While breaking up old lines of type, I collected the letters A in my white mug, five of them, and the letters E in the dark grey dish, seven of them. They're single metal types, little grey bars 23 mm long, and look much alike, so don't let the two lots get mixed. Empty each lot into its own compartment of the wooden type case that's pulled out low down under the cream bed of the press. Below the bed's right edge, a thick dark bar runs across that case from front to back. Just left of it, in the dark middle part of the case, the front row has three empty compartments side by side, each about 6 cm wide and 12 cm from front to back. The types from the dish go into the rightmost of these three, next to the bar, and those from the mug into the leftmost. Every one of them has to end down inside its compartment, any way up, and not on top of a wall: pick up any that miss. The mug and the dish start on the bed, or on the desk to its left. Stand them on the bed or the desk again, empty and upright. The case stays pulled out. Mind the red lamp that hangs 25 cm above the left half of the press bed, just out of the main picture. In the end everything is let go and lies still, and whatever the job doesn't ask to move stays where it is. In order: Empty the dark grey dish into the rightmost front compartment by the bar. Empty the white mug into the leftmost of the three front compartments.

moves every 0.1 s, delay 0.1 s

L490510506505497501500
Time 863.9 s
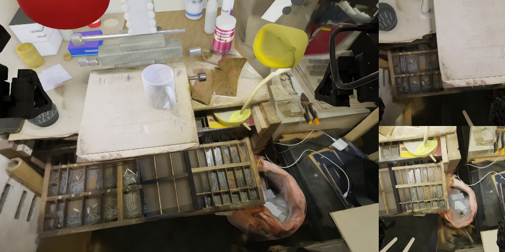C557 R569567309499588548600499502094 L432568302499589546600499504094

L480519511510495503500
L473525517515493504500
L470517524521493506500
L470511531524494507500
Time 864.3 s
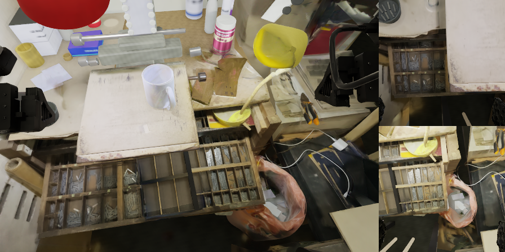C557 R569567309499588548600499502094 L427580302496589546599499511094

L469510533525494508500
L469510534525494507500
L469509533526494507500
L469507532526494507500
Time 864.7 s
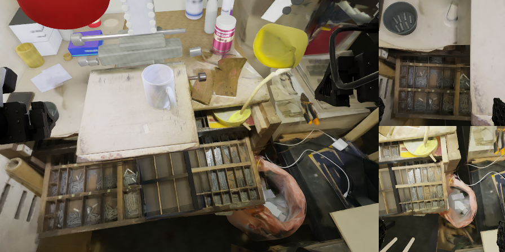C557 R569567309499588548600499502094 L418592307488581557598501519094

L471506531526494507500
L471505531525494507500
L478494527522496506500
L478495526521496505500
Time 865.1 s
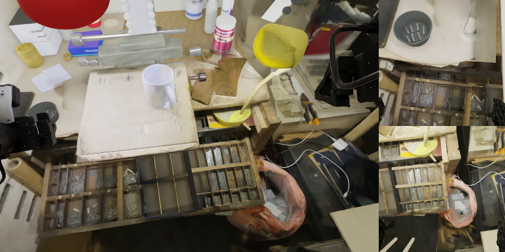C557 R569567309499588548600499502094 L410603312480572566596503526094

L477503525520496505500
L477514522518495503500
L475518520519494504500
L472512522522492507500
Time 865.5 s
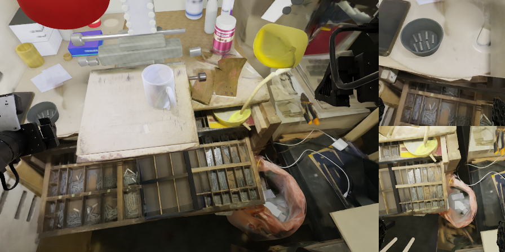C557 R569567309499588548600499502094 L405612315474565572595503532094

L476500520522493507500
L476499521523493508500
L474499522525491509500
L476505527524492509500
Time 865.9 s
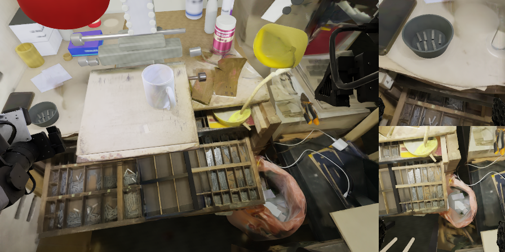C557 R569567309499588548600499502094 L401623318469556577593501537094

L480503530522493508500
L482486531522494510500
L481475531521495510500
L483471529518496508500
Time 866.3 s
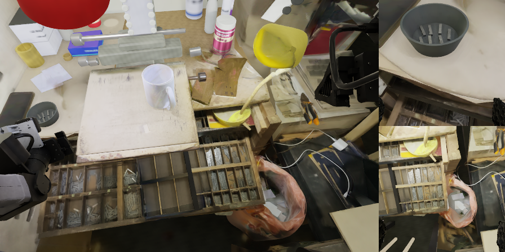C557 R569567309499588548600499502094 L396634324463547580591500542094

L482474528514497507500
L483475527512497506500
L486479524510498505500
L489483520509498504500
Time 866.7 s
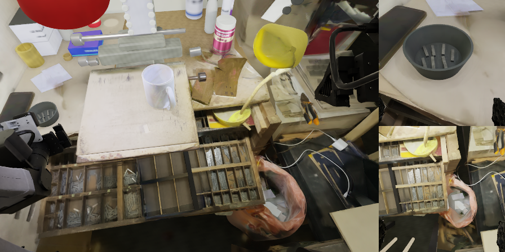C557 R569567309499588548600499502094 L393633329461541582590500543094

L490485518508498503500
L490485518508499503500
L490485518508499503500
L491484517507499503500
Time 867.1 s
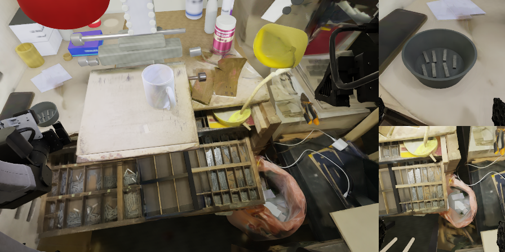C557 R569567309499588548600499502094 L391633331460540583590500544094

L493484514507499503500
L494483512507499503500
L495485511506499503500
L495485510506499502500
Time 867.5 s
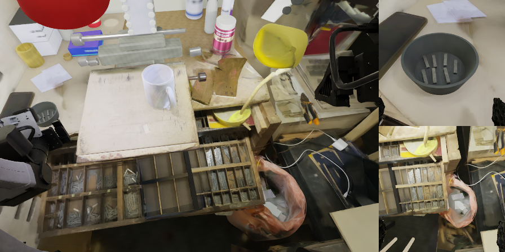C557 R569567309499588548600499502094 L390633332460539583590500544094

L495485510506499502500
L496487509506499502500
L498491506504499502500
L499496503
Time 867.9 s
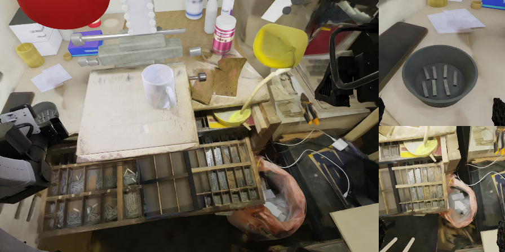C557 R569567309499588548600499502094 L389630335459534584590500544094

L499498500
hold
hold
hold
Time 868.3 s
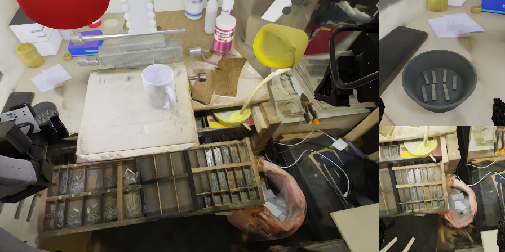C557 R569567309499588548600499502094 L389629335458533585590500544094

hold
L498504504499500499500
L496507508498500499500
L493511514497500498500
L493515516496500498500
L493518518495500497500
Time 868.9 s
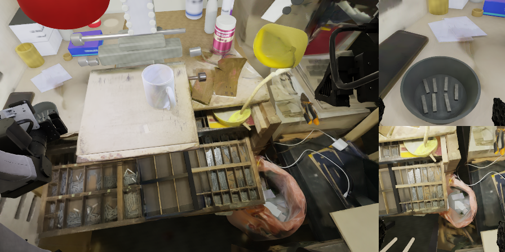C557 R569567309499588548600499502094 L386629340457531585589500545094

L494520517495500497500
L497518511495500497500
L498516509496500497500
L498514507496500498500
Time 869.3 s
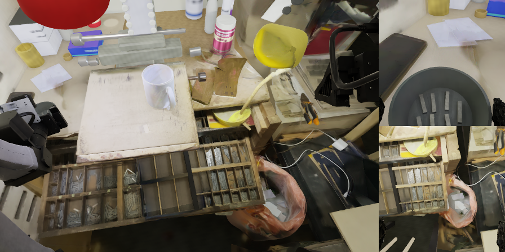C557 R569567309499588548600499502094 L384631345457532585589500545094

L498513508496500498500
L499513504496500498500
L500512504496501498500
L500512504496501498500
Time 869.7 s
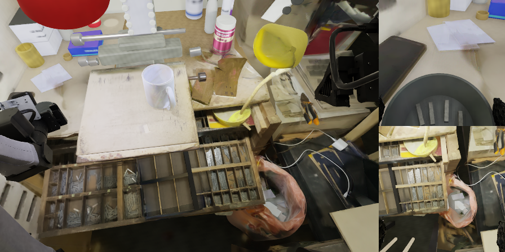C557 R569567309499588548600499502094 L382632348457531585589500545094

L499512506497501498500
L500511506497501498500
L500511505497501498500
L501510503497501498500
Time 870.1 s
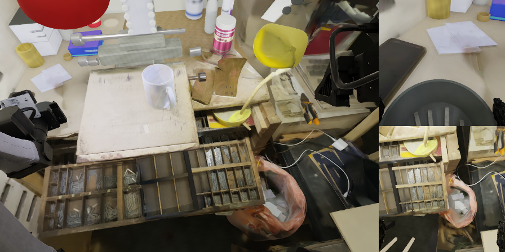C557 R569567309499588548600499502094 L381632350457530585589500545094

L502510501496501498500
L503511499496501498500
L503511499496501498500
L504511499496501498500
L504511499496501498500
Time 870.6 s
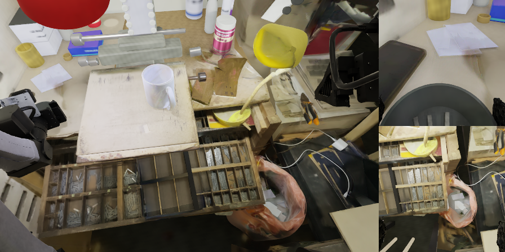C557 R569567309499588548600499502094 L381632351457530585589500545094

L503510499496501498500
L502507499497501499500
L501504499
hold
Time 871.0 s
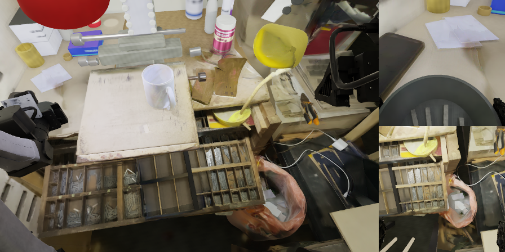C557 R569567309499588548600499502094 L381635350458534584589500545094

hold
hold
L500499500500500500494
L500499500500500500494
L500499500500500500488
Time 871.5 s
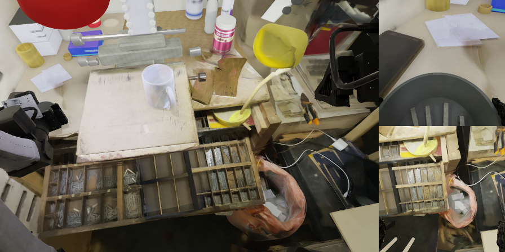C557 R569567309499588548600499502094 L382635350458534584589500545090

L500499500500500500488
L500499500500500500488
L500499500501500500494
L500499500500500500494
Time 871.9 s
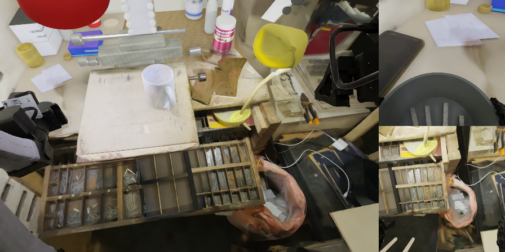C557 R569567309499588548600499502094 L382635350458534584589500545089

L500499500500500500494
L500499500500500500504
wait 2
L500479501502500501500
L499460502503500502500
L502461487501502502500
L504463473499505503500
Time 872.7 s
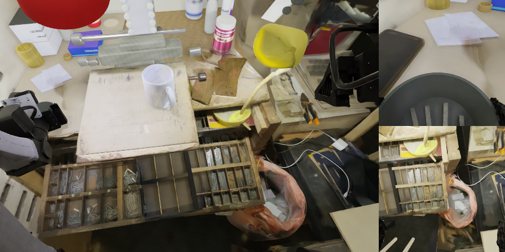C557 R569567309499588548600499502094 L382632350458536583589500545089

L506474467498506503500
L511489460495509503500
L515494458494512504500
L520492455494515505500
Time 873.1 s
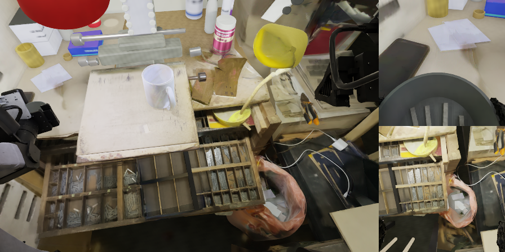C557 R569567309499588548600499502094 L384626341461538584591502541089

L517487468498513505500
L519489470499514506500
L524497468498516507500
L528504460495518507500
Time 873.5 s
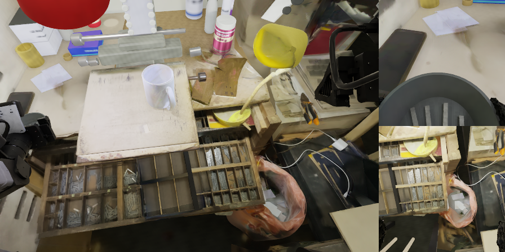C557 R569567309499588548600499502094 L388625330469541586595506531089

L522500470497515506500
L523502474498516506500
L527509474498518506500
L530517468496519506500
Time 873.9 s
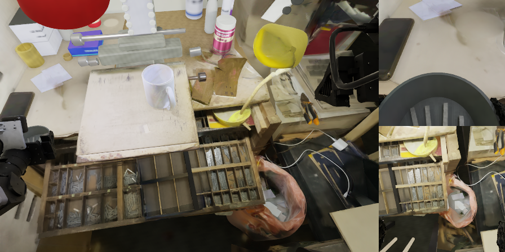C557 R569567309499588548600499502094 L393628320478545587597512519089

L531523471495520506500
L531524477496521506500
L531525481497520505500
L534532483496521505500
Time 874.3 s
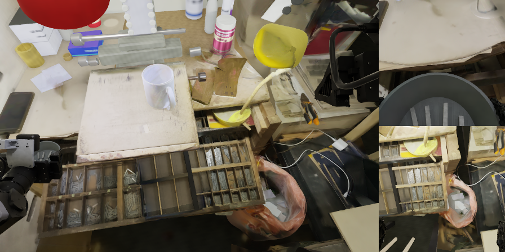C557 R569567309499588548600499502094 L400635312489550586599516503089

L537536485496522505500
L532528489498521506500
L532524493500521507500
L535522495501522507500
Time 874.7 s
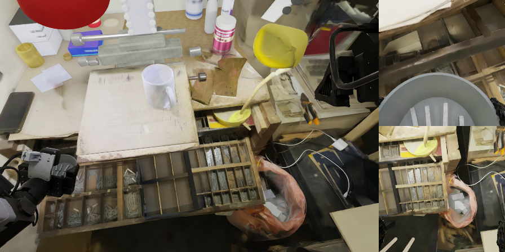C557 R569567309499588548600499502094 L408647308502557582597517485089

L535522495501521506500
L539524494501522506500
L539525494501522507500
L538524493501521507500
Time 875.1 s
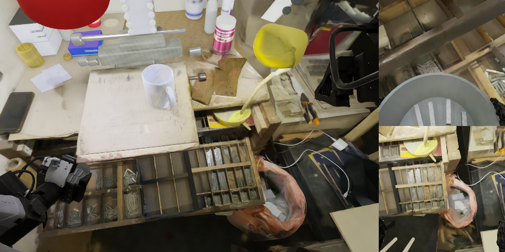C557 R569567309499588548600499502094 L416657307513561578592521468089

L540523492500521507500
L540521492500521508500
L537519492500519507500
L538520490499518508500
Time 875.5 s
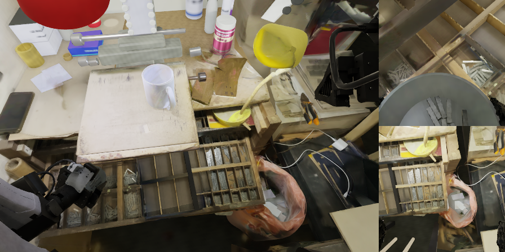C557 R569567309499588548600499502094 L427666305525565572583525449089

L539520489498518508500
L536517490498516508500
L536515491498517508500
L537515492499517509500
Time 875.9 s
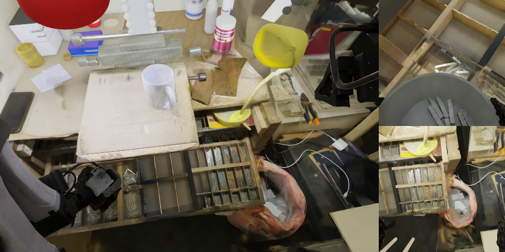C557 R569567309499588548600499502094 L439673305534569564568529433089

L533513492499515508500
L534512497499514508500
L534509503500513509500
L532508505501512508500
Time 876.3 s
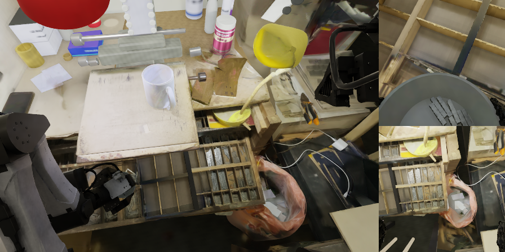C557 R569567309499588548600499502094 L452678304539574555551533421089

L533508503500511508500
L533509500498510508500
L534508498497509508500
L536505500497509509500
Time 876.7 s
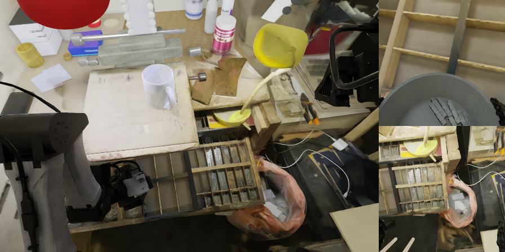C557 R569567309499588548600499502094 L463680306541576551535538414089

L534504501497507509500
L535501504498507510500
L522497504499503507500
L520499504499503509500
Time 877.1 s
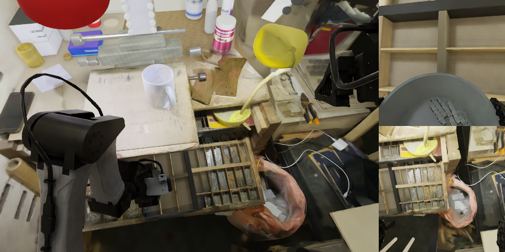C557 R569567309499588548600499502094 L477682307540580545518541411089

L518503500498502510500
L520505500498503511500
L519504499498503510500
L507502499497500507500
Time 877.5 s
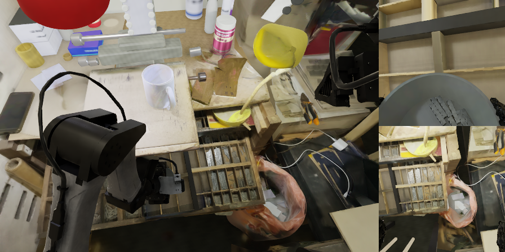C557 R569567309499588548600499502094 L485683308536583542507543410089

L502503499498499507500
L502503499498499508500
L505503499499499508500
L505503498499500507500
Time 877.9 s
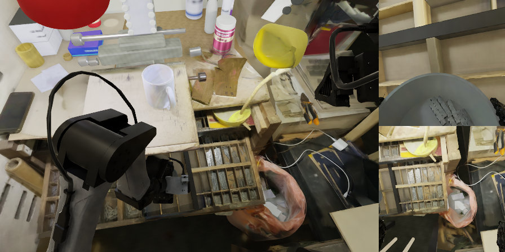C557 R569567309499588548600499502094 L489685309531586541501543410089

L502504497499499507500
L500505497499498507500
L501506497499499508500
L500507496498499507500
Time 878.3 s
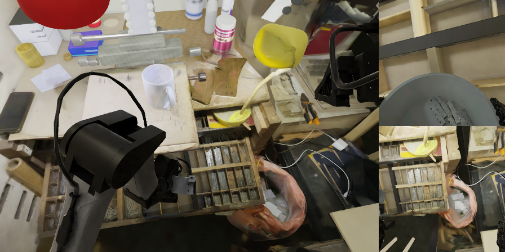C557 R569567309499588548600499502094 L492685310528587541497544410089

L496507494498498505500
L492507493497497504500
L491507491497497503500
L492507491496497503500
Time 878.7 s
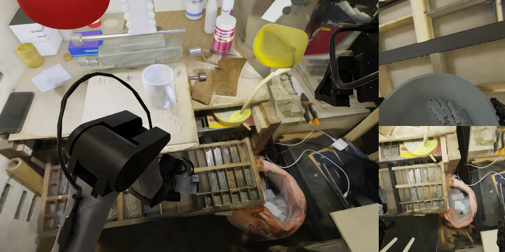C557 R569567309499588548600499502094 L493685311526587543495545411089

L492507491496498503500
L493506492497498502500
L495505494498499502500
L497503495
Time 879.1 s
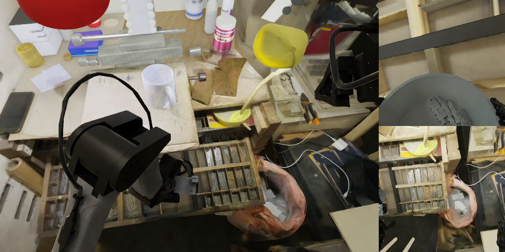C557 R569567309499588548600499502094 L492686310524588541496543410089

L498501496
L498501497
L498501497
L499500498
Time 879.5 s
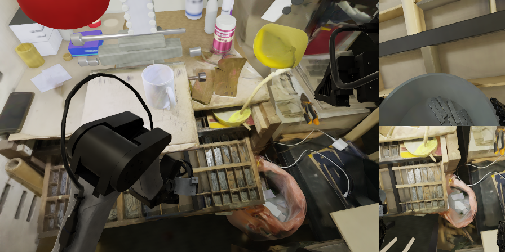C557 R569567309499588548600499502094 L491687309523589541496542410089

hold
hold
hold
hold
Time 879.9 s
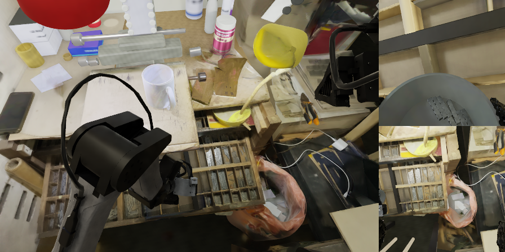C557 R569567309499588548600499502094 L491687309522589540496542409089

L498500501501499504500
L495502501502498507500
L496504499504497512500
L498505499505497514500
L501508498505497516500
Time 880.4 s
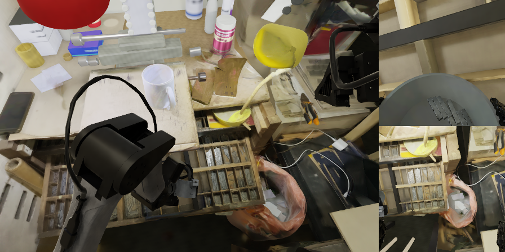C557 R569567309499588548600499502094 L490688307514590542492544410089

L502510499506497516500
L503509501506497516500
L502508500506498515500
L501504501505498514500
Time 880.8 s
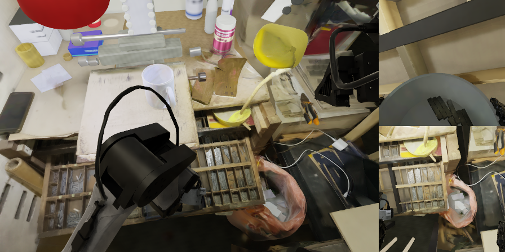C557 R569567309499588548600499502094 L492691304503589545485545412089

L500502502505498513500
L499500504505498513500
L498499504505498512500
L497498504504498512500
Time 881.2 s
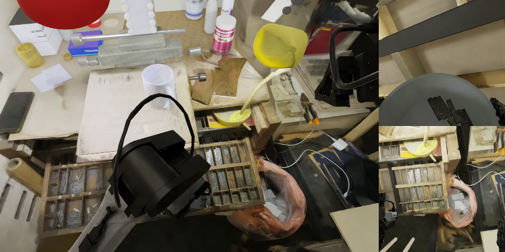C557 R569567309499588548600499502094 L494692304493587549479547414089

L497498503504498512500
L497498504504498513500
L497499503505498513500
L496498503505498513500
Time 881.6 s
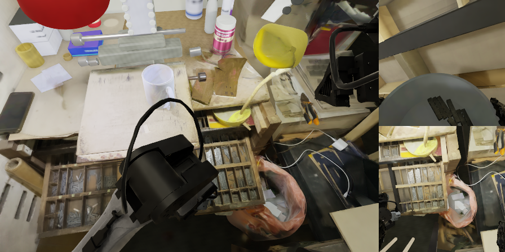C557 R569567309499588548600499502094 L495692304485584552474547416089

L495498502504498514500
L494497502504498514500
L495497502505498515500
L495497501505498516500
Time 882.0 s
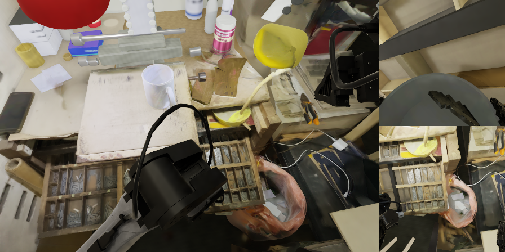C557 R569567309499588548600499502094 L496692304477581555470547417089

L495497501505498517500
L495497501505499516500
L495496501505499516500
L495497501504499513500
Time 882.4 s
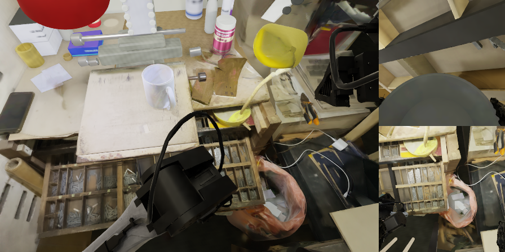C557 R569567309499588548600499502094 L498692304469575558465547419089

L498498502504499510500
L498498503503499508500
L497497503503500507500
L496497502502500506500
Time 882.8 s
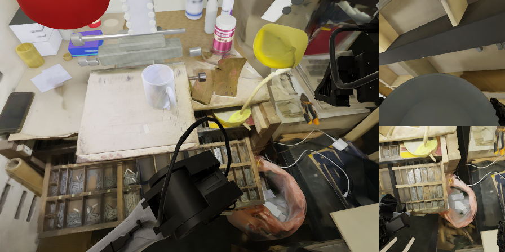C557 R569567309499588548600499502094 L499692304464572559462547420089

L495497502502500505500
L495497502501500505500
L495497502501500505500
L495497502501500505500
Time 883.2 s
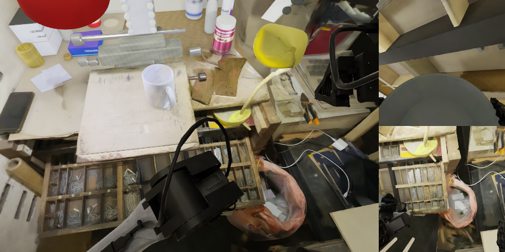C557 R569567309499588548600499502094 L499692304464572560462547420089

L496498502501500504500
L498499502501500503500
hold
hold
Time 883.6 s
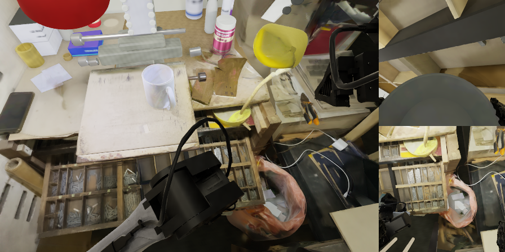C557 R569567309499588548600499502094 L498692305461570560460546421089

hold
hold
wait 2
L499481499
L497463497
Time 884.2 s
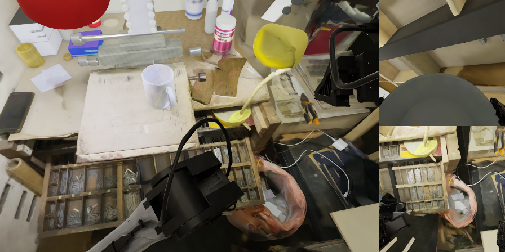C557 R569567309499588548600499502094 L497692305461569560459546421089

L484458500501496494500
L475457507503492488500
L478470510503491486500
L473484511504490483500
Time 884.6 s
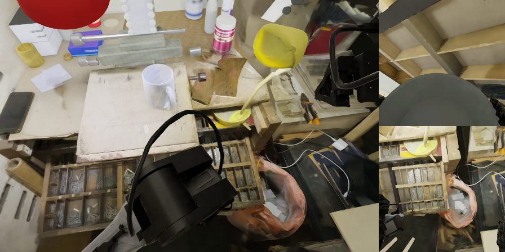C557 R569567309499588548600499502094 L491682303459569559462546420089

L473491509504491481500
L474492507505492480500
L476492511507492478500
L479491515509492476500
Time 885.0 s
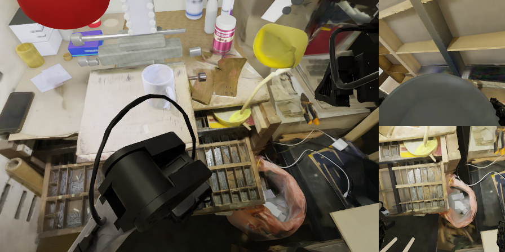C557 R569567309499588548600499502094 L475680302457571555476550417089

L483491515509493476500
L483491516510493476500
L483491516511493476500
L484491516511494477500
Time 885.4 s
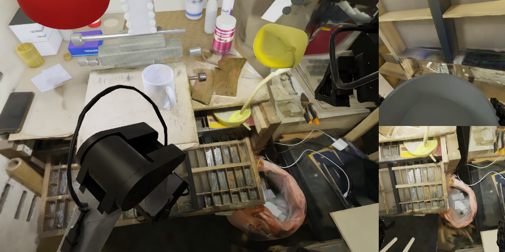C557 R569567309499588548600499502094 L462681301460575553494555417089

L483491515512494478500
L481493512511494479500
L481495510511495480500
L477495509511494480500
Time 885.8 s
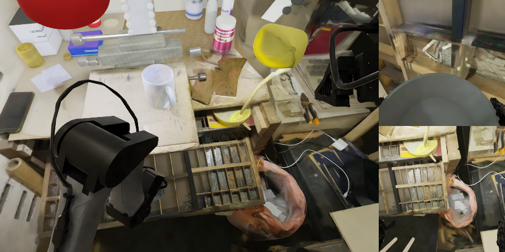C557 R569567309499588548600499502094 L451680302463577552514560421089

L476492510513494479500
L485488514514497481500
L484484517516497481500
L482482519518497480500
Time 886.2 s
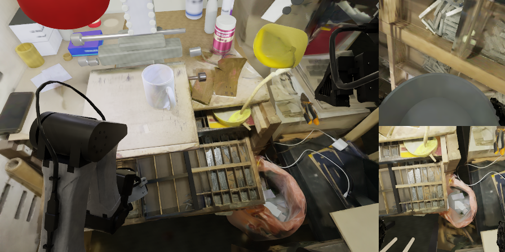C557 R569567309499588548600499502094 L437681299466579551535561429089

L486482517517499483500
L482480516518498484500
L481476518520499484500
L487476519519500486500
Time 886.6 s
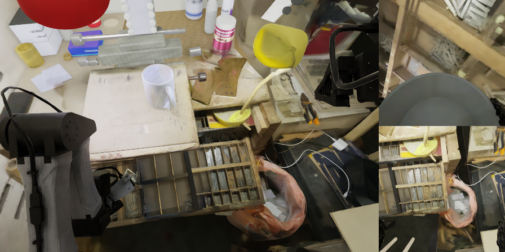C557 R569567309499588548600499502094 L427680300470579554552561440089

L482468522522499487500
L483460527525500488500
L477455526526497486500
L471449525527495486500
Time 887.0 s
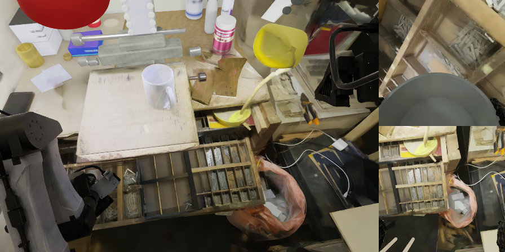C557 R569567309499588548600499502094 L419678301472576558564560452089

L473441527529495486500
L476440524528495485500
L481437521527495484500
L483435520527495484500
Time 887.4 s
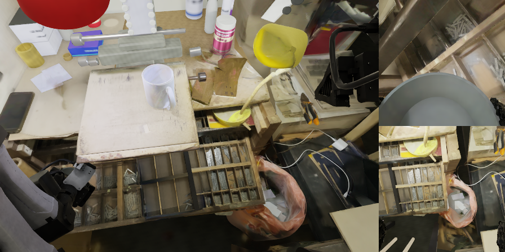C557 R569567309499588548600499502094 L406665305469565569576561476089

L485432519527494484500
L486431518527494485500
L486429520528494485500
L484426522528494486500
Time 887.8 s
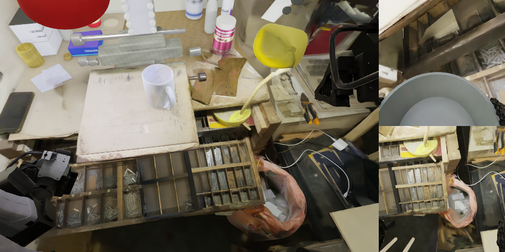C557 R569567309499588548600499502094 L397646309466553578585552502089

L485426528528494486500
L487427533527493486500
L489443540525494485500
L489456544522493483500
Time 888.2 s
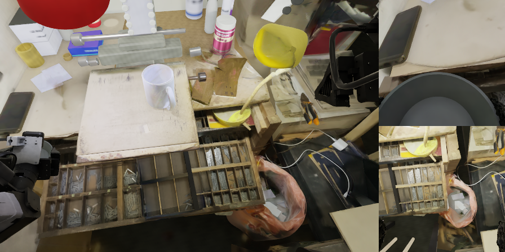C557 R569567309499588548600499502094 L391632315463543582589540520089

L493468536517495487500
L491474536516495489500
L489476538516495491500
L486473547517494491500
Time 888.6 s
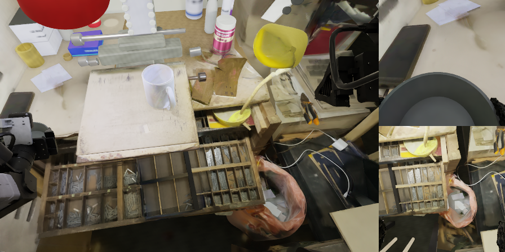C557 R569567309499588548600499502094 L388628327462540584592522532089

L489470538516496495500
L489472538516496496500
L489478539516495495500
L490481540515496495500
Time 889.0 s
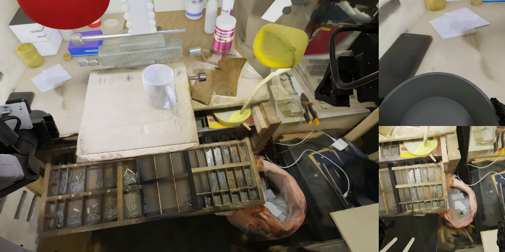C557 R569567309499588548600499502094 L384628337460538583591513538089

L492482540515496495500
L492482537515497496500
L493481530514498498500
L497487519510499499500
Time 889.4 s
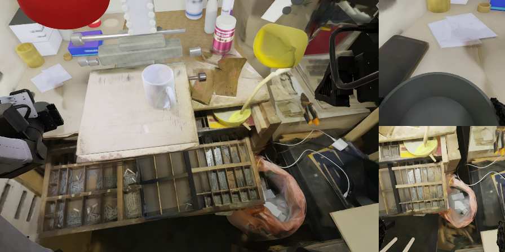C557 R569567309499588548600499502094 L382632348457537582589503545089

L499489511508501500500
L500488510508502501500
L500489511508502502500
L500488510507502502500
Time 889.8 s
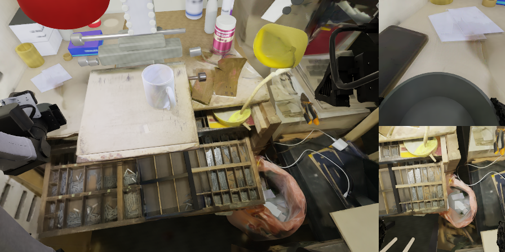C557 R569567309499588548600499502094 L381635348457539581589501547089

L501491509507503502500
L503494507505503502500
L503497506505503501500
L503496506504503501500
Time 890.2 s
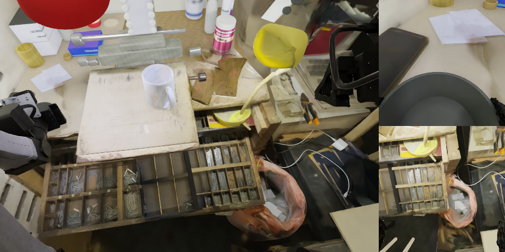C557 R569567309499588548600499502094 L381635349456538582588501547089

L504499505503503500500
L504501504502503500500
L504501504502503500500
L504501504502503500500
L505501503502503500500
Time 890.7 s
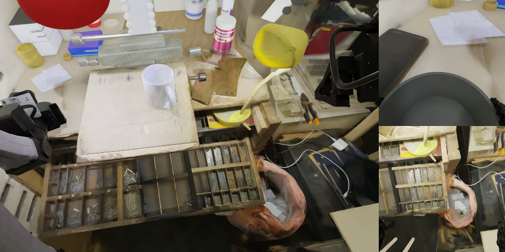C557 R569567309499588548600499502094 L380635350456537582588501547089

L505501503502503500500
L505501503502503500500
L505501503502503500500
L505501502501503500500
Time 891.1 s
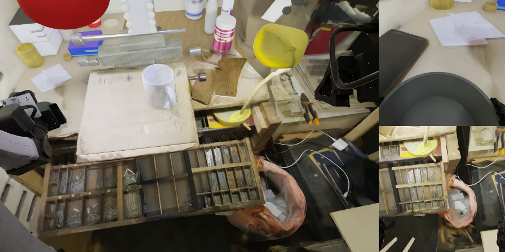C557 R569567309499588548600499502094 L380635350456536582588500547089

L505500502
L504501501
L504501501
L504501501
L504501501
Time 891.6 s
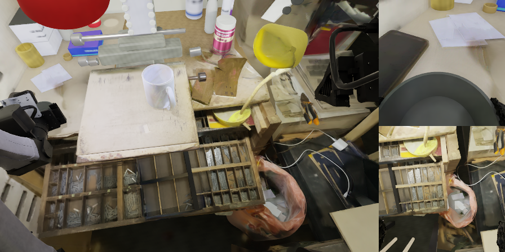C557 R569567309499588548600499502094 L380635350456535583588500547089

L504501501
L503501500
L502501500
hold
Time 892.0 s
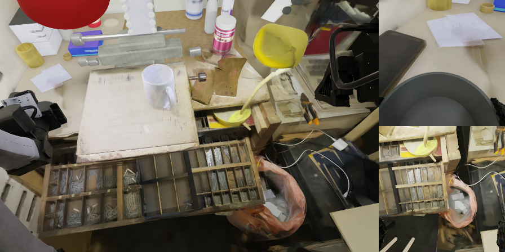C557 R569567309499588548600499502094 L381635350457535583589500546089

hold
hold
L501500499500500500514
L501500499500500500506
hold
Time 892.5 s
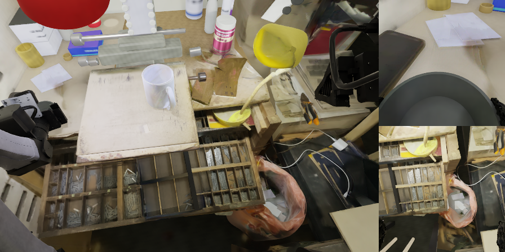C557 R569567309499588548600499502094 L382636350458536583589500545092

L497494500
L494488502503498502500
L494488502503498502500
L498481492504498503500
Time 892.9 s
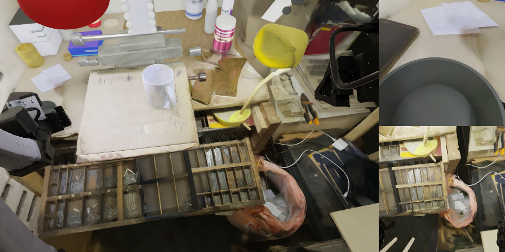C557 R569567309499588548600499502094 L383638350460539583590499544094

L503473482504498503500
L507468474503498502500
L506460474504498502500
L505450479504499503500
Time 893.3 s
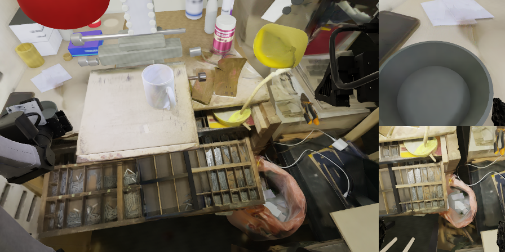C557 R569567309499588548600499502094 L387635343460540583590499544094

L507447479503500503500
L510452482499501501500
L513460484495502499500
L510479489494502498500
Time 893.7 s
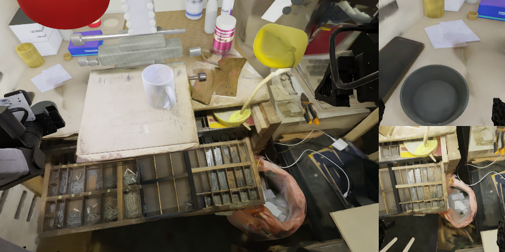C557 R569567309499588548600499502094 L389621339460536584590500543094

L505495491494501498500
L503503496496501498500
L501500498
L500495499
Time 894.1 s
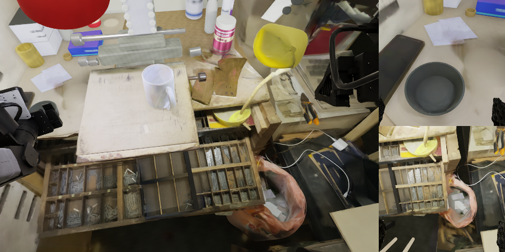C557 R569567309499588548600499502094 L391619336461541582590501543094

L500493500
L499492500
L499491500
L498491501
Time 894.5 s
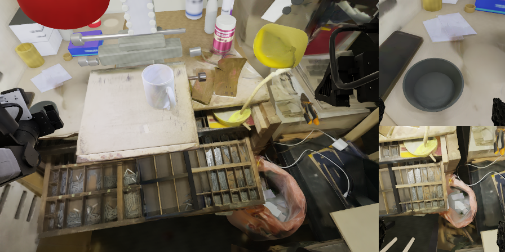C557 R569567309499588548600499502094 L392620336462543582591501542094

L499492501
L499495501
L499497501
L499498501
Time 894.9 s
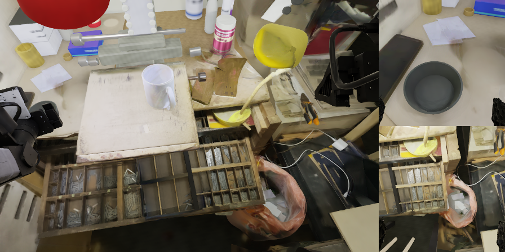C557 R569567309499588548600499502094 L392618336462542583591501542094

L499498501
L499498501
R486502500503495502500 L499498501
R472503501506490504500 L499498501
R459505502509485506500 L500498501
R451500504513482507500 L500498501
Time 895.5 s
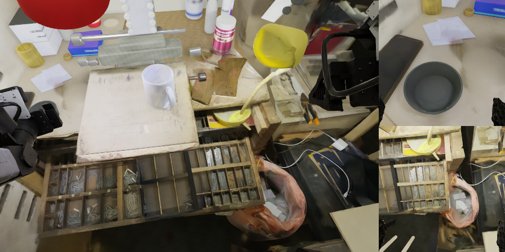C557 R565570309496588547600500507094 L392618336462542583591501542094

R462496506512486507500 L499498501
R461495508512486508500 L499498501
R458497510513485508500 L499498501
R461498507511486507500 L500498501
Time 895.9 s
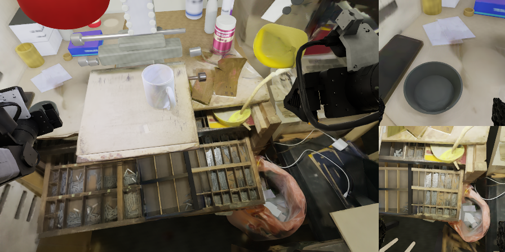C557 R554571309485584552597503523094 L392618336462542583591501542094

R459496507512485508500 L499498501
R457493509513485509500 L499498501
R462494507511487509500 L499498501
R459494508512485509500 L500498501
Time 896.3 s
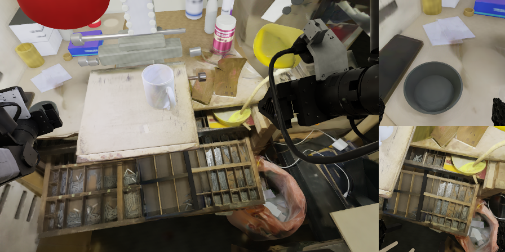C557 R542574310473579555592505538094 L392618336462542583591501542094

R457494510514483509500
R464493508512485508500
R463496511511485508500
R461498515511484508500
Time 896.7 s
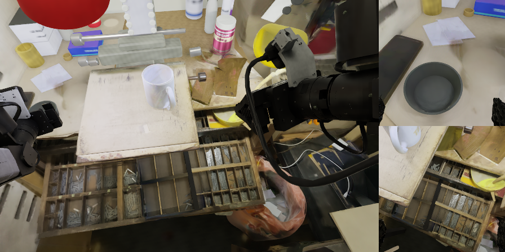C557 R533576311462574555586508550094 L392618336462541583591501542094

R460502514510484507500
R457505518510482507500
R455505522511481507500
R459503520511483507500
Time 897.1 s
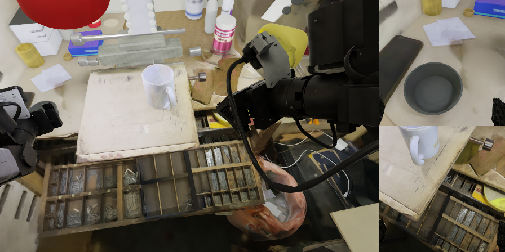C557 R521579316450568553578509562094 L392618336462541583591501542094

R459503522512482507500
R459502525514482508500
R461502524514482508500
R463503528514483508500
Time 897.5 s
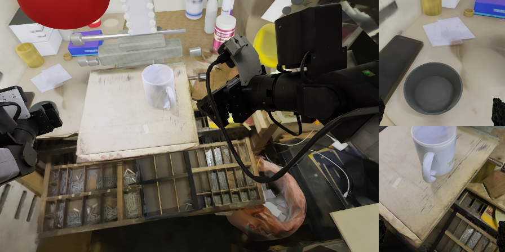C557 R513583322441563551570508571094 L392618336462541583591501542094

R466499530514484508500
R468496531514485508500
R472494525513487507500
R475490520512490506500
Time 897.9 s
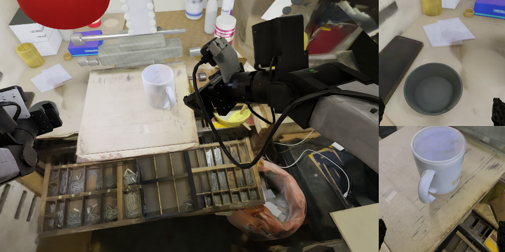C557 R506589330434558548562507578094 L392618336462541583591501542094

R477486517511493505500
R478487515510494505500
R479487514509495504500
R482486513508496504500
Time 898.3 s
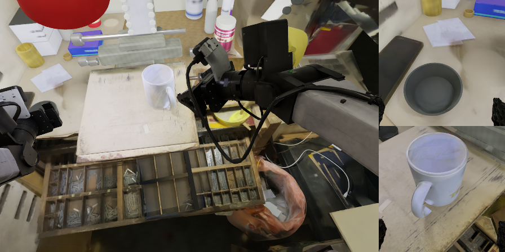C557 R502591335431554547559504581094 L392618336462541583591501542094

R483486512507496504500
R484486512507497504500
R485487512507497504500
R485488511506497503500
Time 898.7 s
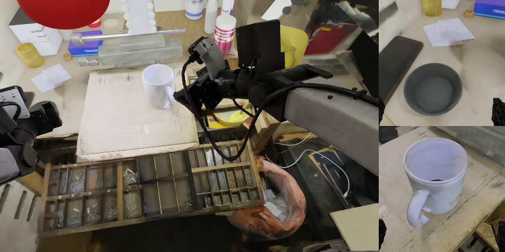C557 R499591337430553548558503582094 L392618336462541583591501542094

R487487510506498503500
R489486508506498503500
R490485507505498503500
R491486506505498503500
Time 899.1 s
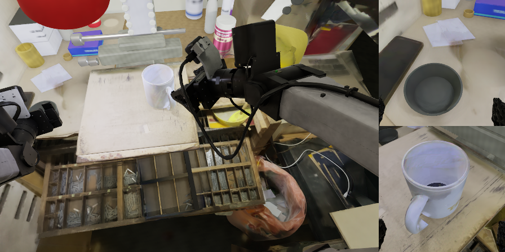C557 R498592338429552548557503582094 L392618336462541583591501542094

R492487506505498503500
R492488506504498503500
R492489505504498502500
R494491502503499502500
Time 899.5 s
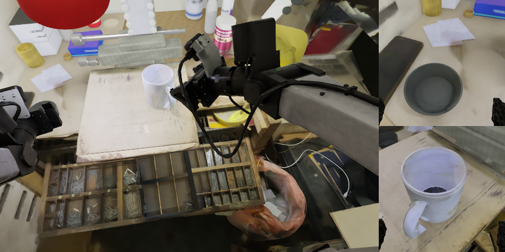C557 R497589339428550549557501582094 L392618336462541583591501542094

R496495500
hold
hold
hold
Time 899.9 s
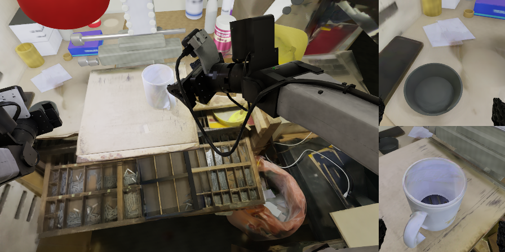C557 R496588340428548549556499583094 L392618336462541583591501542094

hold
R500501499
R500501499
R501501499
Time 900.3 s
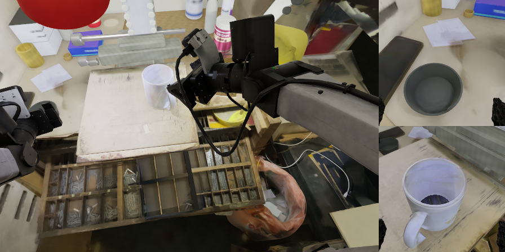C557 R496588340428548549556500583094 L392618336462541583591501542094

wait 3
R496503503
R491505507501501500500
R483510510
R477515512
R476517516
R479513519502503499500
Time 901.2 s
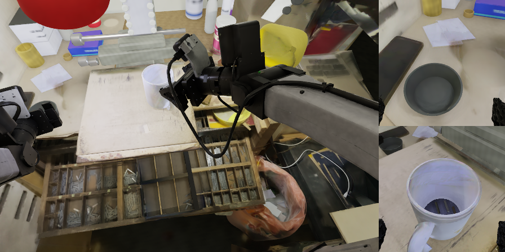C557 R489593340426549546554502584094 L392618336462541583591501542094

R486505518503504500500
R489502518503504500500
R491501516503504500500
R490503516503503499500
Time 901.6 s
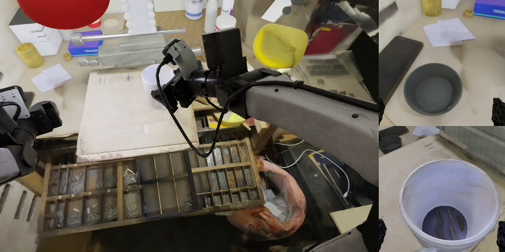C557 R485596343426548546554502584094 L392618336462541583591501542094

R493504513502503499500
R494503512502503499500
R495502512502503499500
R494502512502503499500
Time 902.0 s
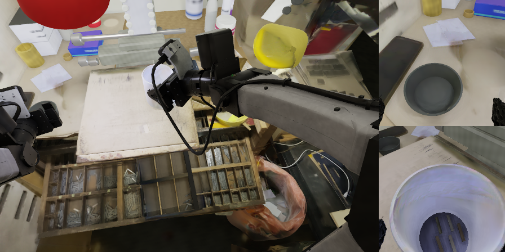C557 R482598345426548546554502584094 L392618336462541583591501542094

R495503511502503498500
R495504510501503498500
R495504510501503498500
R497503509501503498500
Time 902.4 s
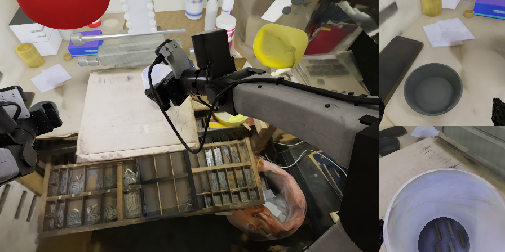C557 R480598346426548546554502584094 L392618336462541583591501542094

R499503508501503498500
R500502508501503498500
R500502508502503499500
R500502507501503499500
R500503507501503498500
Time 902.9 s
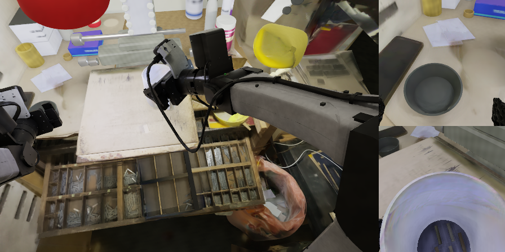C557 R479599346426548546554502584094 L392618336462541583591501542094

R501502506501502498500
R501501504
R501500502
hold
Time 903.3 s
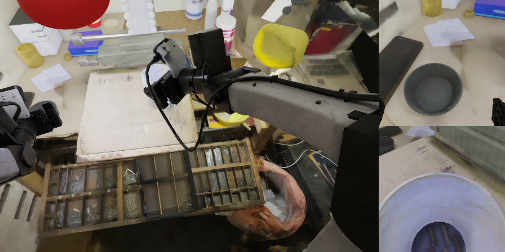C557 R480599348427549548556501583094 L392618336462541583591501542094

hold
R500500499500500500460
R500501499500500500460
R500501499500500500460
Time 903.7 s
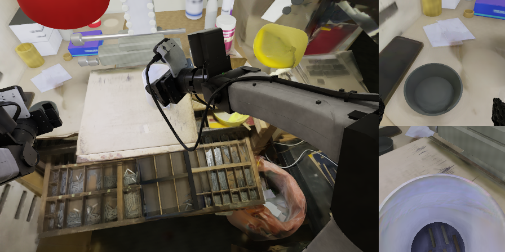C557 R480599348427549549556500583079 L392618336462541583591501542094

R500501499500500500460
R500501499500500500460
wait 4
R502481498
R504461497
R505457482501498498490
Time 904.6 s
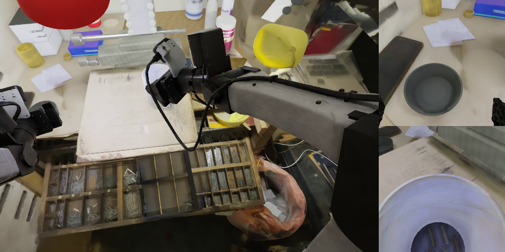C557 R480599348428550548556501583080 L392618336462541583591501542094

R504454468502496497490
R503455469505496498490
R500455462508494499490
R500459459510493499490
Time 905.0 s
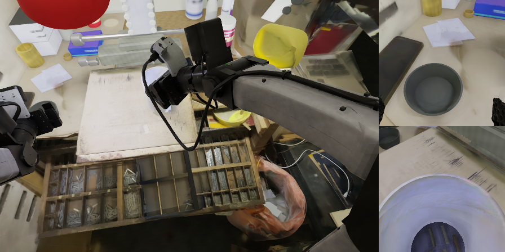C557 R480595341430556545555502584080 L392618336462541583591501542094

R501465453510493498490
R502469463509494499490
R502471464509494499490
R504474463510494498490
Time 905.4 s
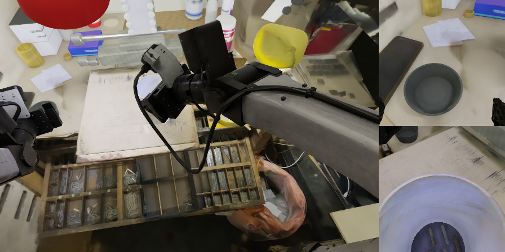C557 R479591328430558542549496587080 L392618336462541583591501542094

R504477455511494497490
R503476463510494499490
R503477465510494500490
R504480466511495499490
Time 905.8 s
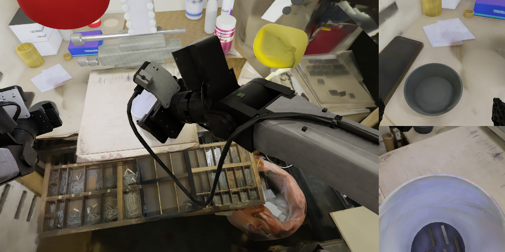C557 R479592317431561539544491590080 L392618336462541583591501542094

R505485459511494498490
R503482467510494500490
R504484469511494500490
R505487469512495499490
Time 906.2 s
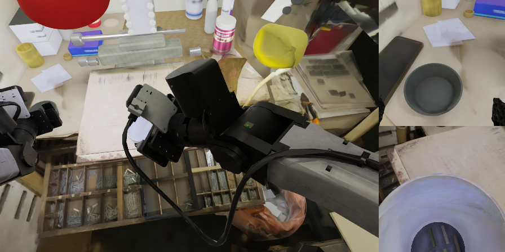C557 R479593305432563537537486592080 L392618336462541583591501542094

R505492461513493498490
R503487472511494500490
R503490476512494500490
R502496477514495499490
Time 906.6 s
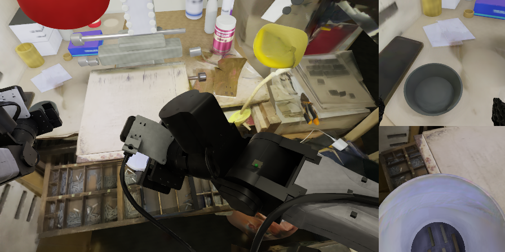C557 R479596293433565535529479593080 L392618336462541583591501542094

R501502471515493499490
R498506475515492498490
R497506486517493499490
R495508492518494499490
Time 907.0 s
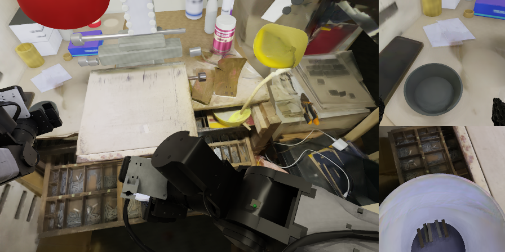C557 R481606281437571533516471594080 L392618336462541583591501542094

R494499498515496502490
R493503502515496501490
R491509506515495500490
R491518505515494497490
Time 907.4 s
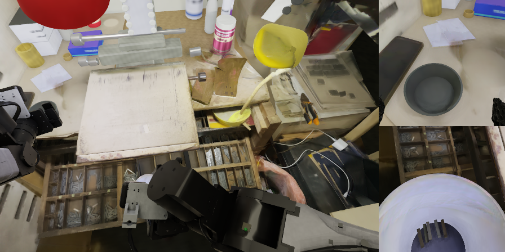C557 R481615277440572536507460592080 L392618336462541583591501542094

R493526506516493495490
R492526509518492495490
R491518512518492497490
R489517516518492497490
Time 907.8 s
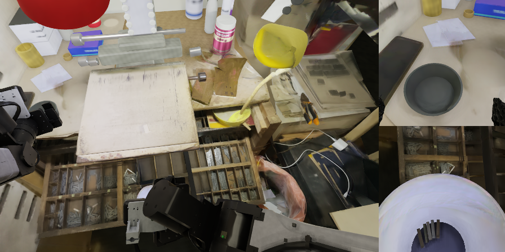C557 R482629276447576536494454589080 L392618336462541583591501542094

R489517519519491497490
R489515520518492497490
R493518523518493496490
R494518527518493495490
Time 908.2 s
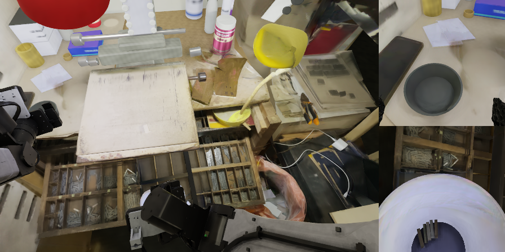C557 R482640278452578540481446582080 L392617336462541583591501542094

R494516529517494496490
R490516533518493495490
R485514538519492495490
R482507535518492497490
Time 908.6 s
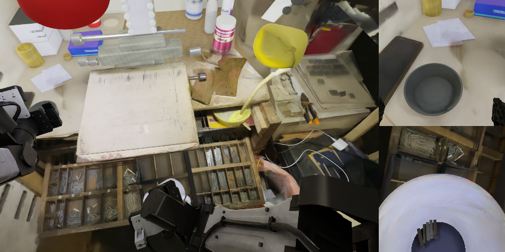C557 R482652282457579543467442574080 L392617336462541583591501542094

R480505537517491497490
R478505538517490497490
R481507537515491497490
R486514536513490493490
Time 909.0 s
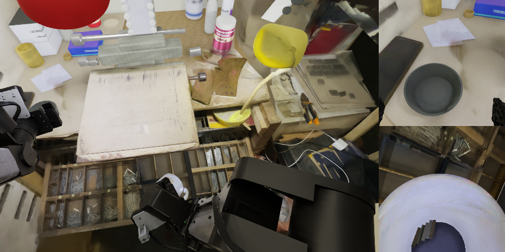C557 R480662289460580545454440565080 L392617336462541583591501542094

R490517535510488490490
R489513531509490492490
R488512531507489492490
R489512529505488491490
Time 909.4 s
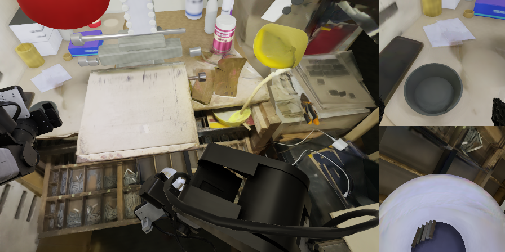C557 R479671296465581546441443557080 L392617336462541583591501542094

R490512529504489491490
R495509523503491491490
R497509516502493491490
R497509512502494491490
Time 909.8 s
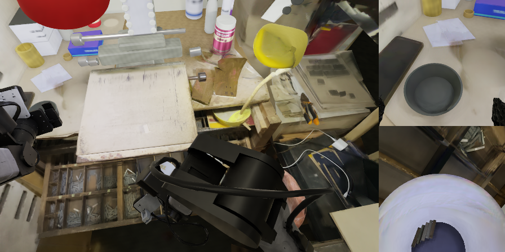C557 R475675303467582546431446548080 L392617336462541583591501542094

R497508513502495492490
R498505513503496493490
R499503513503497494490
R499503514503498494490
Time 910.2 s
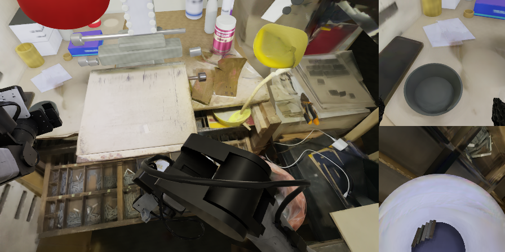C557 R473678305469584545427449544080 L392617336462541583591501542094

R500503514503499494490
R500502515504499494490
R503500514504500495490
R505499512503500495490
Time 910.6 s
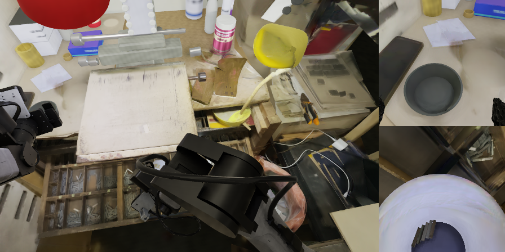C557 R471680306470584545424450542080 L392617336462541583591501542094

R505497511503501496490
R505497511503501496490
R504496512503502497490
R504496511503502497490
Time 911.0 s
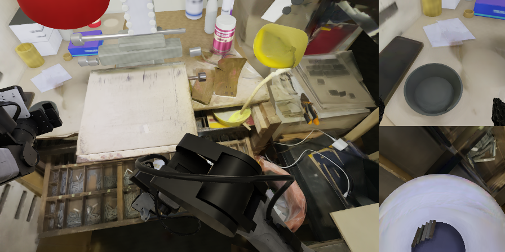C557 R471681306471584545423451541080 L392617336462541583591501542094

R504497510502502498490
R504498507
R503499503
hold
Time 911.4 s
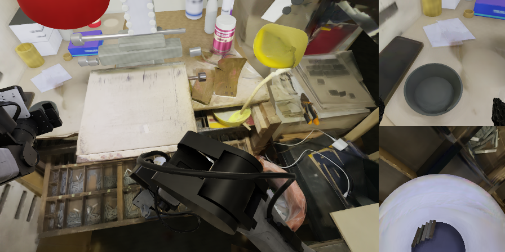C557 R473680309473584547423452541080 L392617336462541583591501542094

hold
R498498500
R498498500
R498498500
R498498500
R498498500
R498498500
R498498500
R498498500
R493497499505499500490
R488495498510498500490
R488498501515500499490
R487502500518500498490
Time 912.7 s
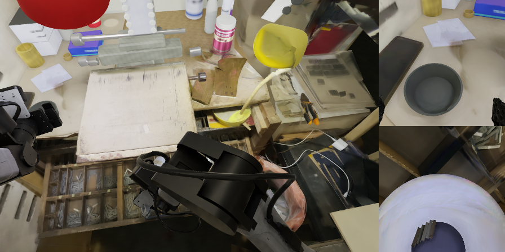C557 R473680309475583550422452540080 L392617336462541583591501542094

R490509500519500497490
R494513500520501495490
R496513501520502495490
R495512501520502495490
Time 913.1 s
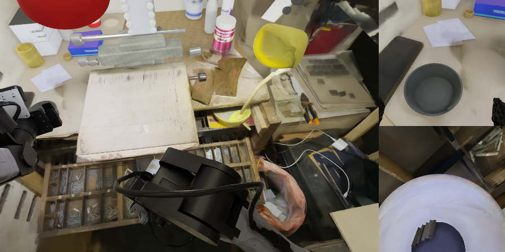C557 R470684307478576561418452531080 L392617336462541583591501542094

R495505501520502495490
R497500500520502495490
R499496500519502495490
R500495500518502496490
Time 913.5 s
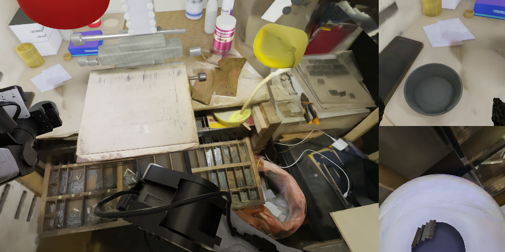C557 R468688305482567572415453523080 L392617336462541583591501542094

R502496500517502496490
R503496499516503496490
R503497499515503496490
R503497499514502496490
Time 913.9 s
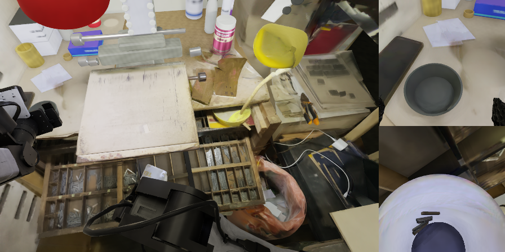C557 R467687304484559579413454517080 L392617336462541583591501542094

R504497499513502497490
R505497499512502497490
R506498499511503497490
R505498499510502497490
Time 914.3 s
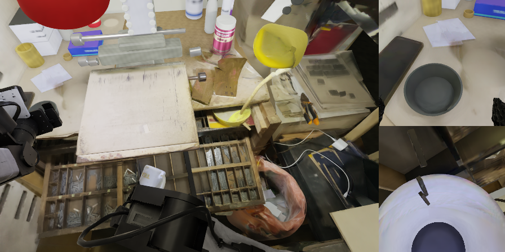C557 R466687303486553584411456513080 L392617336462541583591501542094

R506498499510503498490
R507498500510503497490
R509499501510503497490
R510500502510503497490
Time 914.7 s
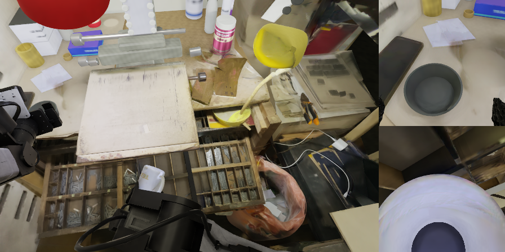C557 R465687303487549586410457511080 L392617336462541583591501542094

R511499502509504496490
R511499501508504496490
R511499500507503496490
R511500499506503496490
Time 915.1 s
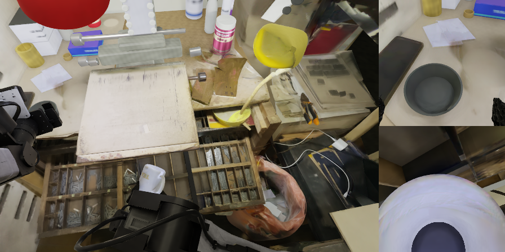C557 R466686305489545589410458510080 L392617336462541583591501542094

R511502498505502496490
R510502498505502497490
R510502498505502497490
R510502498505502498490
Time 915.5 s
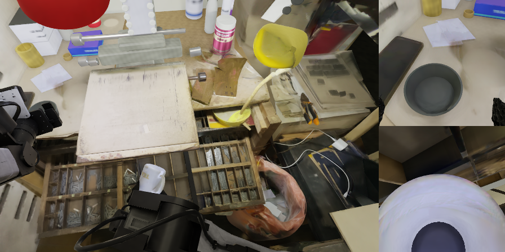C557 R467686305490544589409460510080 L392617336462541583591501542094

R509501498504502498490
R508501498503502498490
R506500499502502499490
R505500499
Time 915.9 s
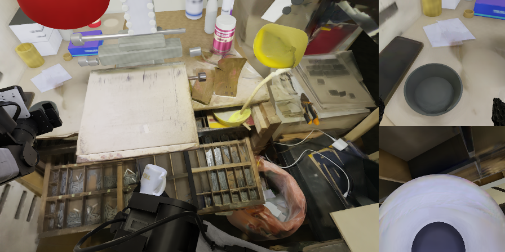C557 R468686304491542591409461509080 L392617336462541583591501542094

R504501499
R503502499
R502502499
R502502499
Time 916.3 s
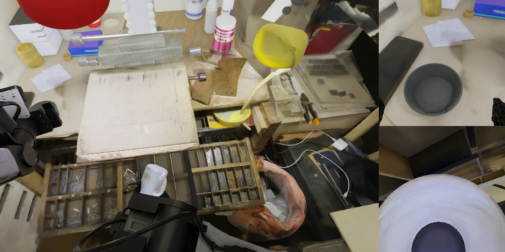C557 R468686304492540591408461510080 L392617336462541583591501542094

R502502499
R502502499
R502502499
R502502499
R502501499
R501501500
hold
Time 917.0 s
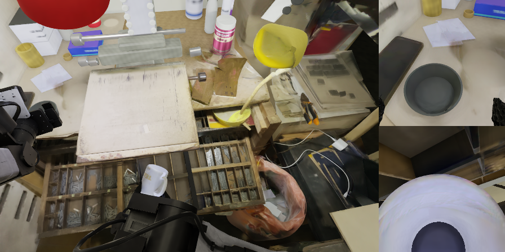C557 R469686304493541591409461510080 L392617336462541583591501542094

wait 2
R502482499500499499490
R505464499
R511449504495502504490
R506434512492504514490
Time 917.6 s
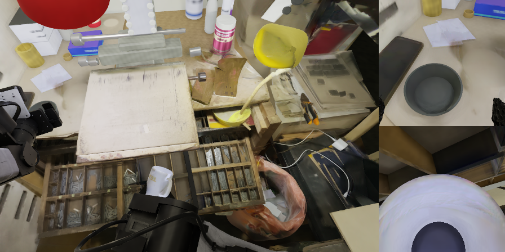C557 R475686303495542590406466511080 L392617336462541583591501542094

R502432510488507522490
R507441505486508524490
R513456495483508523490
R515465486481507521490
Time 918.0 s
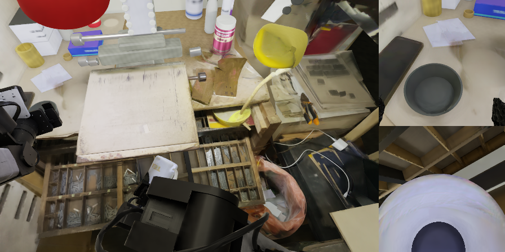C557 R478666304492549587415451520080 L392617336462541583591501542094

R512467480481506522490
R508465477481507523490
R505464473482507524490
R503464469481507524490
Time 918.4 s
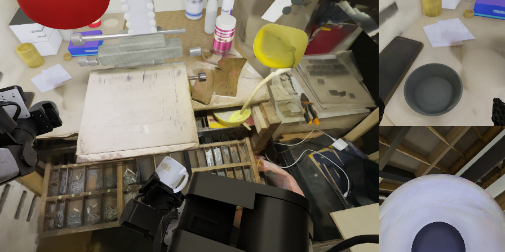C557 R483655298488559579428439534080 L392617336462541583591501542094

R504465466481507523490
R504465464481506523490
R504464464482507523490
R505463464482507523490
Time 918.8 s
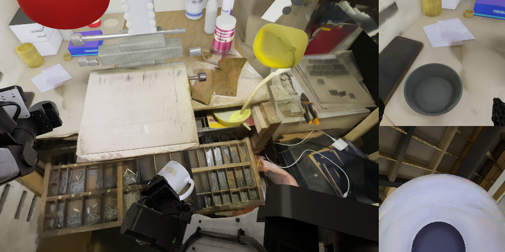C557 R485644290479566572446430548080 L392617336462541583591501542094

R502459466483507523490
R500456467483507524490
R496450474484507524490
R492445479485506525490
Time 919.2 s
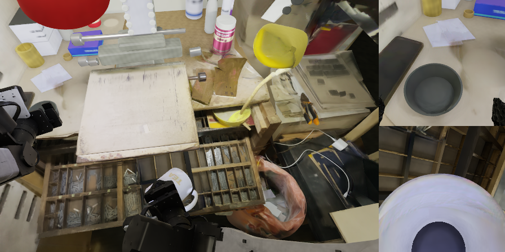C557 R486631281468568566467427560080 L392617336462541583591501542094

R493440490485507525490
R491432498486508526490
R489426506486508528490
R490424512486507529490
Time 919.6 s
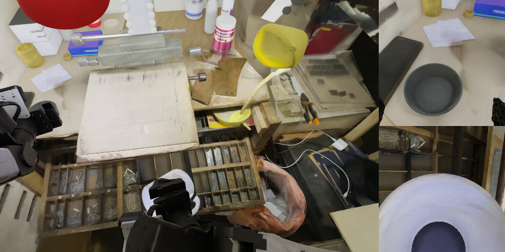C557 R486617278459568561488429570080 L392617336462541583591501542094

R491427520486507528490
R489428524486505529490
R484438528487503527490
R481446530489501526490
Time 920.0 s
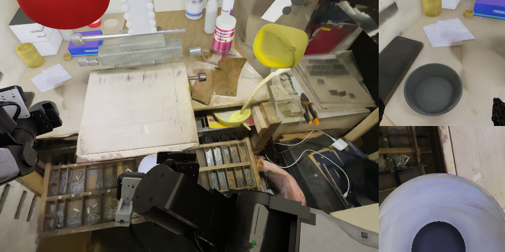C557 R486601287454565560512437577080 L392617336462541583591501542094

R478453529490499525490
R477458531491498524490
R476458534492498525490
R476452538494498528490
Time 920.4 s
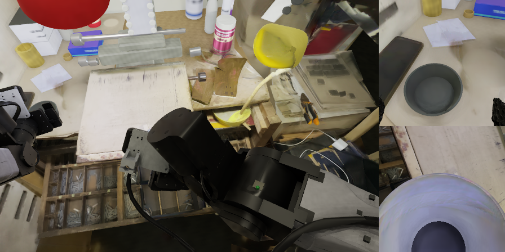C557 R487597299452566557527449582080 L392617336462541583591501542094

R474450527498496526490
R474448529501495527490
R474450533501495527490
R475451542500496529490
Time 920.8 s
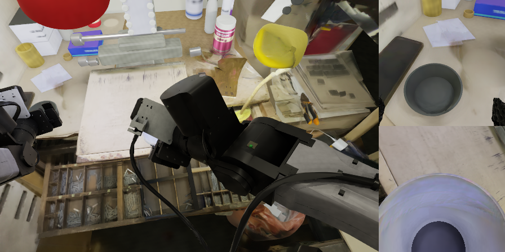C557 R486596309448566555537460583080 L392617336462541583591501542094

R477449536502497526490
R477447535504496527490
R476448536503495527490
R476448544503495529490
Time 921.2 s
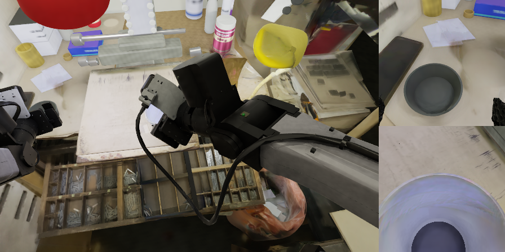C557 R486596320445564554547470583080 L392617336462541583591501542094

R479448537505495526490
R480448537506495526490
R479448535506494526490
R479451538505494525490
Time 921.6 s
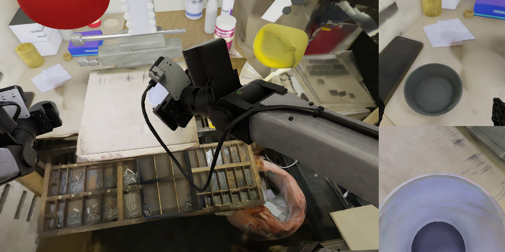C557 R486597331441560554555481581080 L392617336462541583591501542094

R482451537506494524490
R483449525508493521490
R480455517508492518490
R478457512508491516490
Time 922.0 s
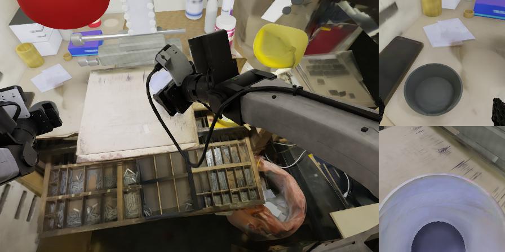C557 R486598341438557554560490579080 L392617336462541583591501542094

R478460513508491515490
R480462513508491514490
R482464512508491513490
R483466511507492512490
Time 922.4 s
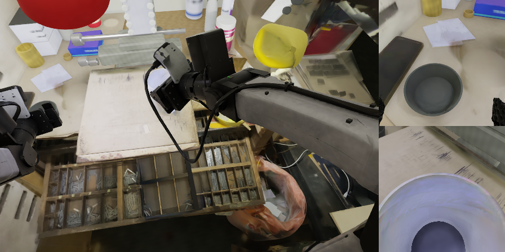C557 R484598343436555553560492580080 L392617336462541583591501542094

R484468510506492512490
R485470510506492511490
R485471509506492511490
R487471507506492510490
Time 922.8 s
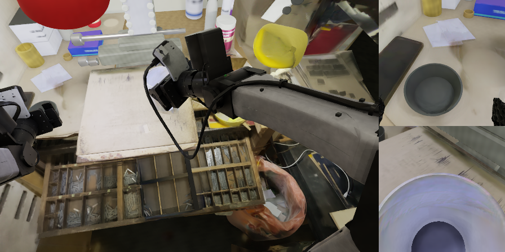C557 R482598345435554553560493580080 L392617336462541583591501542094

R488471505506492510490
R488471504506492509490
R488471504506493509490
R488471504506493509490
R488471504506493509490
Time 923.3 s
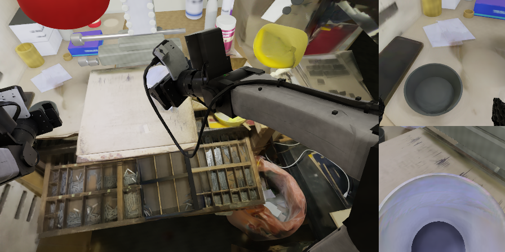C557 R482598346434553553560494580080 L392617336462541583591501542094

R489471503506493509490
R490471502506493508490
R491473500506494507490
R492480498504495505490
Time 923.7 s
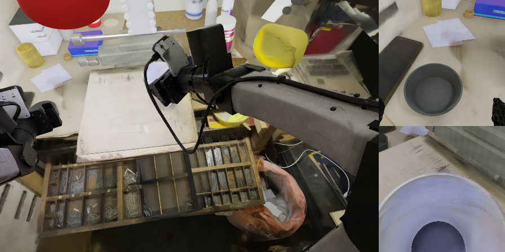C557 R481595347431550552558495582080 L392617336462541583591501542094

R495489497502497503490
R498495497
R500496498
R501497499
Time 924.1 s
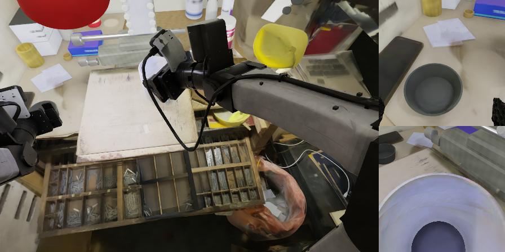C557 R479592347427546551555495583080 L392617336462541583591501542094

R501497499
R501497499
R501497499
R501497499
R501497499
R501497499
R501497499
R501497499
R501498500
R501502500
R501507501499501499490
R501512502498501498490
R501516503497501498490
R501518503497501498490
R500521503496501497490
R500524503496500497490
R500525503495501497490
R499528503495501497490
R499530503495500496490
R499530504495501496490
R500530504495501496490
R500529504495501496490
R500529504495501496490
R500530504495501496490
R500530504495501496490
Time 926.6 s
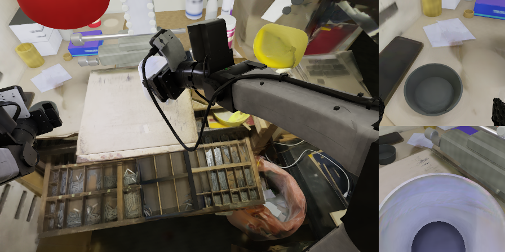C557 R479592347427546551555495583080 L392617336462541583591501542094

R500526504495501497490
R501517502497500498490
R501507500
R500502499
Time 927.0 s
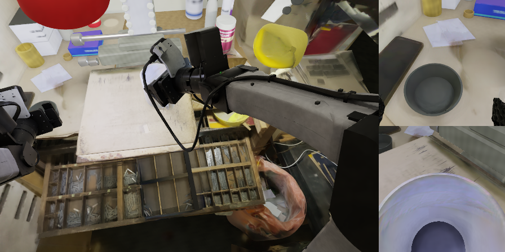C557 R479599348429550549555497583080 L392617336462541583591501542094

R500502499
R500502499
R500502499
R500502499
R500502499
R500502499
R500502499
R500502499
R500502499
R500502499499500500516
R500502499499500500516
R500502499500500500514
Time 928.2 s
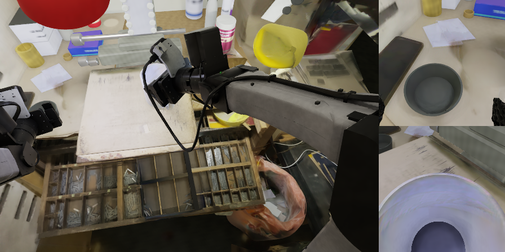C557 R478598348428549549555497583087 L392617336462541583591501542094

R501505497
R502507497497500498500
R502507496497500498500
R510504487497500497500
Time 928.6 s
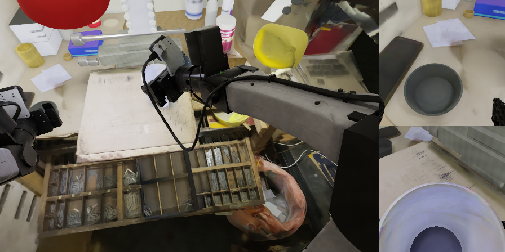C557 R478597349428548550555496583094 L392617336462541583591501542094

R518500478496499497500
R525495473496499497500
R529486473498499497500
R530473475
R531469475500499499500
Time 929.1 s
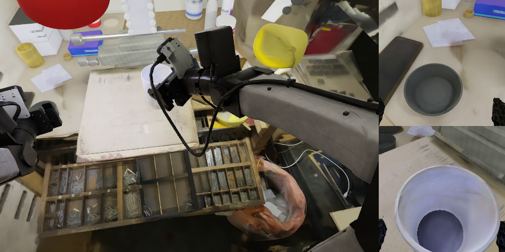C557 R485593343428548550555496583094 L392617336462541583591501542094

R532475474497502498500
R533483473493504498500
R523497477492503497500
R515508482492502497500
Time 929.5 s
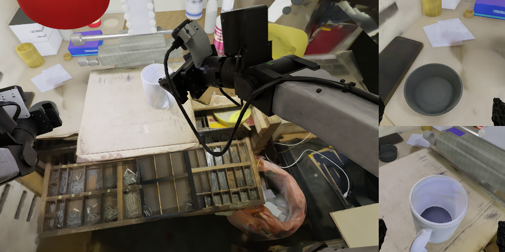C557 R492582340429546553557494582094 L392617336462541583591501542094

R508514487492501497500
R506515489493501497500
R506511490494501498500
R506510491495501498500
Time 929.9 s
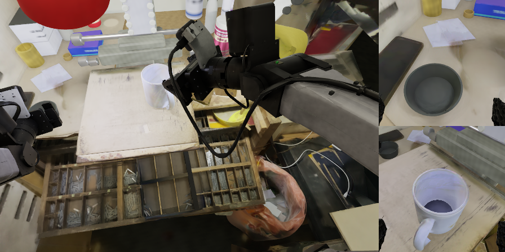C557 R494583338430549552558497582094 L392617336462541583591501542094

R505507492496501498500
R504502495
R502498498
R501498500
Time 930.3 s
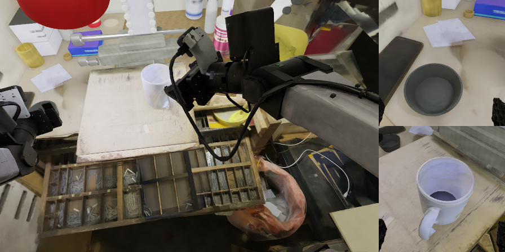C557 R495585336431552550558499582094 L392617336462541583591501542094

hold
hold
hold
hold
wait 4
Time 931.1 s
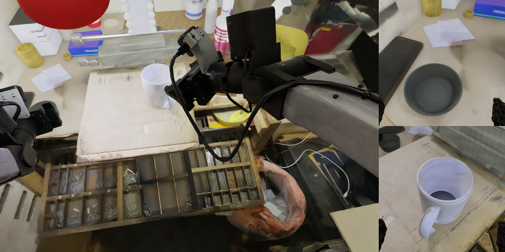C557 R495585335431552550558498581094 L392617336462541583591501542094

hold
hold
hold
hold
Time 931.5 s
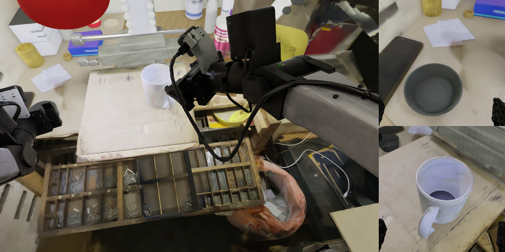C557 R495585336431552550558498581094 L392617336462541583591501542094

hold
hold
hold
hold
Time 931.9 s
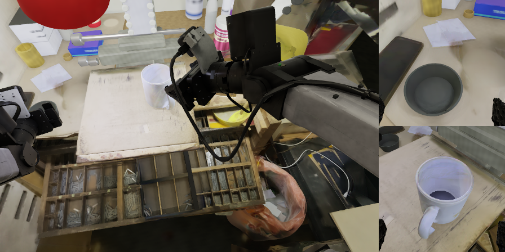C557 R495585336431552550558498581094 L392617336462541583591501542094

done
